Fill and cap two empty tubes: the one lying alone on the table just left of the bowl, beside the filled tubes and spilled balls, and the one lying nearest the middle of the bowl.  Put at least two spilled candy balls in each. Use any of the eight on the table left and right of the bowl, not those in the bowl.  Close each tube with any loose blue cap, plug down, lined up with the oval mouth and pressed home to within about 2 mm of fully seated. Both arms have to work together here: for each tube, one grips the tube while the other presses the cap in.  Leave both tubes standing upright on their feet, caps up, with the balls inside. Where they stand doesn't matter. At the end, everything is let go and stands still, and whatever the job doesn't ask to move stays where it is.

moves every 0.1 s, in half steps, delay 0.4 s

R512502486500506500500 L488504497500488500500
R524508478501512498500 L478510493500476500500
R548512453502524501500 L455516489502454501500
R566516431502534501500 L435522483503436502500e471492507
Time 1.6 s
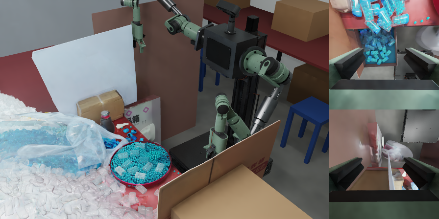C534 R456736773499600504558504418077e466644843 L563789550497600499448499585077e608766560

R574520422503536499500 L423526482505430503495e466488508
R573522419502538501500 L424526480506428502495
R560530415502538501500 L421526481504426501495
R547536411502540501500 L421526481504426501500
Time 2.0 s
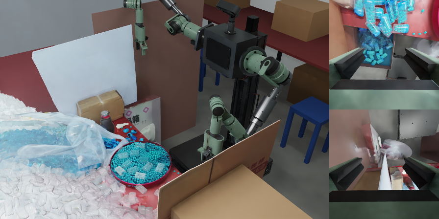C534 R465738761499600503541503409077e466634832 L553792548496600500423497563077e603765562

R528548408502542501500 L421526481506426502500
R512554407502542501500 L421524481506426502500
R495562410503540499500 L420524480504428501500
R482566411501538498500 L420524480506428499500
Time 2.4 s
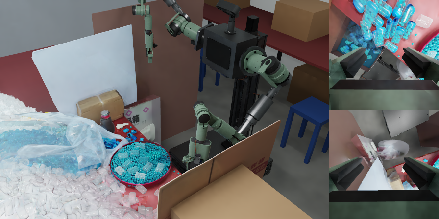C534 R478743741499600502510502401077e467619804 L536797543495600501401495513071e593762567

R479568413502540501500 L421526481507426500495
R476568414502540501500 L420524480507426500495
R476568414502538501500 L428522481506436499495
R475568416502540501500 L437516482504444501500
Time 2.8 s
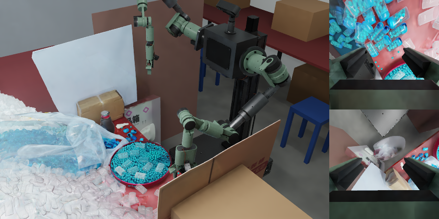C534 R478754719500600501479501402077e466616773 L519803539494600503410496458071e582756571

R476568414502540501500 L458512487503460499500
R475570416501538498500 L473506489503476499500
R475570416501538498500 L488502492500488500500
R475568416502540501500 L498500496
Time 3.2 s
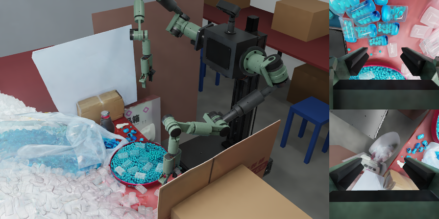C534 R473768699499600500450500413077e465625749 L504808536493600505441499419066e572748573

R476568414502540501500 L504502498
R476568414502540501500 L505502496
R475570416503540499500 L503502495
R476570417501538498500e492606447 L503502495
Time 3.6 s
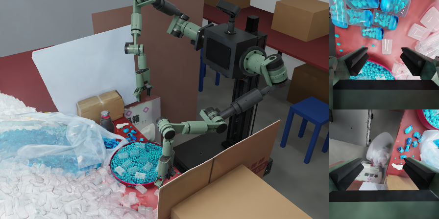C534 R468781678500600499426499432077e465639730 L500809536492600505449500414066e569744573

R479562428500534500500e491602460
R480556436502530501500
R486540457503520499500
R491528477503512499500
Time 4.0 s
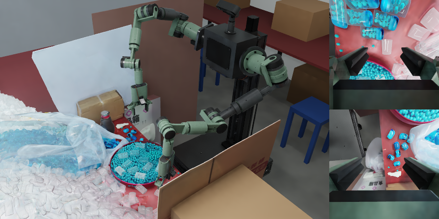C534 R463794658500600499409500458077e467656715 L500809536492600505450500414066e569744573

R493514496502506501500
R494506506e489512505
R493502510e487510508
R494502508
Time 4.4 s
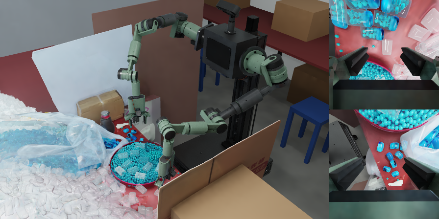C534 R461802646500600499404500473077e467671709 L500809536493600505450501414066e569744573

R494504508
R494504508
R496502507
hold
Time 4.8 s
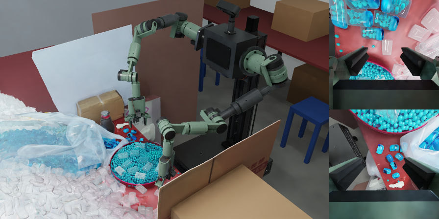C534 R461803645500600498403499474077e467673709 L500809536493600505450501414066e569744573

hold
hold
hold
hold
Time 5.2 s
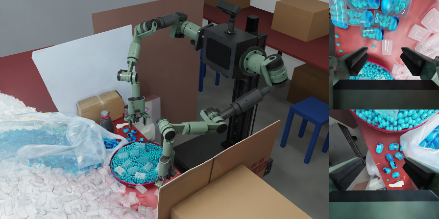C534 R460803646500600499403500474077e467673709 L500809536493600505450501414066e569744573

L491516499504500505495
L483530496507500512495
L486550496507500512495
L489566498504500508495
L496562499502500504495
L498550499502500501495
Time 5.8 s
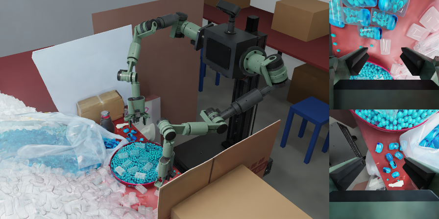C534 R460803646500600499403499474077e467673709 L498812534488599506450500413062e570745572

L500538500500500500495
L500530500500500500495
L500516500500500500495
L500504500500500500495
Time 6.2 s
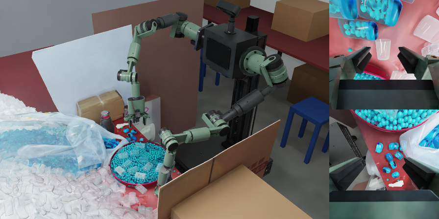C534 R460803646500600499403499474077e467673709 L497824534485598508450500413056e572748572

L500500500500500500495
L500500500500500500495
L500500500500500500495
L500500500500500500495
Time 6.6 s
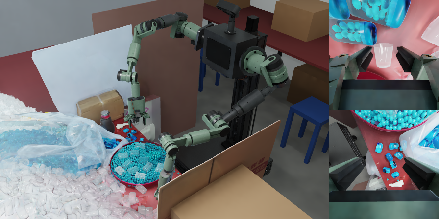C534 R460803646500600499403499474077e467673709 L497828534485599509450500413050e573748572

L500500500500500500495
L500500500500500500495
L500500500500500500495
L500500500500500500495
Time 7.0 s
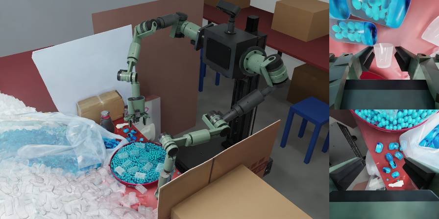C534 R460803646500600499403499474077e467673709 L497828534485599509450500413041e573748572

L500500500500500500495
L500500500500500500495
L500500500500500500495
L500500500500500500509
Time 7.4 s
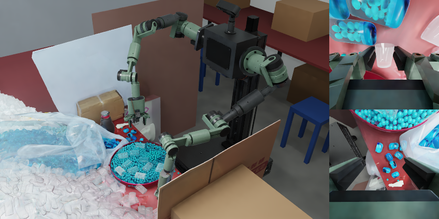C534 R460803646500600499403499474077e467673709 L497828534485599508450500413036e573748572

hold
hold
hold
L500480500
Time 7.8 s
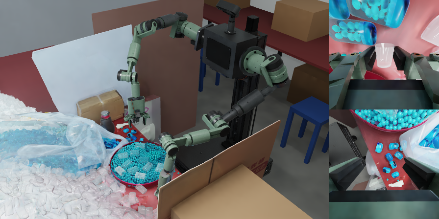C534 R460803646500600499403499474077e467673709 L497828534485599508450500413035e573748572

L500458500
L498430499487520513500
L498410499472542524500
L505414503462552525500
L502412501455554528500
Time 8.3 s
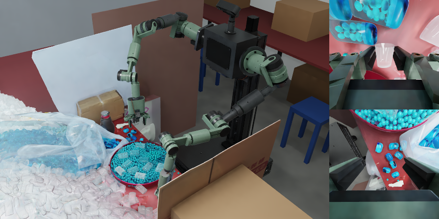C534 R460803646500600499403499474077e467673709 L498824534485599509450500413035e574751573

L508424513447556525500
L519436525442558522500
L534466547440556518500
L545488562438550517500e650578528
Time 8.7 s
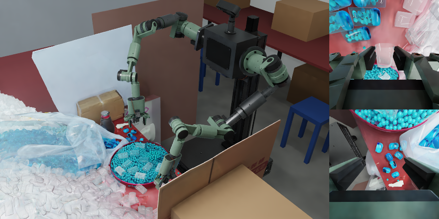C534 R460803646500600499403499474077e467673709 L496804533465593491426467441035e584761578

L555506573436546513500e667568530
L560512576432544508500
L559514578430540504500
L557516577428536503500
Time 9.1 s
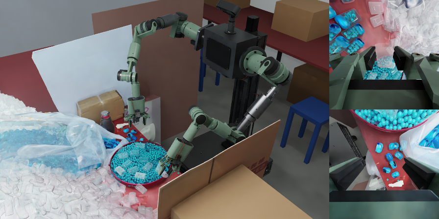C534 R460803646500600499403499474077e467673709 L501794542444578471420440496035e607776584

L548536561424532502500
L538554547419528499500
L525574527421522495500
L508582513424518495500
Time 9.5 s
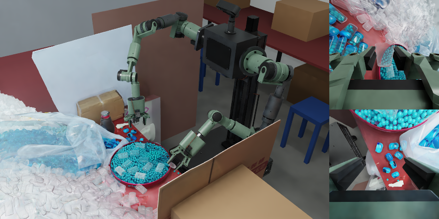C534 R460803646500600499403499474077e467673709 L512795557429554455429449549035e639784591

L502574504446512495500
L501562503466508497500
L498546499484502499500
L498538499
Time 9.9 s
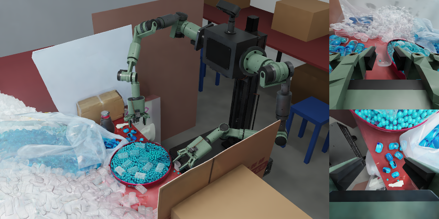C534 R460803646500600499403499474077e467673709 L517808562421525443439487578035e659784595

L499518502
L499504502
hold
hold
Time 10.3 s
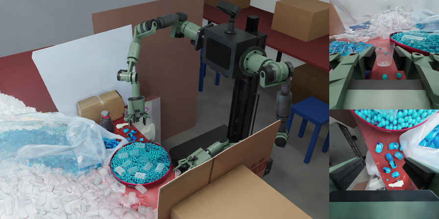C534 R460803646500600499403499474077e467673709 L517819562420518443442500581035e658783593

L501502498
L500504500
L500504500
L500504500
L500506500
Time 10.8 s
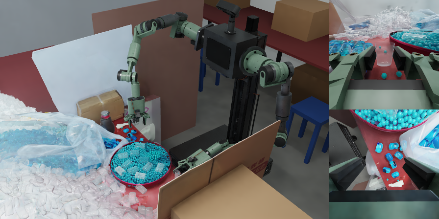C534 R460803646500600499403499474077e467673709 L517819563420518443442500581035e657783592

L500506500
L500500500
L500500500
hold
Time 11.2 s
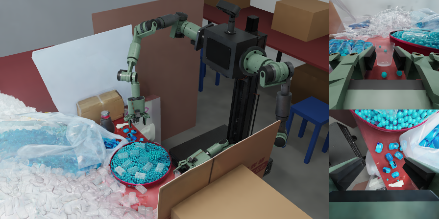C534 R460803646500600499403499474077e467673709 L517820563420517443442500581035e657783592

hold
L500500500500500500514
L500500500500500500511
L500500500500500500508
hold
L515490510
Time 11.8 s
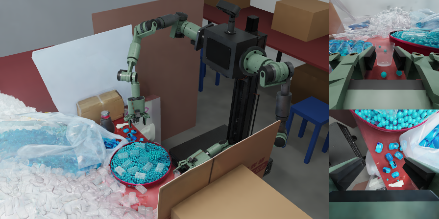C534 R460803646500600499403499474077e467673709 L517820563420517443442500582037e657784592

L529480522
L542470528
L547462531
L523448506501502488495
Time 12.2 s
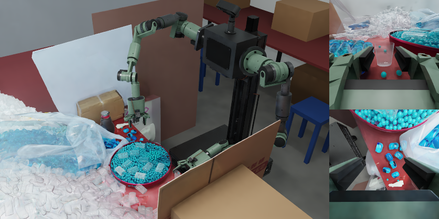C534 R460803646500600499403499474077e467673709 L518820563420517443442500581045e658783593

L494436479501504477495
L459454443504508462495
L432480421504512447494
L425484418506520437495
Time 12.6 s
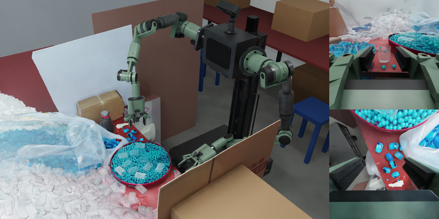C534 R460803646500600499403499474077e467673709 L525812569420520444443504582045e663782594

L426482427507526432494
L437492439510536427494
L448498448513540427495
L469522467517546427494
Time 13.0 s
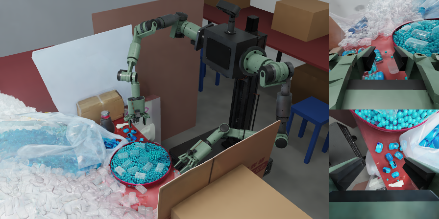C534 R460803646500600499403499474077e467673709 L515807555429550451456523587035e649779581

L478536486522550431494
L491544496525548442495
L493540503525544452494
L498530503521530466494
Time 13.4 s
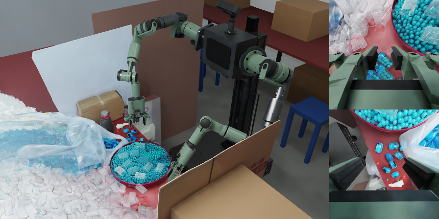C534 R460803646500600499403499474077e467673709 L505809544456586475501528596029e615763555

L494514506515518481495
L496506502507510493500
hold
hold
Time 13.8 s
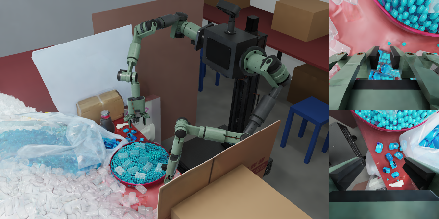C534 R460803646500600499403499474077e467673709 L505819544488599500538505592019e594747549

hold
hold
L493510510
L488520518
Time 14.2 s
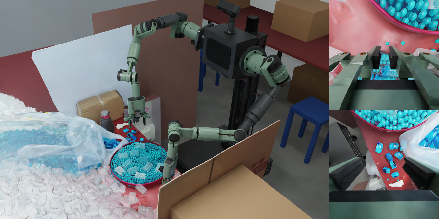C534 R460803646500600499403499474077e467673709 L505821544491600503542501591017e588743551

L492526516
L494526508
L497526505
L498524503
L500514500500500500495
L500504500500500500495
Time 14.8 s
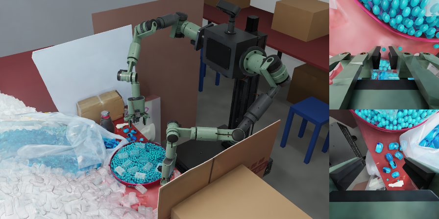C534 R460803646500600499403499474077e467673709 L503825547491600504542500591017e587744553

L500500500500500500494
L500500500500500500495
L500500500500500500495
L500500500500500500495
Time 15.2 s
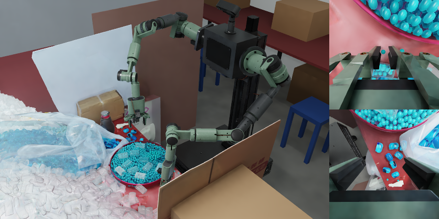C534 R460803646500600499403499474077e467673709 L502828547491600504543500590012e586745554

hold
hold
hold
hold
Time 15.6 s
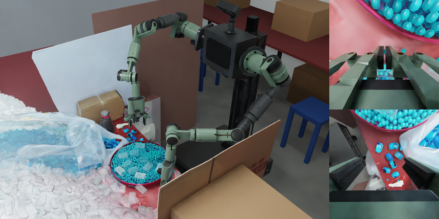C534 R460803646500600499403499474077e467673709 L502828547491600503543501590003e586745554

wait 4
L503478499
L506454499
L537434524500496500500
L564418548500490500500
L580438556500490500500
L580458561501492503500
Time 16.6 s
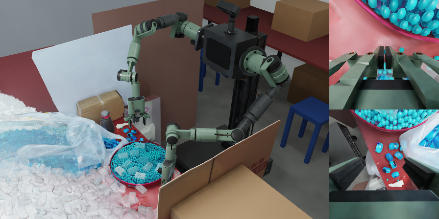C534 R460803646500600499403499474077e467673709 L503824548492600504543500590003e589746553

L561484546
L542498528500498500500
L520502513
L506502502
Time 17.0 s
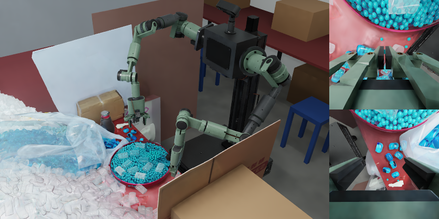C534 R460803646500600499403499474077e467673709 L517810560490599504536500593003e597749549

hold
hold
L486506500
L471512500
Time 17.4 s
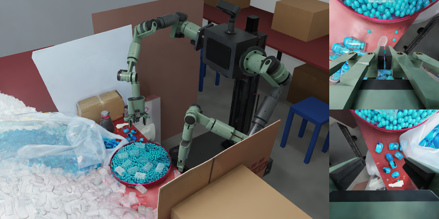C534 R460803646500600499403499474077e467673709 L523810564490599504535500594002e602753549

L476518501
L487520501
L496512499
hold
L500500500500500500515
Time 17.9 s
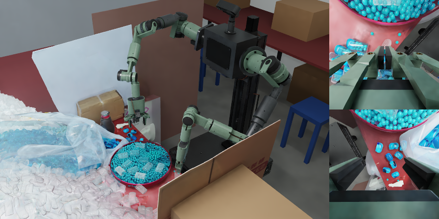C534 R460803646500600499403499474077e467673709 L519812563490599504535500594002e600752550

L500500500500500500515
L500500500500500500513
hold
hold
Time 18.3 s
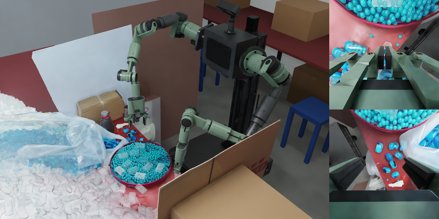C534 R460803646500600499403499474077e467673709 L518813563490599504535500594004e600753551

hold
hold
L500490500501488498500
L502480501502476497500
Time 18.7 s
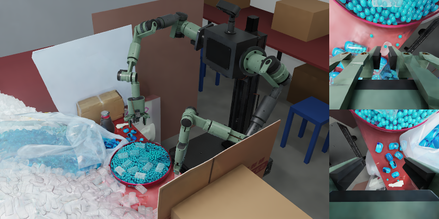C534 R460803646500600499403499474077e467673709 L518813563490599504535500594015e599753551

L517478514502454494500
L534480525501436491500
L534508525501428491500
L525536519501424491500
L520548513501434491500
L513548509500444493500
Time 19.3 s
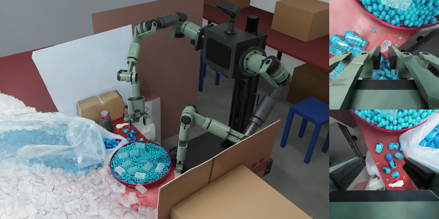C534 R460803646500600499403499474077e467673709 L522809565494600502501498600015e598755554

L508534506499462494500
L506522506499476497500
L503510502500488500500
L502504501
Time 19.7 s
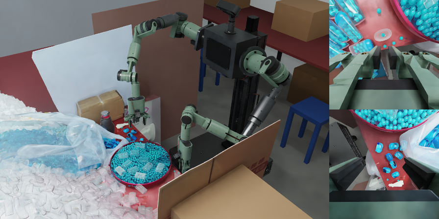C534 R460803646500600499403499474077e467673709 L526817568499600501452499588015e598761561

hold
hold
L496512499
L489524498
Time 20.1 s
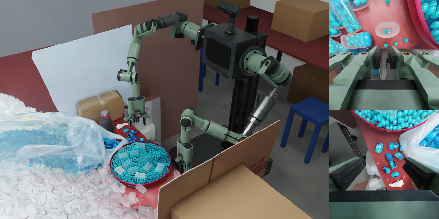C534 R460803646500600499403499474077e467673709 L527820569500600500443500582015e599763564

L491528499
L497526501
L500524500
L500524500
L500514500500500500495
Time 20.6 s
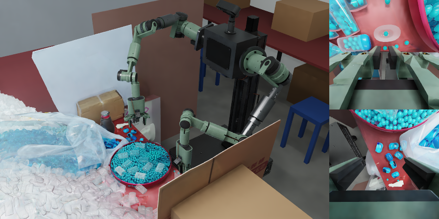C534 R460803646500600499403499474077e467673709 L525824568500600501443499582015e599764565

L502504501500500500495
L500500500500500500495
L500500500500500500495
L500500500500500500495
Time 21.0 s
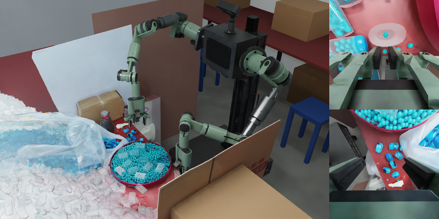C534 R460803646500600499403499474077e467673709 L525828568500600501443499582015e600765565

L499500502500500500495
hold
hold
hold
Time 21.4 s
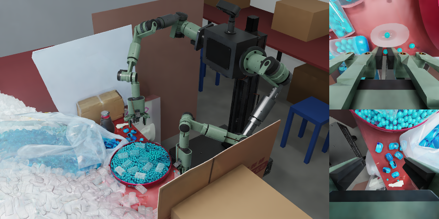C534 R460803646500600499403499474077e467673709 L525828567499600500442500582003e600765565

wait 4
L498478499
L498456499
L494426494496500507500
L489406488490500515500
L486432486491500513500
L486464486494500508500
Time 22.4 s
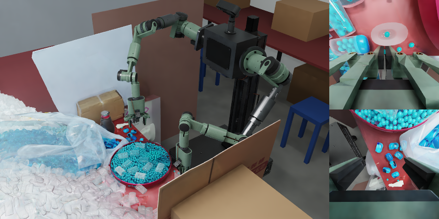C534 R460803646500600499403499474077e467673709 L525825568500600500443500582003e599764565

L491484492
L499496497
hold
hold
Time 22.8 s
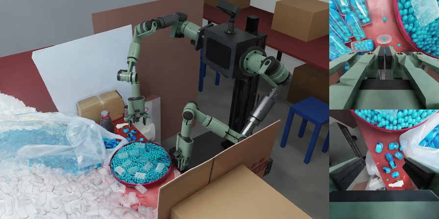C534 R460803646500600499403499474077e467673709 L523811567492600495443499582003e598762563

hold
L487504491
L472510484
L477516487
L487520494
L495514497
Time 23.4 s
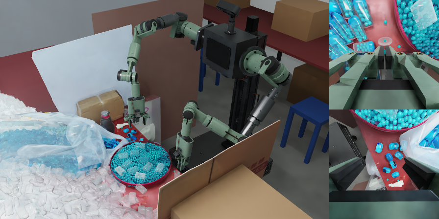C534 R460803646500600499403499474077e467673709 L522810566491600495443499582003e597761563

L498504499
L500500500500500500515
L500500500500500500515
L500500500500500500513
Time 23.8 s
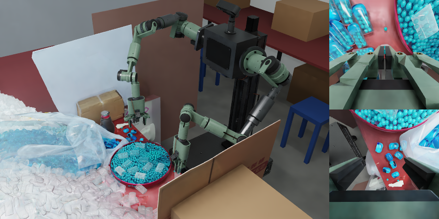C534 R460803646500600499403499474077e467673709 L518813563491599495443499582003e596760562

hold
hold
hold
hold
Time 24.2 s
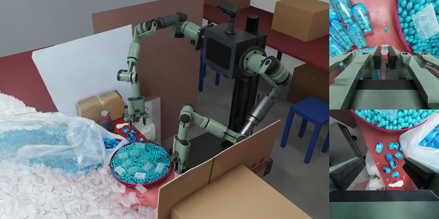C534 R460803646500600499403499474077e467673709 L518813563491599495443499582015e596760562

hold
R492506509502494501500 L500490500492500509500
R483514518503488502500 L500480500483498518500
R466530537507474504495 L519486515470496538522
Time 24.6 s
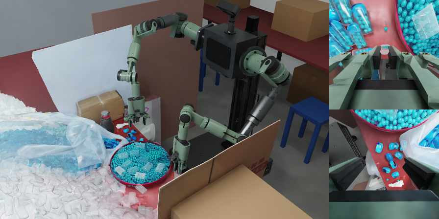C534 R460803646500600499403499474077e466674709 L518813563491599495443499582015e598762563

R453544553508462506495 L538494530457496553522
R444550561510460507495 L548518532453496560527
R442552565512458508495 L543532529452496561514
R448546556511462505495 L528544516457498553509
R458540549509468504495 L507548504462500547500
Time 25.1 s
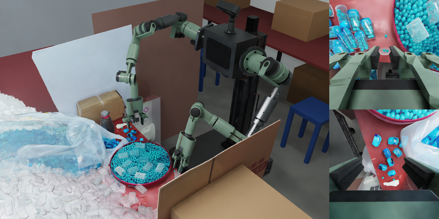C534 R453809653497600503410498456073e464676711 L521810566466590473440501580034e614769566

R471528533507480504495 L499536494472500532500
R481518521505488503495 L498522499482502519500
R492508509503494499495 L498508496493500510500
R499502502500498500495
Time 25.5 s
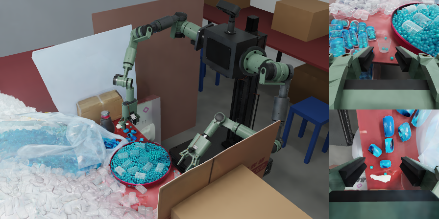C534 R443819665490599509427499432066e460681713 L524816568436555447436499577046e643779574

R501500498500500500495
R500500500500500500495
R500500500500500500495
R500500500500500500495
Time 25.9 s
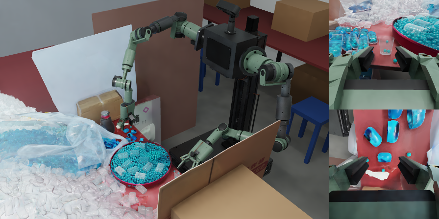C534 R440821668489599510431499428061e459684714 L524819567431545443436500577046e649779577

R500500500500500500495
R500500500500500500495
R500500500500500500495
hold
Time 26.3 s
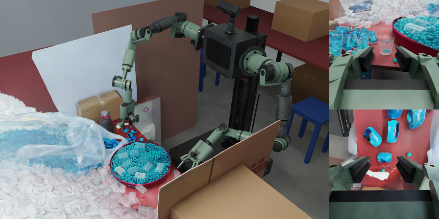C534 R440821668489599510430500428053e459684714 L524819567431545443436500577046e649779577

hold
hold
hold
R505510496500504500500 L489506498
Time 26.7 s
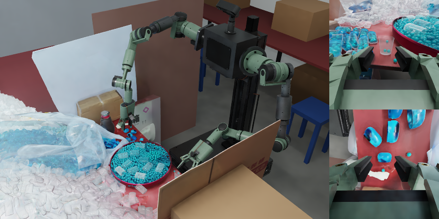C534 R440821668489599510430500428046e459684714 L524819567431545443436500577046e649779577

R510518492 L478512493498504499500
R507524493 L474510485
R504526498 L475508481
R502524501 L478508483
R502522501 L480506484
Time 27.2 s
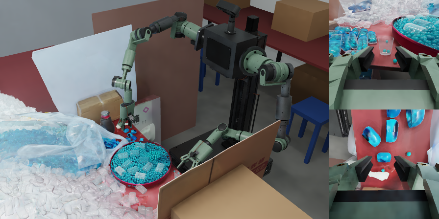C534 R440822668488599510429499430046e460685713 L522820567430545444437500578046e648779576

R500512500500502500495 L488502492502500501495
R500504500500502500495 L497498498502498501495
R500500500500500500495 L500500500500498500495
R500500500500500500495 L499500502500500500495
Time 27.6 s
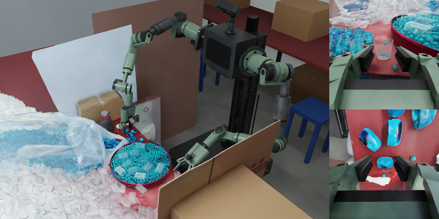C534 R441827667489599511429500430046e460689713 L517822564430545445438501579046e645779574

R500500500500500500495 L500500500500500500495
R500500500500500500495 L498500499500500500495
R500500500500500500495 L500500500500500500495
R500500500500500500495 L500500500500500500495
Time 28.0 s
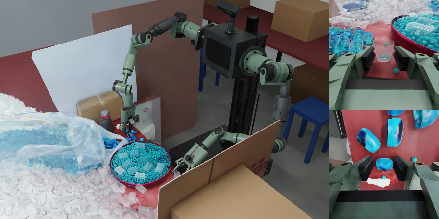C534 R441828667489599511428500430040e460690712 L517822563430545444438500578041e644779574

R500500500500500500495 L500500500500500500495
R500500500500500500495 L500500500500500500495
R500500500500500500495 L500500500500500500495
R500500500500500500509 L500500500500500500509
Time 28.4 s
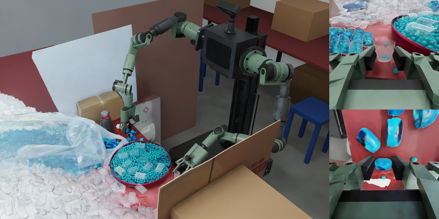C534 R441828667489599511428500430035e460690712 L517822563430545444438500578035e644779574

hold
hold
hold
R500480500 L500478500
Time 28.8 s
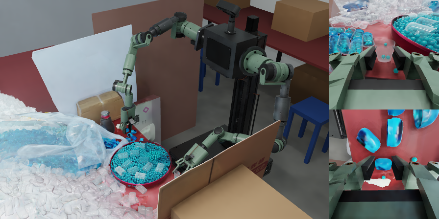C534 R441828667489599511428500430034e460690712 L517822563430545444438500578034e644779574

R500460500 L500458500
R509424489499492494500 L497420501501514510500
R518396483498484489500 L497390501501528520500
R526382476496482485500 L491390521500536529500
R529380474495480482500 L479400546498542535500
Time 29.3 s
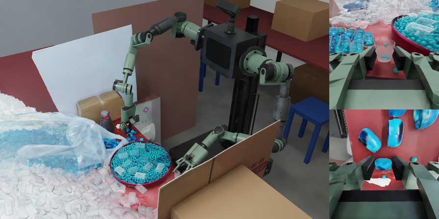C534 R442825667489599511429500429035e460686713 L517819564431546444438500578034e646777571

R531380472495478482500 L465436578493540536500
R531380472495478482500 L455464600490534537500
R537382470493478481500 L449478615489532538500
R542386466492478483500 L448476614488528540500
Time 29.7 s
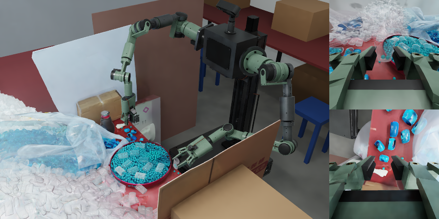C534 R447802663498600508440505420034e458672717 L514795568411529465460488591034e654772562

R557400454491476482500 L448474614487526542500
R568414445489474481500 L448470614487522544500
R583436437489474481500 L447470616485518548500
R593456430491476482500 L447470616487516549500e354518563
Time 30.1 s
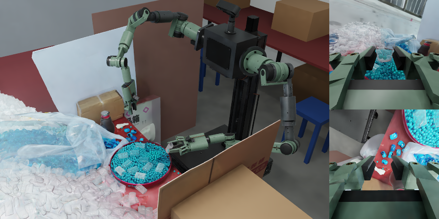C534 R455778657510599505456509411034e458662721 L504789591401500485486486598034e650772563

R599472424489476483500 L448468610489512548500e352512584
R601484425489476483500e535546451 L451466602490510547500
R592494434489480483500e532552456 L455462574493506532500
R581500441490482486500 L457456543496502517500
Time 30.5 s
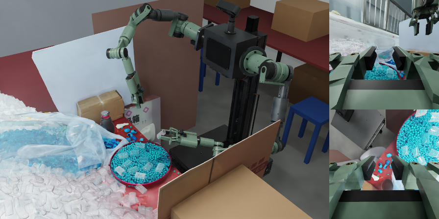C534 R471762644523597499475506403034e463662717 L493784614406466500503493600034e628776573

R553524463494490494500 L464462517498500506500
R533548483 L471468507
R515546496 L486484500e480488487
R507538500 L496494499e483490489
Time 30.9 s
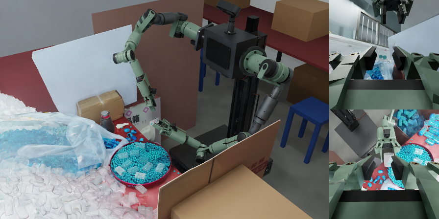C534 R489760630534594496491499400034e469669709 L484777630416446507509500600034e606776588

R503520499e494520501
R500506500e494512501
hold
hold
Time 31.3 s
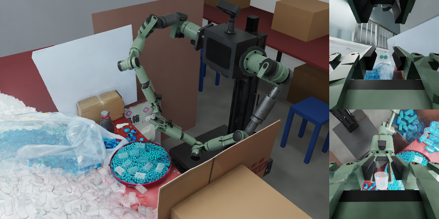C534 R495768627536593496492499400034e472675705 L480773630416445507508500600034e601775588

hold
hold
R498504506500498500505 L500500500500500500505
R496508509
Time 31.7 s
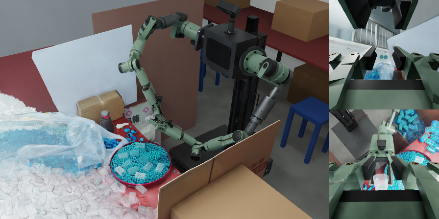C534 R496769627536593496493499400034e472676705 L480773630417445507508500600034e601774588

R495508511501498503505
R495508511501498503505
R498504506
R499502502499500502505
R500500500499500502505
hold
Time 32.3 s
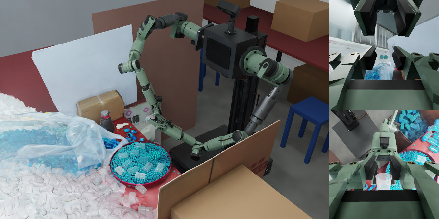C534 R495771630535594498494500400027e470676706 L480773630417445507508500600034e601774588

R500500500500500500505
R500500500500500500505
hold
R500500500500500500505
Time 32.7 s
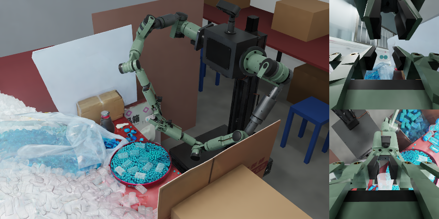C534 R495771630535594497494499400019e470676707 L480773630417445507508500600034e601774588

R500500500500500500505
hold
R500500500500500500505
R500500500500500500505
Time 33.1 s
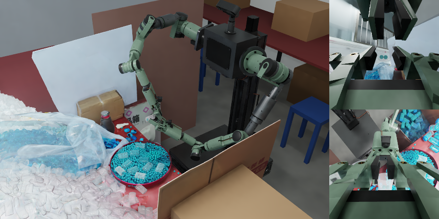C534 R495771630535594497494499400013e470676707 L480773630417445507508500600034e601774588

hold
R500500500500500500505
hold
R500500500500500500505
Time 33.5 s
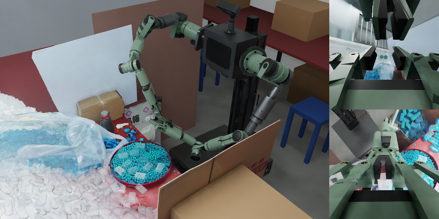C534 R495771630535594497494499400005e470676707 L480773630417445507508500600034e601774588

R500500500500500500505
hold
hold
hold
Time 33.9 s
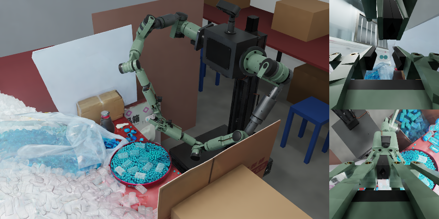C534 R495771630535594497494499400000e470676707 L480773630417445507508500600034e601774588

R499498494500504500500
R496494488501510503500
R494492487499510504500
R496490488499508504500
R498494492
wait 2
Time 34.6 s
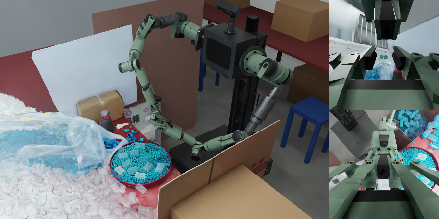C534 R493770628533594495488499401000e470675707 L480773630417445507508500600034e601774588

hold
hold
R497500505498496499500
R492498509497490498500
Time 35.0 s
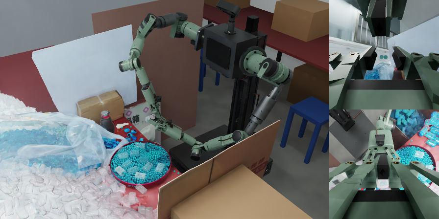C534 R493770627532595495486499401000e470674707 L480773630417445507508500600034e601774588

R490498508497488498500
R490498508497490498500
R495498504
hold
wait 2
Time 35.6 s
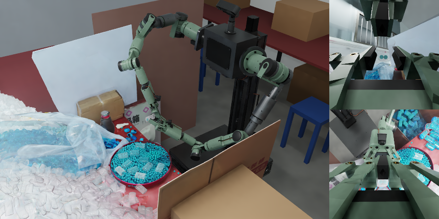C534 R492769628533594494494496400000e469674707 L480773630417445507508500600034e601774588

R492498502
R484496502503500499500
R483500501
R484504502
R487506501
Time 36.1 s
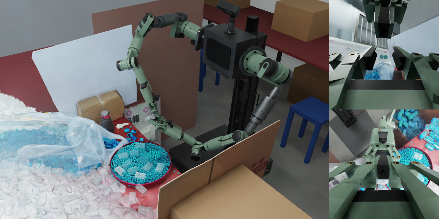C534 R490769629533594494495496400000e469674708 L480773630417445507508500600034e601774588

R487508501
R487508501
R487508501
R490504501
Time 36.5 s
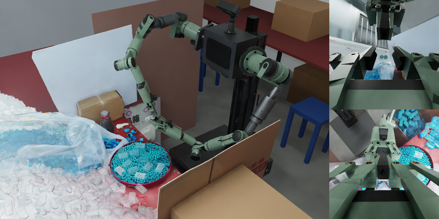C534 R488769628534594495494497400000e469676707 L480773630416446506507500600034e601774588

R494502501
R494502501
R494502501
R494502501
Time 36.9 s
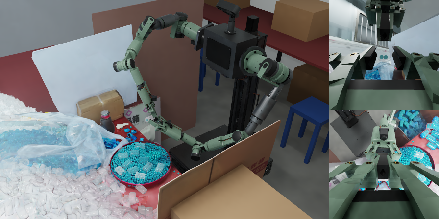C534 R488770629535594496495497400000e469677707 L480774630416446507508500600034e601774588

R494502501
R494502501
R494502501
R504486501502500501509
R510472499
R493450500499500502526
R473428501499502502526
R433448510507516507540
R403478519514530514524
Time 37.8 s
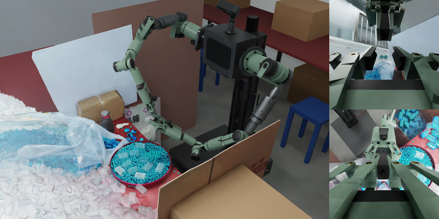C534 R488768629534594496495498400000e470676707 L480773630416446507508500600034e601774588

R418536536517532518515
R442582550515530517500
R449598558513530516500
R449598558512530515500
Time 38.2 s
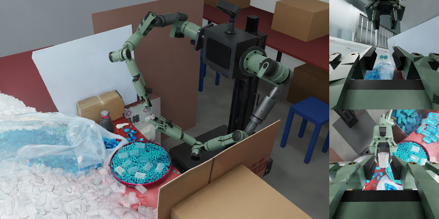C534 R473757631528596497483502402043e469672708 L480773630416446507508500600034e601774588

R452598557511530517500
R452598557509530518500
R451598556509530518500
R451598556508530517500
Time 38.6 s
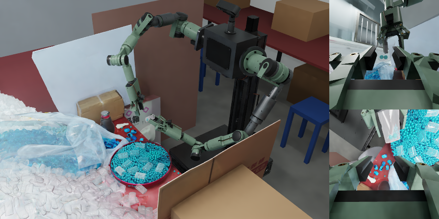C534 R463776642516599502460509409045e464673712 L480773630416446507508500600034e601774588

R452600557508530517500
R452600557507530519500
R458590552505526518500
R464578546504522515500
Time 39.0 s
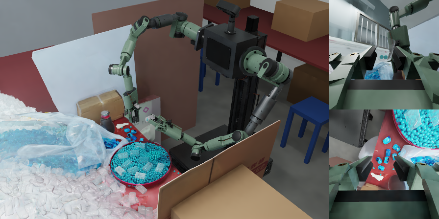C534 R453797653504600507438508422045e459678715 L480773630416446507508500600034e601774588

R474554531502516511500
R484536520503510507500
R493516510
R499504502
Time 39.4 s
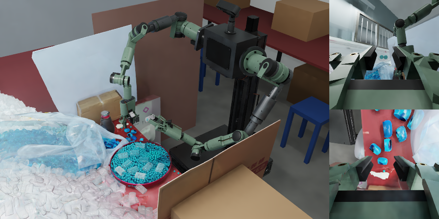C534 R443816664493599511422501437045e457685716 L480773630416446507508500600034e601774588

hold
hold
R501510498500508500500
R504520498500514500500
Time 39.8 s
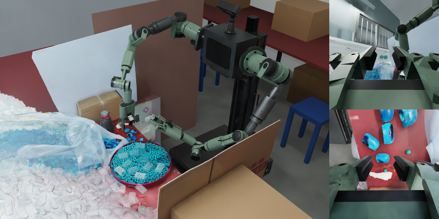C534 R441820667491599512420500440045e457688716 L480773630416446507508500600034e601774588

R506526499500508500500
R503528499
R500526500
R500522500
R500512500500500500495
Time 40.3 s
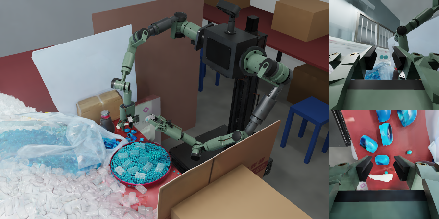C534 R441824667491599513417500445045e458691715 L480773630416446507508500600034e601774588

R502504501500500500495
R500500500500500500495
R500500500500500500495
R501500498500500500495
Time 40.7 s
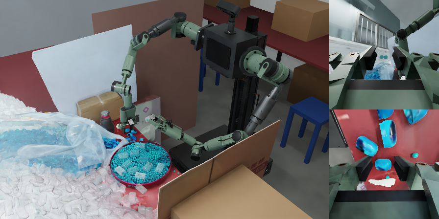C534 R442828667492599513416500445044e459695714 L480773630416446507508500600034e601774588

R501500498500500500495
R500500500498500499495
R500500500500500500495
R498500499500500500495
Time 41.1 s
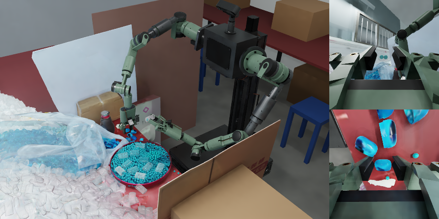C534 R442828667492599513416500445036e459695714 L480773630416446507508500600034e601774588

R500500500500500500508
hold
hold
hold
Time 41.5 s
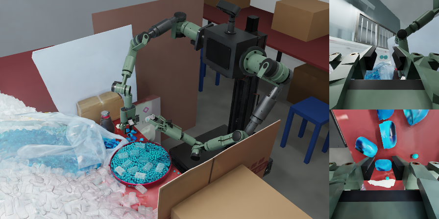C534 R441828666491599513416500445035e459695714 L480773630416446507508500600034e601774588

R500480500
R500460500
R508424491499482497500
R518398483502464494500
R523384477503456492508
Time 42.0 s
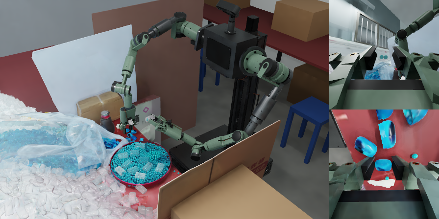C534 R442827667491599513417500445035e459692715 L480773630416446507508500600034e601774588

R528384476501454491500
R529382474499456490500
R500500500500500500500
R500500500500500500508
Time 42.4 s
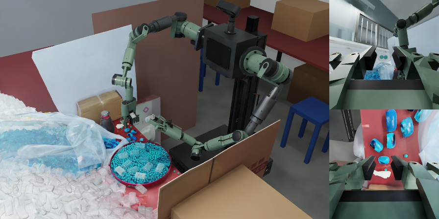C534 R446809664492599513431504427033e458681716 L480773630416446507508500600034e601774588

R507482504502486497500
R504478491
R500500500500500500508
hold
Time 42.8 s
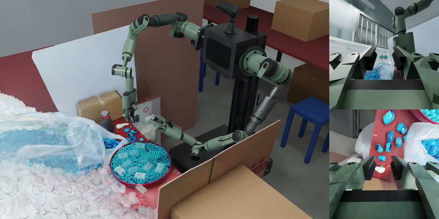C534 R449799664494599514444508418032e459672717 L480773630416446507508500600034e601774588

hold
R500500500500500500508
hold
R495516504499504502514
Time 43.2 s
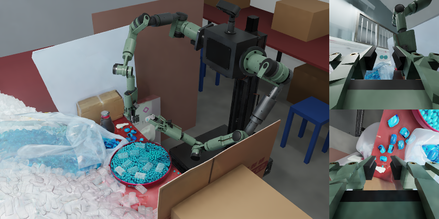C534 R450796661495599511445506416029e459671717 L480773630416446507508500600034e601774588

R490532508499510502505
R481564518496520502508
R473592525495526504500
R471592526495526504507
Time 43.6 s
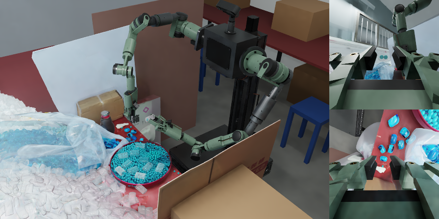C534 R449797661494599511444506417031e458673717 L480773630416446507508500600034e601774588

R476584522495524504507
R482558517498516503507
R489538512499510502500
R497518505
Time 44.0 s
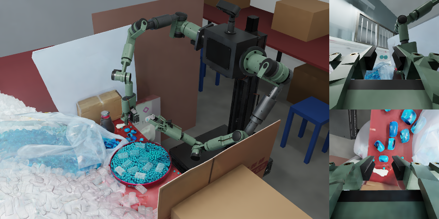C534 R445813666494599509431502428038e456680718 L480773630416446507508500600034e601774588

R499504502
hold
hold
R501510498500496500500
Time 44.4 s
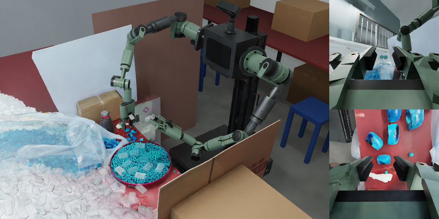C534 R442821668493599508425500434044e454687719 L480773630416446507508500600034e601774588

R502522497500492500500
R503528499
R502526501
R502524501
R500522500
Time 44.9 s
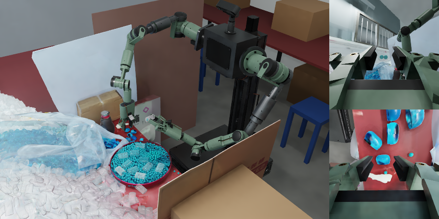C534 R441823668493599508426500433044e454688719 L480773630416446507508500600034e601774588

R500512500500500500495
R500504500500500500495
R500500500500500500495
R500500500500500500494
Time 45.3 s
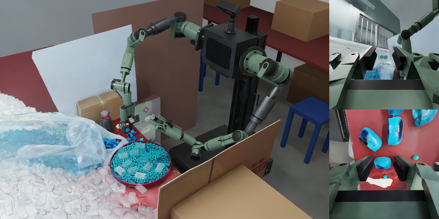C534 R441828668493599508426500432044e455692718 L480773630416446507508500600034e601774588

R500500500500500500495
R500500500500500500494
R493500503501498503494
R499498502499500502495
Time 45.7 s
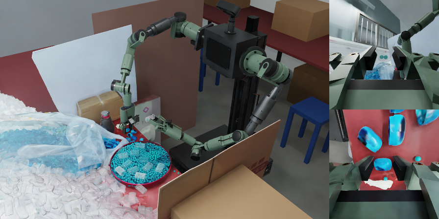C534 R441829668493599508426500432039e455693718 L480773630416446507508500600034e601774588

R498498499500500500495
R498498499500500500507
hold
hold
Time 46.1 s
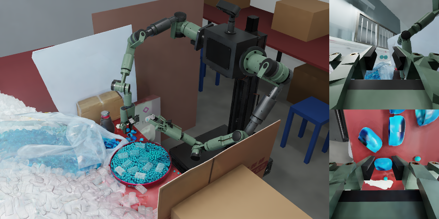C534 R441829668492599508427499432035e455693718 L480773630416446507508500600034e601774588

hold
hold
R500500500500500500514
R500500500500500500507
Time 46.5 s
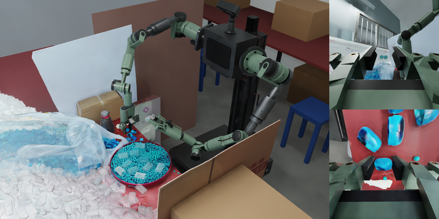C534 R441829668492599508427499432035e455692718 L480773630416446507508500600034e601774588

hold
hold
R502500497
R506500494
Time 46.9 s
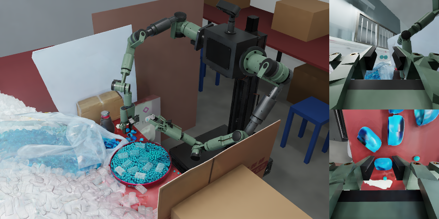C534 R441829668492599508427499432043e455692718 L480773630416446507508500600034e601774588

R505500496
hold
R500500500500500500495
R501500498500500500495
R500500500500500500494
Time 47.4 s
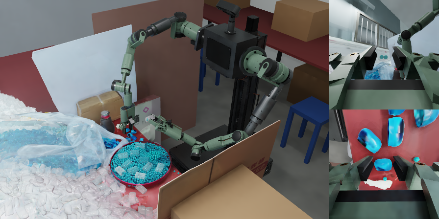C534 R442829668492599508427499432042e455692718 L480773630416446507508500600034e601774588

R500500500500500500494
R500500500500500500495
R500500500500500500494
R500500500500500500495
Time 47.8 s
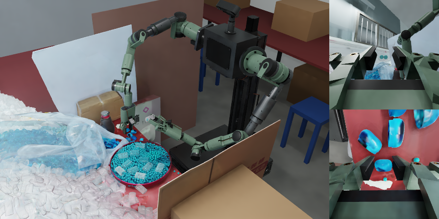C534 R442829668492599508427499432037e455692718 L480773630416446507508500600034e601774588

R500500500500500500495
R500500500500500500507
hold
hold
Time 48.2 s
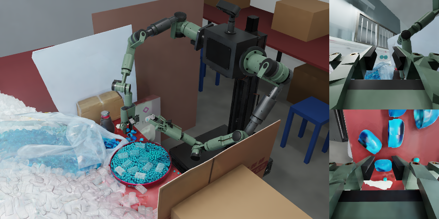C534 R442829668492599508427499432035e455692718 L480773630416446507508500600034e601774588

hold
R500494500
R500486500
R500476500
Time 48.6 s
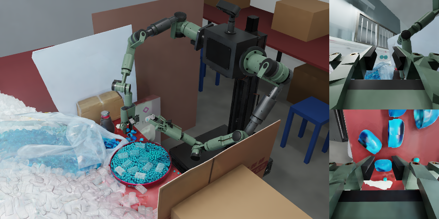C534 R442829668492599508427499432035e455692718 L480773630416446507508500600034e601774588

R498468499
R498468499
R500472500
R500484500
R498496499
hold
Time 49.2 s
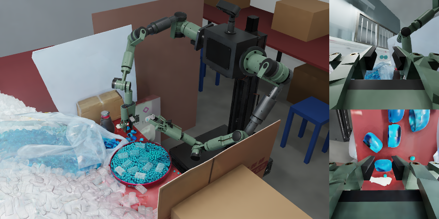C534 R442823667492599508427499432035e455688718 L480773630416446507508500600034e601774588

hold
R500482500
R500464500
R509430489499492494500
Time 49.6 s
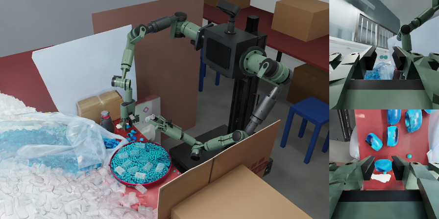C534 R442821667492599508427499432035e455684719 L480773630416446507508500600034e601774588

R521404483499486490500
R528390476498482484500
R531388472498478482500
R534388470498478482500
R534388470495478482500
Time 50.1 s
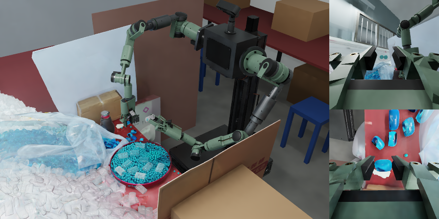C534 R445808666495600507431502428035e454678721 L480773630416446507508500600034e601774588

R543394464493478481500
R549402458494476479500
R565418450494474479500
R578432441493476481500
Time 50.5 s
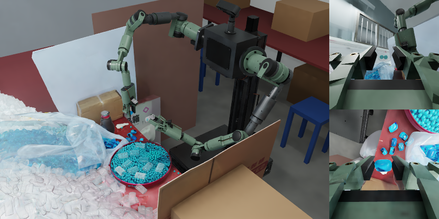C534 R452785660508599506446510416035e455668723 L480773630416446507508500600034e601774588

R586452432492476480500
R590466430492476480500
R596478429491476482500
R597486428491478482500
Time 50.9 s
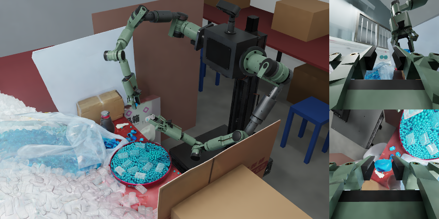C534 R464767651521598504463512408035e459666719 L480773630416446507508500600034e601774588

R584496436491480484500
R576504447493482486500
R551528471496492492500
R531550490
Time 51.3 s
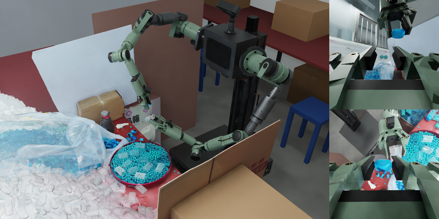C534 R483760635534594502481508402035e469672709 L480773630416446507508500600034e601774588

R511544498e499524497
R507534500
R504518501
R502506501
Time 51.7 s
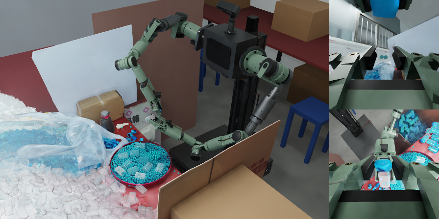C534 R496765628540592501490506401035e478680701 L480773630416446507508500600034e601774588

hold
hold
hold
R490500501504500498505
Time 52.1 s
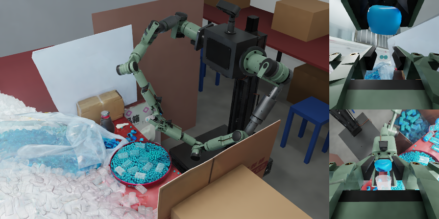C534 R496769628540592501490506401035e477683701 L480773630416446507508500600034e601774588

R482502502508500498500
R485506504510502499500
R493506507506504502500e532524485
R493502503
hold
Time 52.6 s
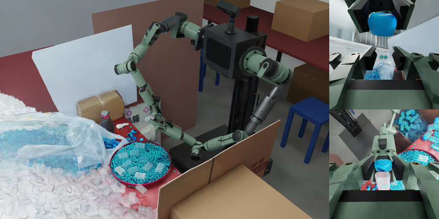C534 R492769628540592503489508401035e481686699 L480773630416446507508500600034e601774588

hold
hold
hold
L506498499498502499500
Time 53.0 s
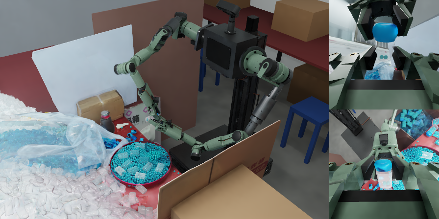C534 R492770629539592504488510401035e488691695 L480773630416446507508500600034e601774587

L510496499
L511494498497502501500
L512494501
L507498497
Le493494493
Le492494494
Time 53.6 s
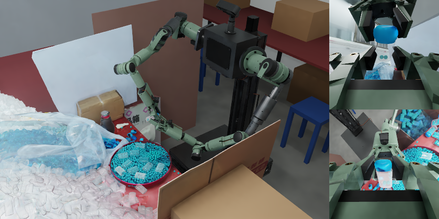C534 R492770628540592504488510401035e488691695 L481772630416446508509501600034e602774585

hold
hold
hold
L504498501
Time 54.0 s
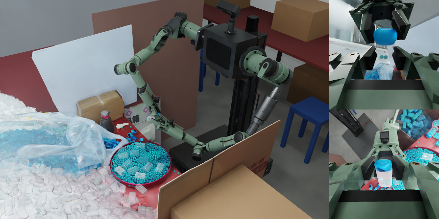C534 R493770629540592505488510401035e488691695 L483772630416446509510502600034e602773583

L507494500
L508494498
L508496498
L506498499
Le494494494
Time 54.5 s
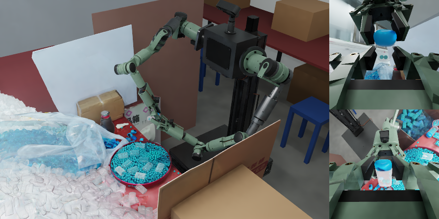C534 R493770629540592505488510401035e488691695 L483772630416446509509502600034e602773583

Le492494494
hold
hold
hold
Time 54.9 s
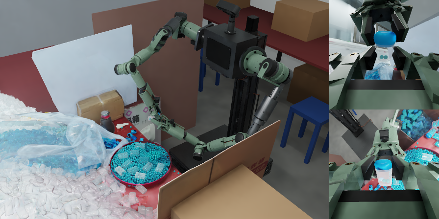C534 R494769628541591505488510401035e488691695 L484772630416446509509502600034e603773581

R502498501500500500509 L500498500499500502509
R506496502
R504498501500500500515
R500498500499500502515
R499500502500500500511e475482512
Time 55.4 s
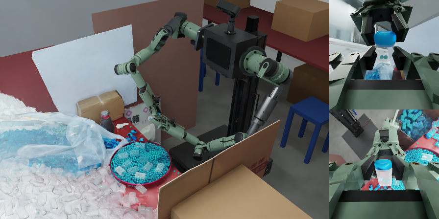C534 R494769629541591505488510401035e488691695 L484772630416446509509502600034e602773581

Re475484512
R498482503
R496462502
R489454505497502505500
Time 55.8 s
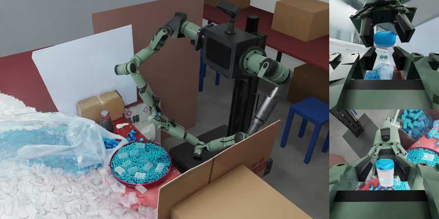C534 R493769629539592505488510401048e487690695 L484771630417445509509502600034e602773581

R479450506493502510500 Le490492493
R450450510488518521500e406396584 Le490492493
R434468516486532529500e399400604
R440468508486530522500e429426580 L501508484496496488500
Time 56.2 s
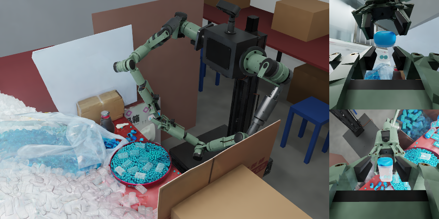C534 R492764629539592505488510401048e481682700 L484771630417445509509502600034e601772581

R463476509497524505500 L502514468493494478500
R487502513504514498500 L505528431490488462500
R499508509 L506538408487480448500
R504510508 L512546392489478445500
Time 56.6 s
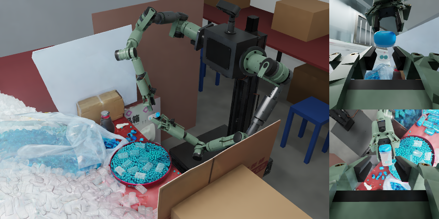C534 R480753630523597490471497404048e468664711 L485771630415448510509504600034e604771576

R506510509 L512550392492480444500e570468424
R504510508 L513552391494480448500e553466439
R504510508 L512552388495480451500
R504506505 L514554386498478456500
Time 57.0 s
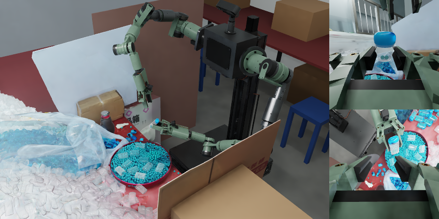C534 R478753631523597490467498406048e466661715 L485777612402478501498513599034e617767560

R502504504 L514552386503478459500
L515554387505478465500
L515552385506478470500
L515552385508478474500
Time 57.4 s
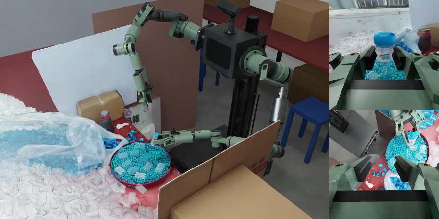C534 R479754631523597491466499406048e466661715 L487787588402513485488521597034e626761549

L514552382512478479500
L516554383514480486500
L516552383516480491500
L514554389519480496500e524496492
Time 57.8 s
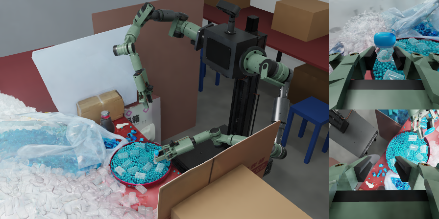C534 R479754632523597491466499406048e466661715 L489795564410534472477520595034e628755542

L515556395523482501500e527504499
L513568441518488502500
L508576484512492501500
L502564504506496499500
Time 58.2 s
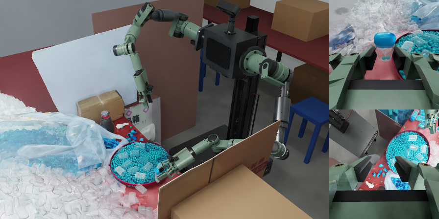C534 R479754632523597491466499406048e465661715 L491804538417542463464510593034e630752539

L502552508
L502528504
L504514505
L502508504
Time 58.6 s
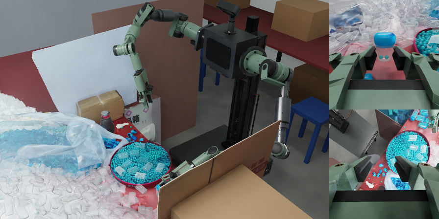C534 R479754632523597491466499406048e465661715 L493817530419545462457500590034e633755542

L502508504
L503506502
L502506504
L502504501
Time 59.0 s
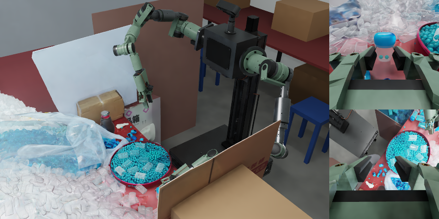C534 R479754632523597491466499406048e465661715 L493820529419545461457501590034e633757543

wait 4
L500502500
L500504500
L500506500
L500506500
L500506500
L500506500
L500506500
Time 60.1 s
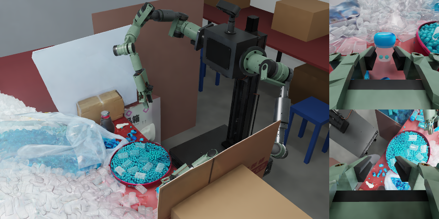C534 R479754632523597491466499406048e465661715 L493820530420545461457500590034e633757544

L500506500
L501506503
L499504502
L500500500
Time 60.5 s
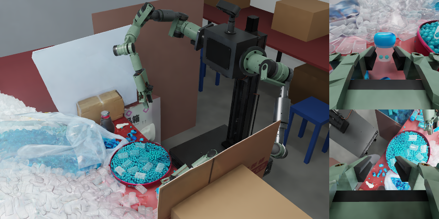C534 R479754632523597491466499406048e465661715 L493821530419545461457500590034e632758544

L500500500
hold
hold
R496508507504512501500 L500500500500500500514
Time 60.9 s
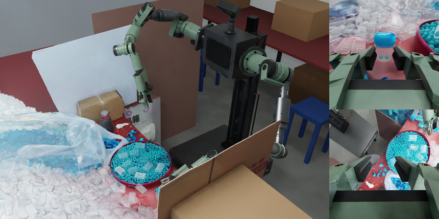C534 R479754632523597491466499406048e465661715 L492822530419545461457501590034e632758544

R491518513506524502500 L500500500500500500512
R483538525511546502500 L500500500500500500509
R476552537516564501500
R471558543518570502495 L516490508
R473560544517574504495 L532480514
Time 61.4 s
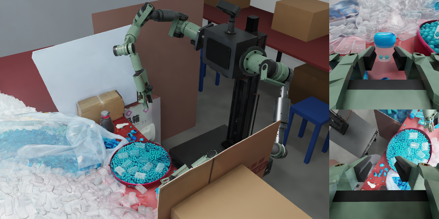C534 R478756633522597491457502410048e465660716 L492822530419545461457501590044e632758544

R473560544514574504495 L544472517502498501500
R471560543514574504500 L549464521506496502500
R471560543512574503495 L536462514533482515500
R471560543511574505495 L522462507560466528500
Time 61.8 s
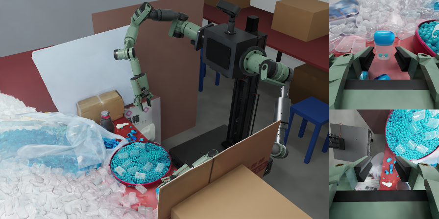C534 R473768641516598493417510445044e461659719 L495820532419545462457500590045e635758544

R472562546511576505495 L513460509571460531500
R473560544509576504500 L510458514575460531500
R473560544508574506495 L499462519578458531500e514548555
R473560544507574507495 L491470528576458530500e498558568
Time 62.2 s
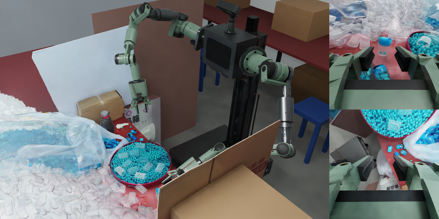C534 R467780650510599495401510501038e460659721 L503812534420545461447474581045e643758544

R476562544506576506495 L477482542578456528500
R473562544506576506495 L468490551578458523500
R473562544504574508495 L461490558578458521506
R474562545502574508495 L457490560574456518506e425550597
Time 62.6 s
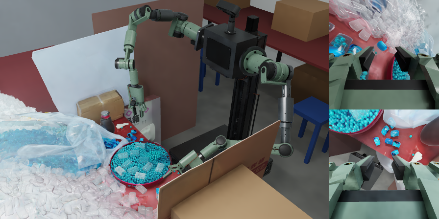C534 R460793660504600497418505557033e459659721 L503804538420548463441427533045e645767554

R474562545502576508495e501524488 L453492567575456514507e408540605
R473560544502576508495e499530487 L450494570575458510505
R478556540500566507495 L445496574574460501505
R481550535498558506500 L443498578571460495500e367494601
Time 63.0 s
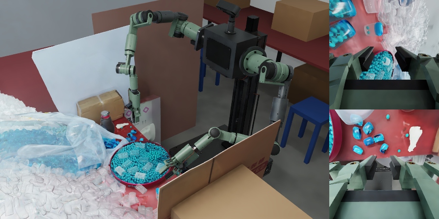C534 R454806669498600499464501593028e461662718 L496802548424556467454417468048e634777571

R487534523499538504500 L438500586567464487500e353472597
R492522516499522504500 L434506595565470478500
R496510507499512502500e490508508 L438502586554482473500
Re484508513 L442500579543492471500e371422527
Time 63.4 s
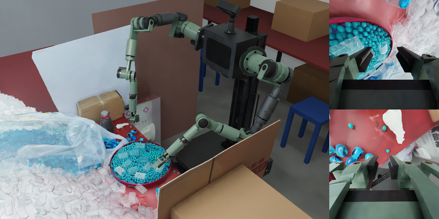C534 R449818677493600501516500599021e462666715 L486802563432570479474449418052e611779589

L458500556529498478500e406436526
L469496542517502485500
L487496516507500493500
L495496504
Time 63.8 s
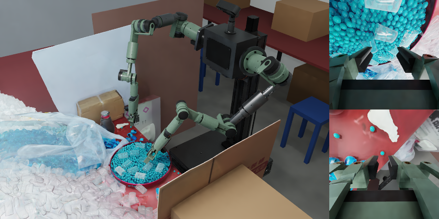C534 R449821679492600501526501597021e462668714 L474805580449586501483491402052e585769599

hold
hold
R493510500 L501518506500496500496
R484522499 L499538512500490500500
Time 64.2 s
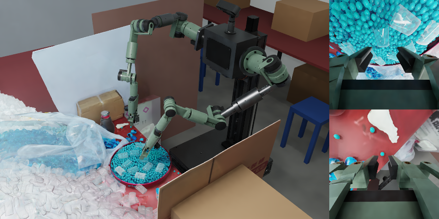C534 R449821679492600502526501597021e461669715 L470805586455589508482499402052e575762602

R487526501 L501544510500494500500
R493526503 L501542506
R498526503 L502536501
R499524502 L502530501e503504521
R500514500500500500495 L500516500500498500495e499502519
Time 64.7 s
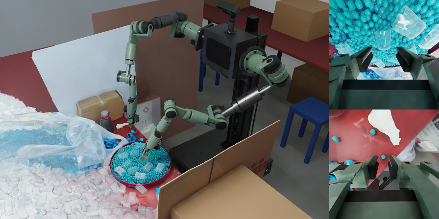C534 R446824679492600502526501597021e460672715 L470810588455589506486500401049e576764605

R500504500500500500495 L498504503502498501495
R500500500500500500495 L499500502500500500495
R500500500500500500495 L500500500500500500495
R499502497500500500495 L500500500500500500495
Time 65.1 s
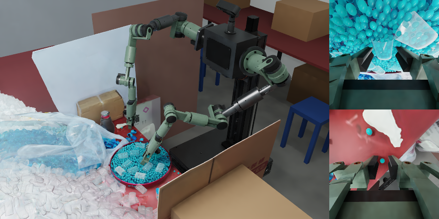C534 R446828680492600502527500596020e459676715 L471817587455589505487500401048e578765608

R499502497500500500495 L500500500500500500495
R494500498499498502495 L500500500500500500495
R497496501499498502495 L500500500500500500495
R498500499500500500495 L500500500500500500495
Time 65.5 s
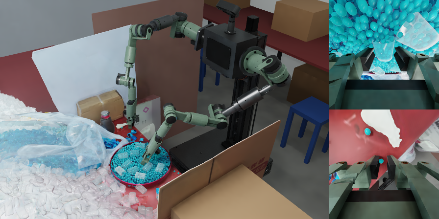C534 R446828680493600502527500596013e459676715 L471817587455589506488500401039e578765608

L500500500500500500495
L500500500500500500495
L500500500500500500495
L500500500500500500508
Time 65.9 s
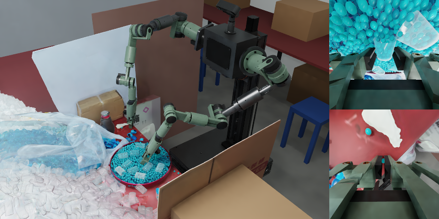C534 R445828680492600502526501597002e459676715 L471817587455589506488500401035e578765608

hold
hold
hold
hold
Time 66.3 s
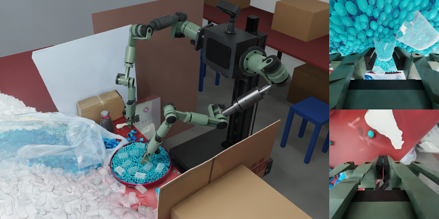C534 R445828679492600502526501597002e459676715 L471817587454589506488500401034e578765608

L500478500
L500458500
L497452519488530507500
L494456537476560515500
L495470547469570520500
L495478550466576523500
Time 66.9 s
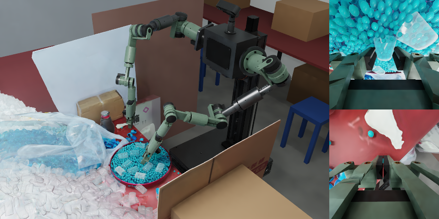C534 R445828679492600502526501597002e459676715 L471813587455589505488500401034e578765608

L496484553462576525500e542524448
L496488553459574525500e545520434
L499500552456574526500
L496500553457572529500
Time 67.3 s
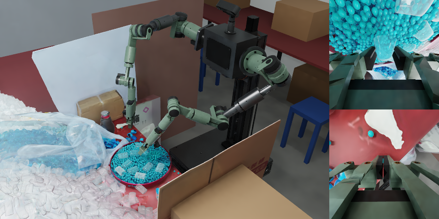C534 R445828679492600502526501597002e459676715 L469805597447584512442474423034e582767605

L498504554454570529500
L497506555453568531500e537504438
L497508555452566533500e535500434
L497510551448564535500
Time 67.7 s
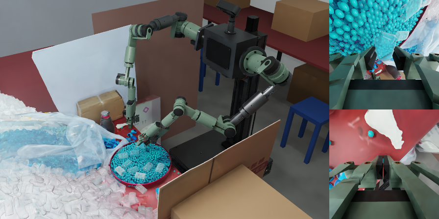C534 R445828679492600502526501597002e459676715 L468803608438577518422442478034e590771594

R503480499 L495510554447560537500
R506462499 L497510555447560537500
R512428479 L497508555444558537500
R517402463 L495506554442556540500
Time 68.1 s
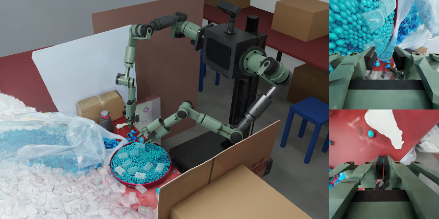C534 R445828679492600502526501597002e459674715 L466804620430568524443428540034e596772584

R523392451e516428513 L495514550441554542500
R527392446498500499500e517436514 L495518543438550543500
R533408429 L498530525443544539500
R542424415498500499500 L499538509449538536500
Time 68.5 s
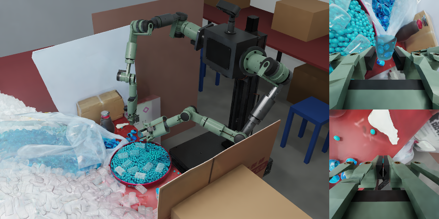C534 R448815676492600502526500597002e462666715 L465804633424558530491445583034e600771578

R554454401498500496500 L501532498463526526500
R557478394 L502522501477516516500
R553496403 L500510500488506507500
R550502415e527562460
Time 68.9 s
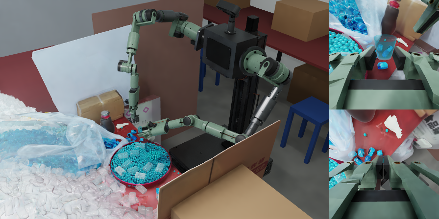C534 R455796662493600501526501596001e467658714 L464809639419547534532488594034e601769574

R535502441e510552478
R521502466
R510502485
R503502495
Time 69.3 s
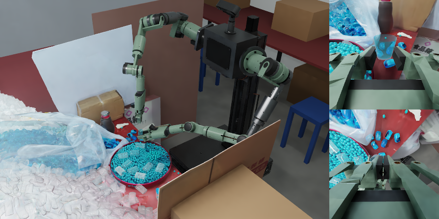C534 R466792642495600501527501596001e475663706 L464813639418545534538500592034e603770573

hold
hold
hold
R493510503
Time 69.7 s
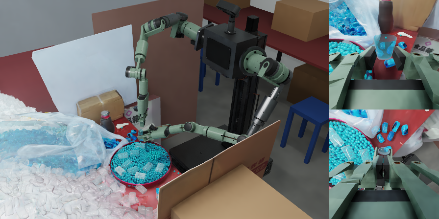C534 R468792637495600501526501596001e477669703 L464813639418545534538500592034e603770573

R487522506
R482534509
R479540510
R488534507
R495524504e487526506
R499512502e489516505
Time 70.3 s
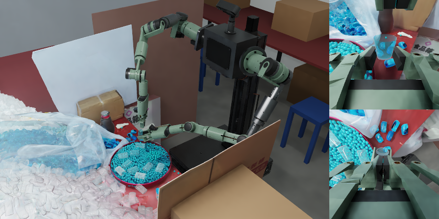C534 R468797638495600501526500597001e476672703 L464813639418545534538500592034e603770573

R498504499
hold
hold
hold
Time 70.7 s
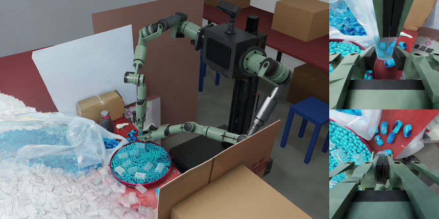C534 R466802639495600501526500597001e474676703 L464813639418545534538500592034e603770573

hold
R497500501
R496500499
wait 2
R500500500499500497518
R501500498499500497518
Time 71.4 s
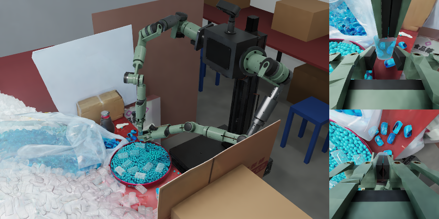C534 R465802638495600501526501597001e474677703 L464813639418545534538500592034e603770573

R498500499500500500514
hold
hold
hold
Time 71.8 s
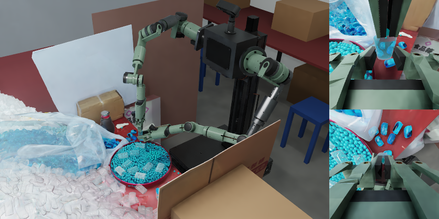C534 R464802639495600501526500597016e473677704 L464813639418545534538500592034e603770573

hold
R486488510
R469476520
R445478557502504501500
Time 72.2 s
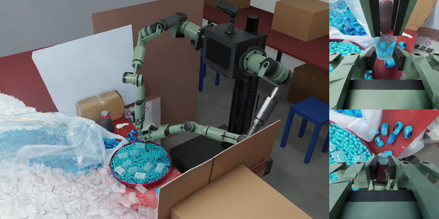C534 R464802638495600501526501597018e472676705 L464813639418545534538500592034e603770573

R428486589501508503500
R420494605502512504500
R418498604502516504500
R430540590503522507500
R439576577503528507500
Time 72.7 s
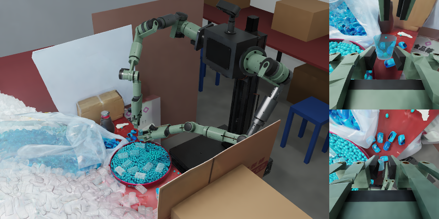C534 R455799650495600502528499596018e466671711 L464813639418545534538500592034e603770573

R456592559503528507500
R467592550504526508500
R478568533503518507500
R488544521502512504500
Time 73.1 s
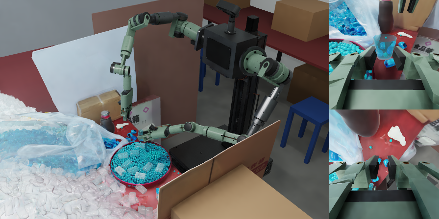C534 R439806668491599505543500590018e457669720 L464813639418545534538500592034e603770573

R493520510502506501500
R498506503
hold
hold
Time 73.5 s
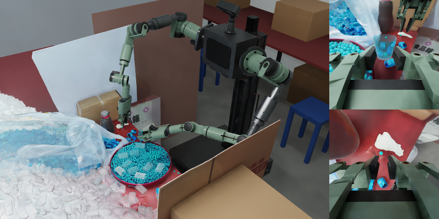C534 R434820677488599508557500582018e455677719 L464813639418545534538500592034e603770573

hold
R494510501
R489520502
R491526503
R493526503
R497524505
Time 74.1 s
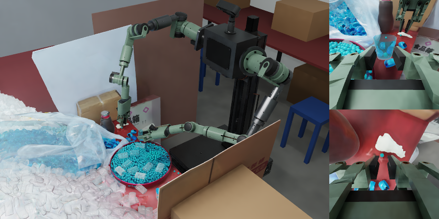C534 R433821677488599508558500582018e455680719 L464813639418545534538500592034e603770573

R498522503
R499512502500500500495
R500504500500500500495
R500502500500500500495
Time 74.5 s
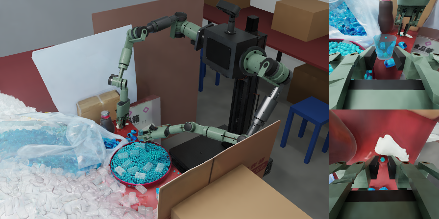C534 R432827678488599509558500582018e454684719 L464813639418545534538500592034e603770573

R498500499500500500495
R500500500500500500495
R500502500499500502495
R498500499499500502495
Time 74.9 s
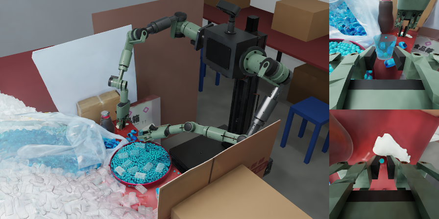C534 R432828678488599509558500582014e454685719 L464813639418545534538500592034e603770573

R499500497500500500495
R498498499
hold
hold
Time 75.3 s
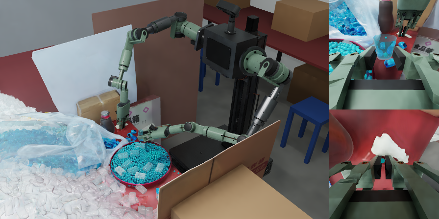C534 R432828678488599509558500582003e454685719 L464813639418545534538500592034e603770573

hold
R501500498500500500507
hold
hold
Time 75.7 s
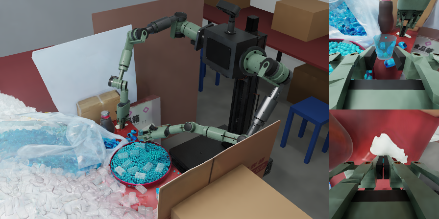C534 R432828678488599509558500582002e455684719 L464813639418545534538500592034e603770573

hold
R504480498
R505458496
R517424478498500499500
R533398462497500498500
R541388450495500497500
R546388446496500495500
R557408432496500495500
R569428419496500495500
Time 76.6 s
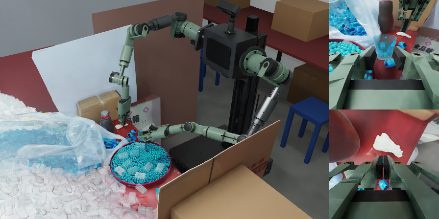C534 R436814674488599508557500582002e457675718 L464813639418545534538500592034e603770573

R580458409496498495500
R585482405498498496500
R581494412498500496500
R577500421499500494500
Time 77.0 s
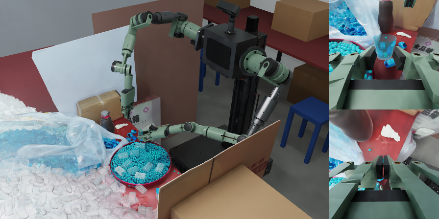C534 R447794660492600505558501582002e463664715 L464813639418545534538500592034e603770573

R553502446
R535504466
R517502485
R505500496
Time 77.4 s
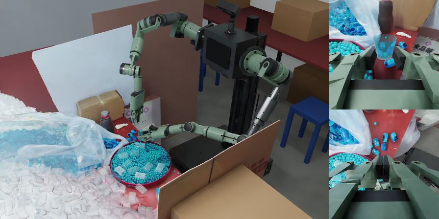C534 R463791641495600503558501581001e473667706 L464813639418545534538500592034e603770573

hold
hold
R495512504
R488526507
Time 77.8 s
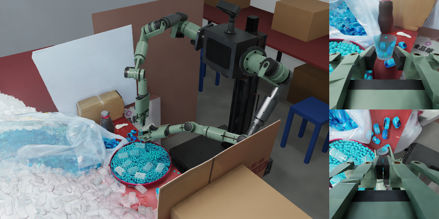C534 R468792636496600503558500582001e477672702 L464813639418545534538500592034e603770573

R484538509
R482544512
R487536508
R495526504e487520506
R499512502e489510505
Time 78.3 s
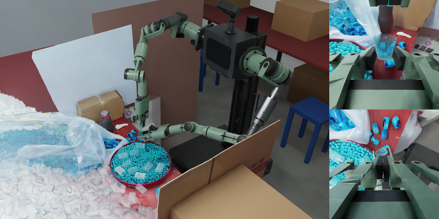C534 R467796638496600503557499582001e476674702 L464813639418545534538500592034e603770573

R502504501
R500500500498500499518
R500498500498500499518
R497498501500500500514
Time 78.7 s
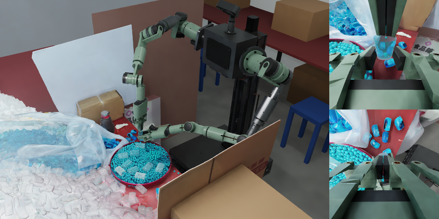C534 R465802639496600503557500582001e474679703 L464813639418545534538500592034e603770573

hold
hold
hold
hold
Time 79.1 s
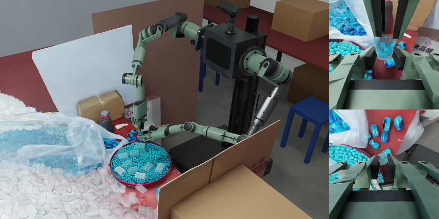C534 R464802639497600503558500582018e474679703 L464813639418545534538500592034e603770573

hold
R498496503500496500500 L519494493
R494494506500492500500 L536490486
R489494509498486499505 L562476472503500507500
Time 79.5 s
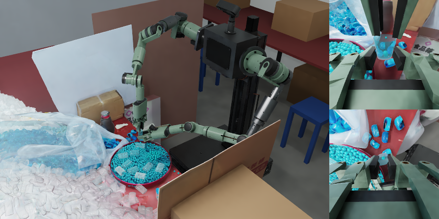C534 R464802639496600503558500582018e473679703 L464813639418545534538500592034e605770572

R486498514499478497505 L581462462506498513500
R491524513499472497516 L564448466514492543500
R499548509499470497514 L542438477523486570500
R503558509499470497521 L544448488528486574500
R505560511499470497514 L537434488529488575500
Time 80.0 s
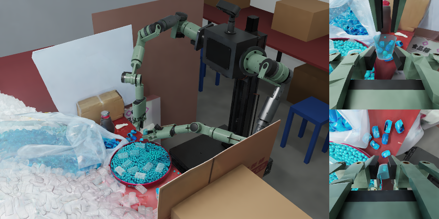C534 R463801641497600502548499588020e471679705 L476807634415541535538501592034e617775577

R503554509499472497509 L528428487529492575500
R503548509499476497500 L522428488529494575500e386492537
R503538507499480497500 L498428492519496551500e395486502
R502530504499484497500 L479434496511498527500
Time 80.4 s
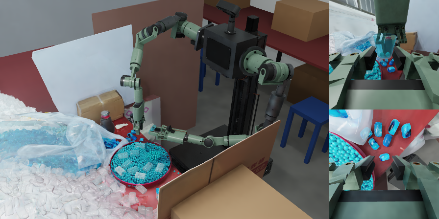C534 R463812643499600501526499597043e469684706 L483792630406484529529505596034e635786603

R501520503498490499500 L475452505504500512500
R501514503500494500500 L476468508
R499506502e494512506 L485484504
Re494510506 L497496501e501500488
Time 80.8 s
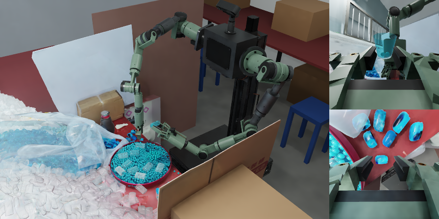C534 R463820644500600500510500600044e468690706 L484778628418446521525500597034e622786613

Le503500488
hold
hold
hold
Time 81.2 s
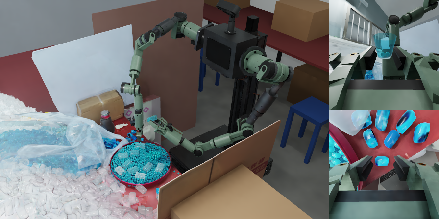C534 R463821643500600499507501600044e467692707 L481775629419445521525500597034e618785614

R498512496500502500500
R497524493
R499528497
R502526501
R502524501
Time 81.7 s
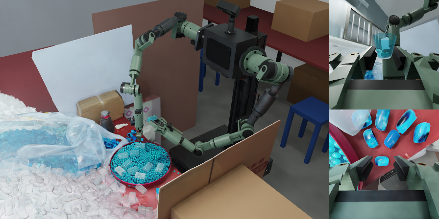C534 R462822644500600499508501600044e467694707 L481775629419445521525500597034e618785613

R501522498
R501512498500502500495
R500504500500502500495
R500500500500500500495
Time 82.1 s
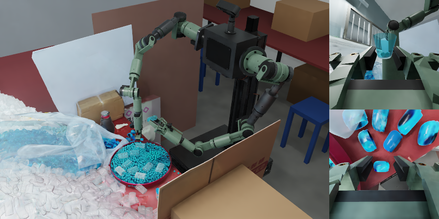C534 R462828644500600500509500600044e468698707 L481775629419445521525500597034e618785613

R500500500500500500494
R500500500500500500495
R500500500500500500494
R501500498498500499494
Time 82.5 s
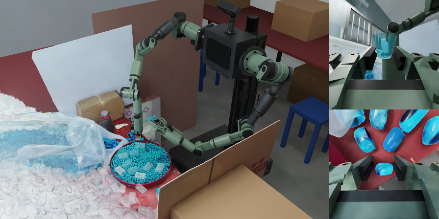C534 R462829644500600500510500600040e468700707 L481775629419445521525500597034e618785613

R501500498498500499495
R499500497500500500494
R499500497500500500495
R500502500500498500495
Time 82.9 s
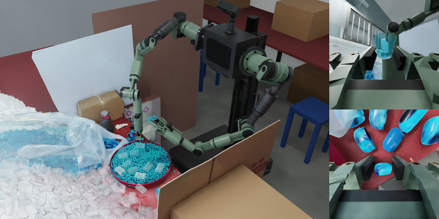C534 R462829644500600500510500600034e468700707 L481775629419445521525500597034e618785613

R500500500500498500507
hold
hold
hold
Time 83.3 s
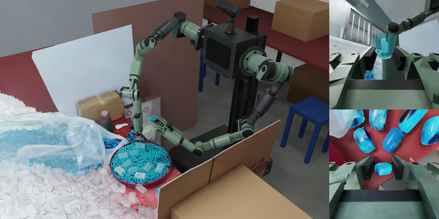C534 R462829644501600500510500600034e468700707 L481775629419445521525500597034e618785613

R498500499499500502514
R499498497499500502507
hold
hold
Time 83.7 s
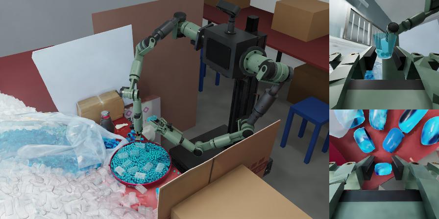C534 R462829644501600500510500600034e468700707 L481775629419445521525500597034e618785613

R507500500
R513500499
R508500498
hold
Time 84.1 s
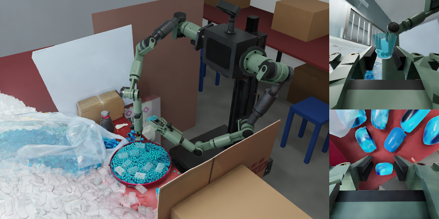C534 R462829643500600499510501600042e468700707 L481775629419445521525500597034e618785613

R500500500500500500495
R500498500500500500495
R502498501500500500494
R501500498500500500494
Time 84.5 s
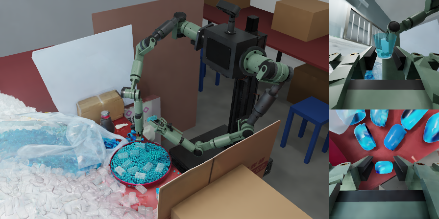C534 R463829644500600500509500600042e468699706 L481775629419445521525500597034e618785613

R499500497500500500495
R500500500500500500494
R501500503500500500495
R500500500500500500495
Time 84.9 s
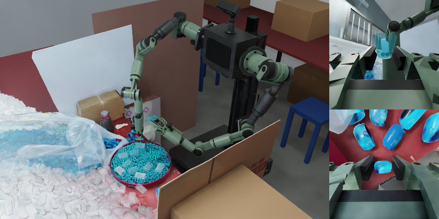C534 R463829644500600500509500600035e468699706 L481775629419445521525500597034e618785613

R498500499500500500507
hold
hold
hold
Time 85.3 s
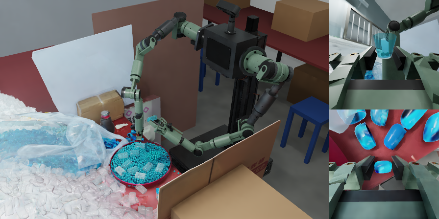C534 R463829644500600500509500600035e469699706 L481775629419445521525500597034e618785613

R500484500
R500470500
R500454500500482500500
R497442501500462500500
R496438499498438499500
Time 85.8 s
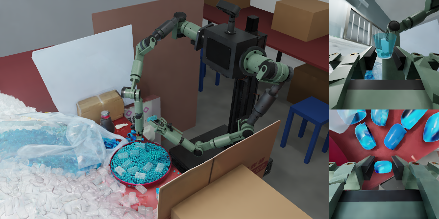C534 R464829644500600500509500600035e468697706 L481775629419445521525500597034e618785613

R494440501498418499500
R496440502498414499500
R496440502498414499500
R493438503498414499500
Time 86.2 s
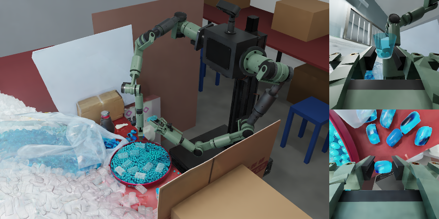C534 R464818644501600500480501598035e466690708 L481775629419445521525500597034e618785613

R495436504497416498500
R496432502496416495500
R494430501496416495500
R496426502493418496500
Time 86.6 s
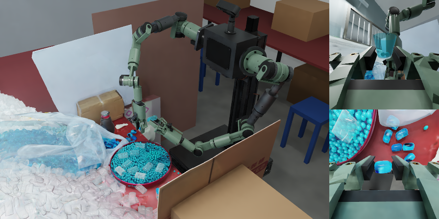C534 R464805644502600499423502563035e462681712 L481775629419445521525500597034e618785613

R495424504492418494500
R497420501490420493500
R503420499488422492500
R516424491487420491500
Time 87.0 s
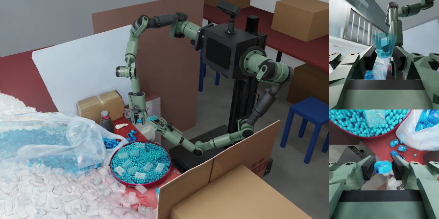C534 R464791645506600498400506503035e459674717 L481775629419445521525500597034e618785613

R523426484483422489500
R544436470480428484500
R564446459479432481500
R584462446478446478500
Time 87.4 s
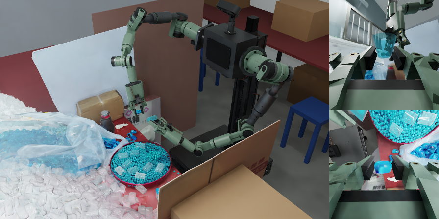C534 R464775645513599496419509443035e456669722 L481775629419445521525500597034e618785613

R597476438478460476500
R595486441482474473500
R586492444486486474500
R561516464492494483500
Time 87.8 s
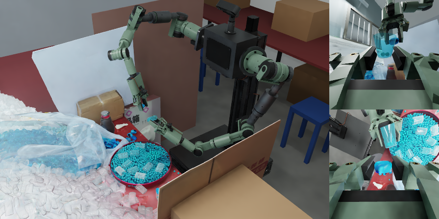C534 R476762636529595490457503410035e456671720 L481775629419445521525500597034e618785613

R537540481497498491500
R518542491
R511538495e508514491
R506520499
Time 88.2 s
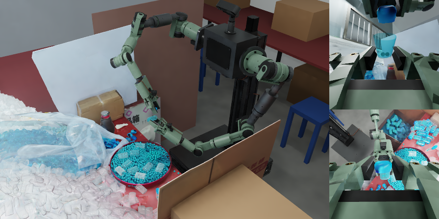C534 R494761625547587485470499405035e460679715 L481775629419445521525500597034e618785613

R502506501
hold
hold
hold
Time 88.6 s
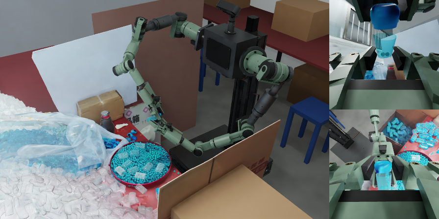C534 R496769625548587485471500404035e461683713 L481775629419445521525500597034e618785613

R496502499495500504505 L500500500500500500505
R491506499488498507500
R493504500491498503500
R494502501
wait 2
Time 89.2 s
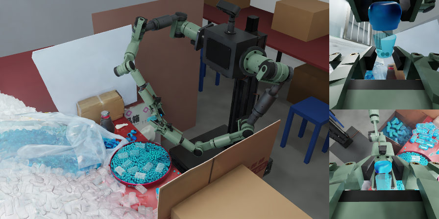C534 R498770624547587482472496404035e460683714 L481775629419445521525500597034e618785613

hold
R493502503
R488506507
R492506504
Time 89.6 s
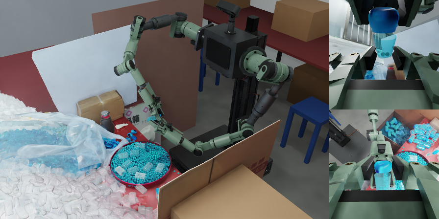C534 R496769624546586481472494404035e458682716 L481775629419445521525500597034e618785613

R496502502
hold
hold
hold
hold
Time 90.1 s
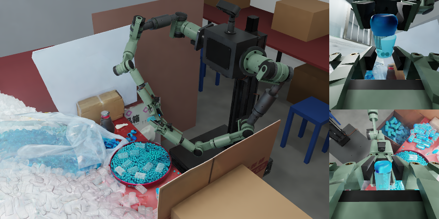C534 R495770625546586480472493404035e457682717 L481775629419445521525500597034e618785613

R499504502499502502500
R498506503
R495506504
R492506502
R492506502
R491506503
R489506502
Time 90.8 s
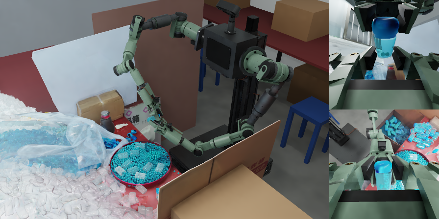C534 R494771625546587480471493405035e457682717 L481775629419445521525500597034e618785613

R489506502
R496504502
hold
hold
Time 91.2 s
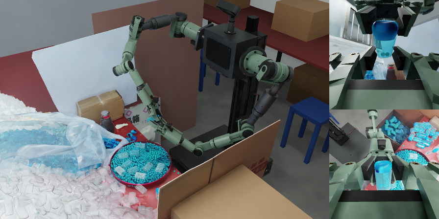C534 R493772625546587479471492405035e456683718 L481775629419446521525500597034e618785613

hold
R500498500497500501508 L500500500500500500508
R506496499
R503498499500500500516
R500500500502500501516
R500500500500500500512 Le501500484
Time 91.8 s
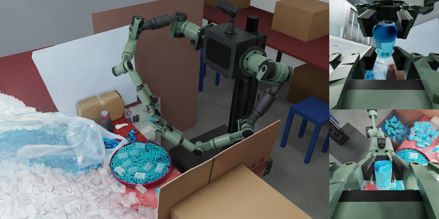C534 R493772625546586479471492405035e456683718 L481775629419446521525501597034e618785613

Le501500484
R496484502
R492468504
R484454509502500501500
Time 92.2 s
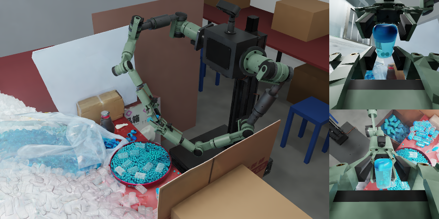C534 R492772626545587479471492405049e455682719 L481775629419445521525500597034e618785612

R478444512502500504500
R467450514509490516500 Le500498478
R456460516518482527500 Le500498478
R466472508516486523500 L507508486501500491500
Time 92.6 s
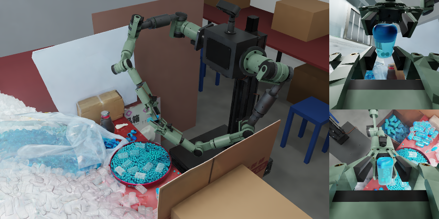C534 R490768627545587480472492404049e456679718 L481775629419445521525500597034e618784610

R483484508510490514500 L515516474499498483500
R491492503504494508500 L530534448501494467500
L542544430503492456500
L552554422505488450500e634498465
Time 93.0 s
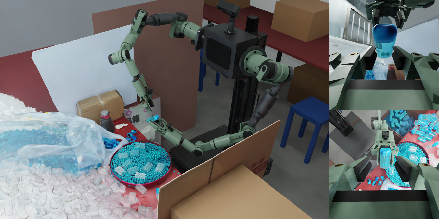C534 R483758630534594492481498402049e462673714 L481774628418447521525499597034e623785607

L553554425505486450500e619492481
L555554429508484452500
L554552430507482454500
L553552435507478457500
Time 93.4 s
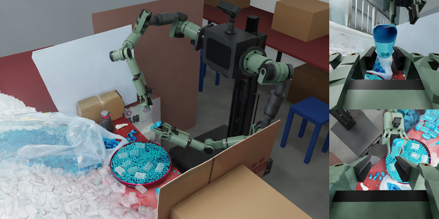C534 R481758631531595494482499402049e465671711 L488782613405472514516493598034e643786605

L551548438506476458500
L549546441507474461500
L546542442506470466500
L542540444504468469500
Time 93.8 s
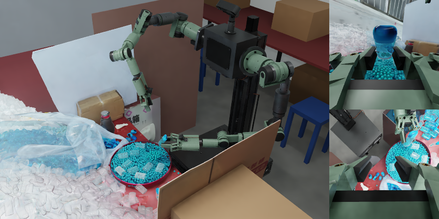C534 R481758631531595494482499402049e465671711 L500793592400506496495487599034e659785612

L538536443502468472500e478498529
L525542459497468476500
L516554470491468477500
L497556501493482486500e487506479
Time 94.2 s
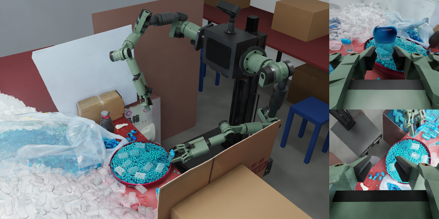C534 R481758631531595494482499402049e465671711 L512805574410534471466489593034e658784631

L485552519494496494500e494504479
L483546525
L483534525500506500500
L483516522502506501500e506504470
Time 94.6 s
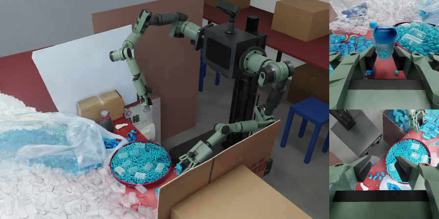C534 R481758631531595494482499402049e465671711 L520816562428545448441499581034e654784634

L483502522503506502500e508504467
L487498520502506501500
L484498523502506501500
L484498523502506501500
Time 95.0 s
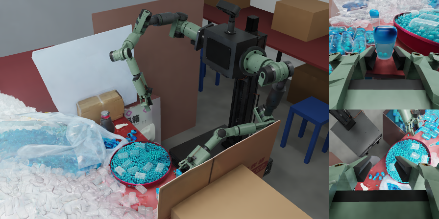C534 R481758631531595494482499402049e465671711 L519824562429545446440500580034e653785632

L484498523503506502500
L490498515
L494500508
L497500505
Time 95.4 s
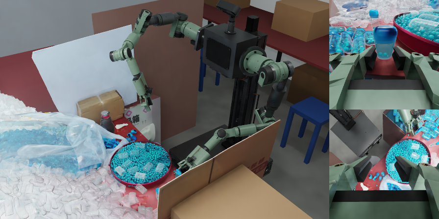C534 R481758631531595494482499402049e465671711 L519823562429545446440501580034e654785630

L498498503
hold
hold
hold
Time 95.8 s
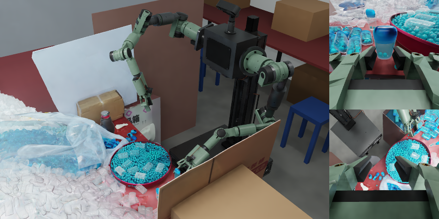C534 R481758631531595494482499402049e465671711 L518824564428545448442500581034e654785630

L500502500
L500504500
L500504500e509504458
L500506500e513506444
L501506498
L500504500
L500506500e506502458
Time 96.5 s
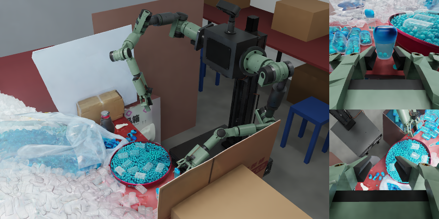C534 R481758631531595494482499402049e465671711 L517824565427545449442498581034e654785628

L500500500
L500500500500500500500
hold
hold
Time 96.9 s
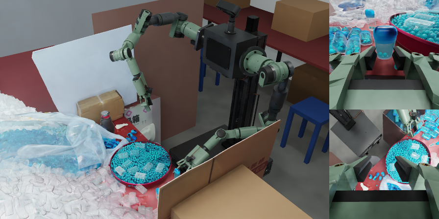C534 R481758631531595494482499402049e465671711 L517824565427544448442499581034e656786621

hold
Le498500513
L500500500500500500514
L500500500500500500512e503500463
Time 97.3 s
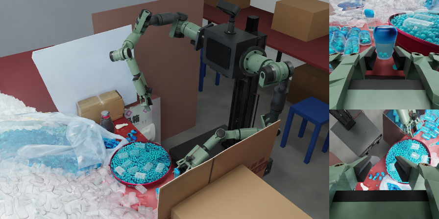C534 R481758631531595494482499402049e465671711 L517824565427544448442500581034e656786617

L500500500500500500509e504500462
hold
L511492509
L524484518
L537476524e537492470
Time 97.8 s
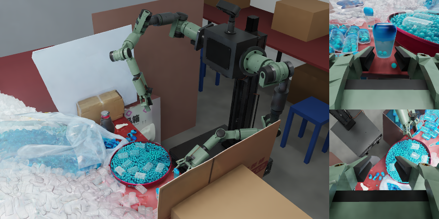C534 R481758631531595494482499402049e465671711 L517825565427545448442499581045e657786616

L542470531e543490461
L538448523
L532428521
L522422517e507498468
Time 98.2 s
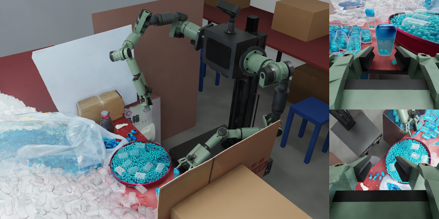C534 R481758631531595494482499402049e465671711 L521821569427545449442498581045e660785616

L514426514501500498500e493500457
L507446507
L502466504
L501488506
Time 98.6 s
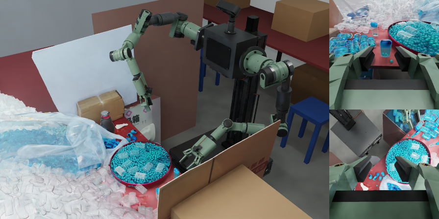C534 R481758631531595494482499402049e465671711 L527807572427545448442499581045e665784613

L501500506e498500474
L501504506e499498476
L501504503
L502504504
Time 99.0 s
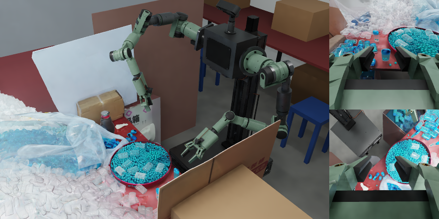C534 R481758631531595494482499402049e465671711 L528799572427545448442500581045e664784610

L502504504
L501504503
hold
hold
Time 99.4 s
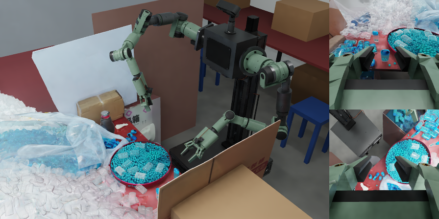C534 R481758631531595494482499402049e465671711 L528799572427545448442500581045e663784608

hold
hold
hold
hold
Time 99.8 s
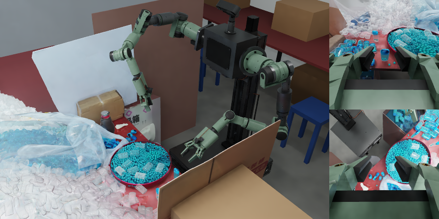C534 R481758631531595494482499402049e465671711 L528799573427545448442500581045e663784607

hold
hold
hold
hold
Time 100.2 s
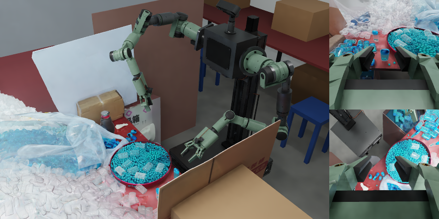C534 R481758631531595494482499402049e465671711 L528799573427545448442500581045e663784607

hold
hold
hold
hold
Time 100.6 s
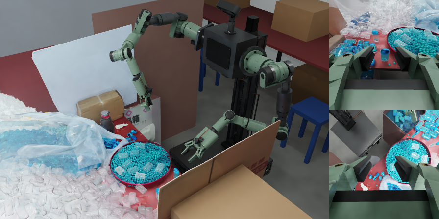C534 R481758631531595494482499402049e465671711 L528799573427545448442500581045e663784607

done
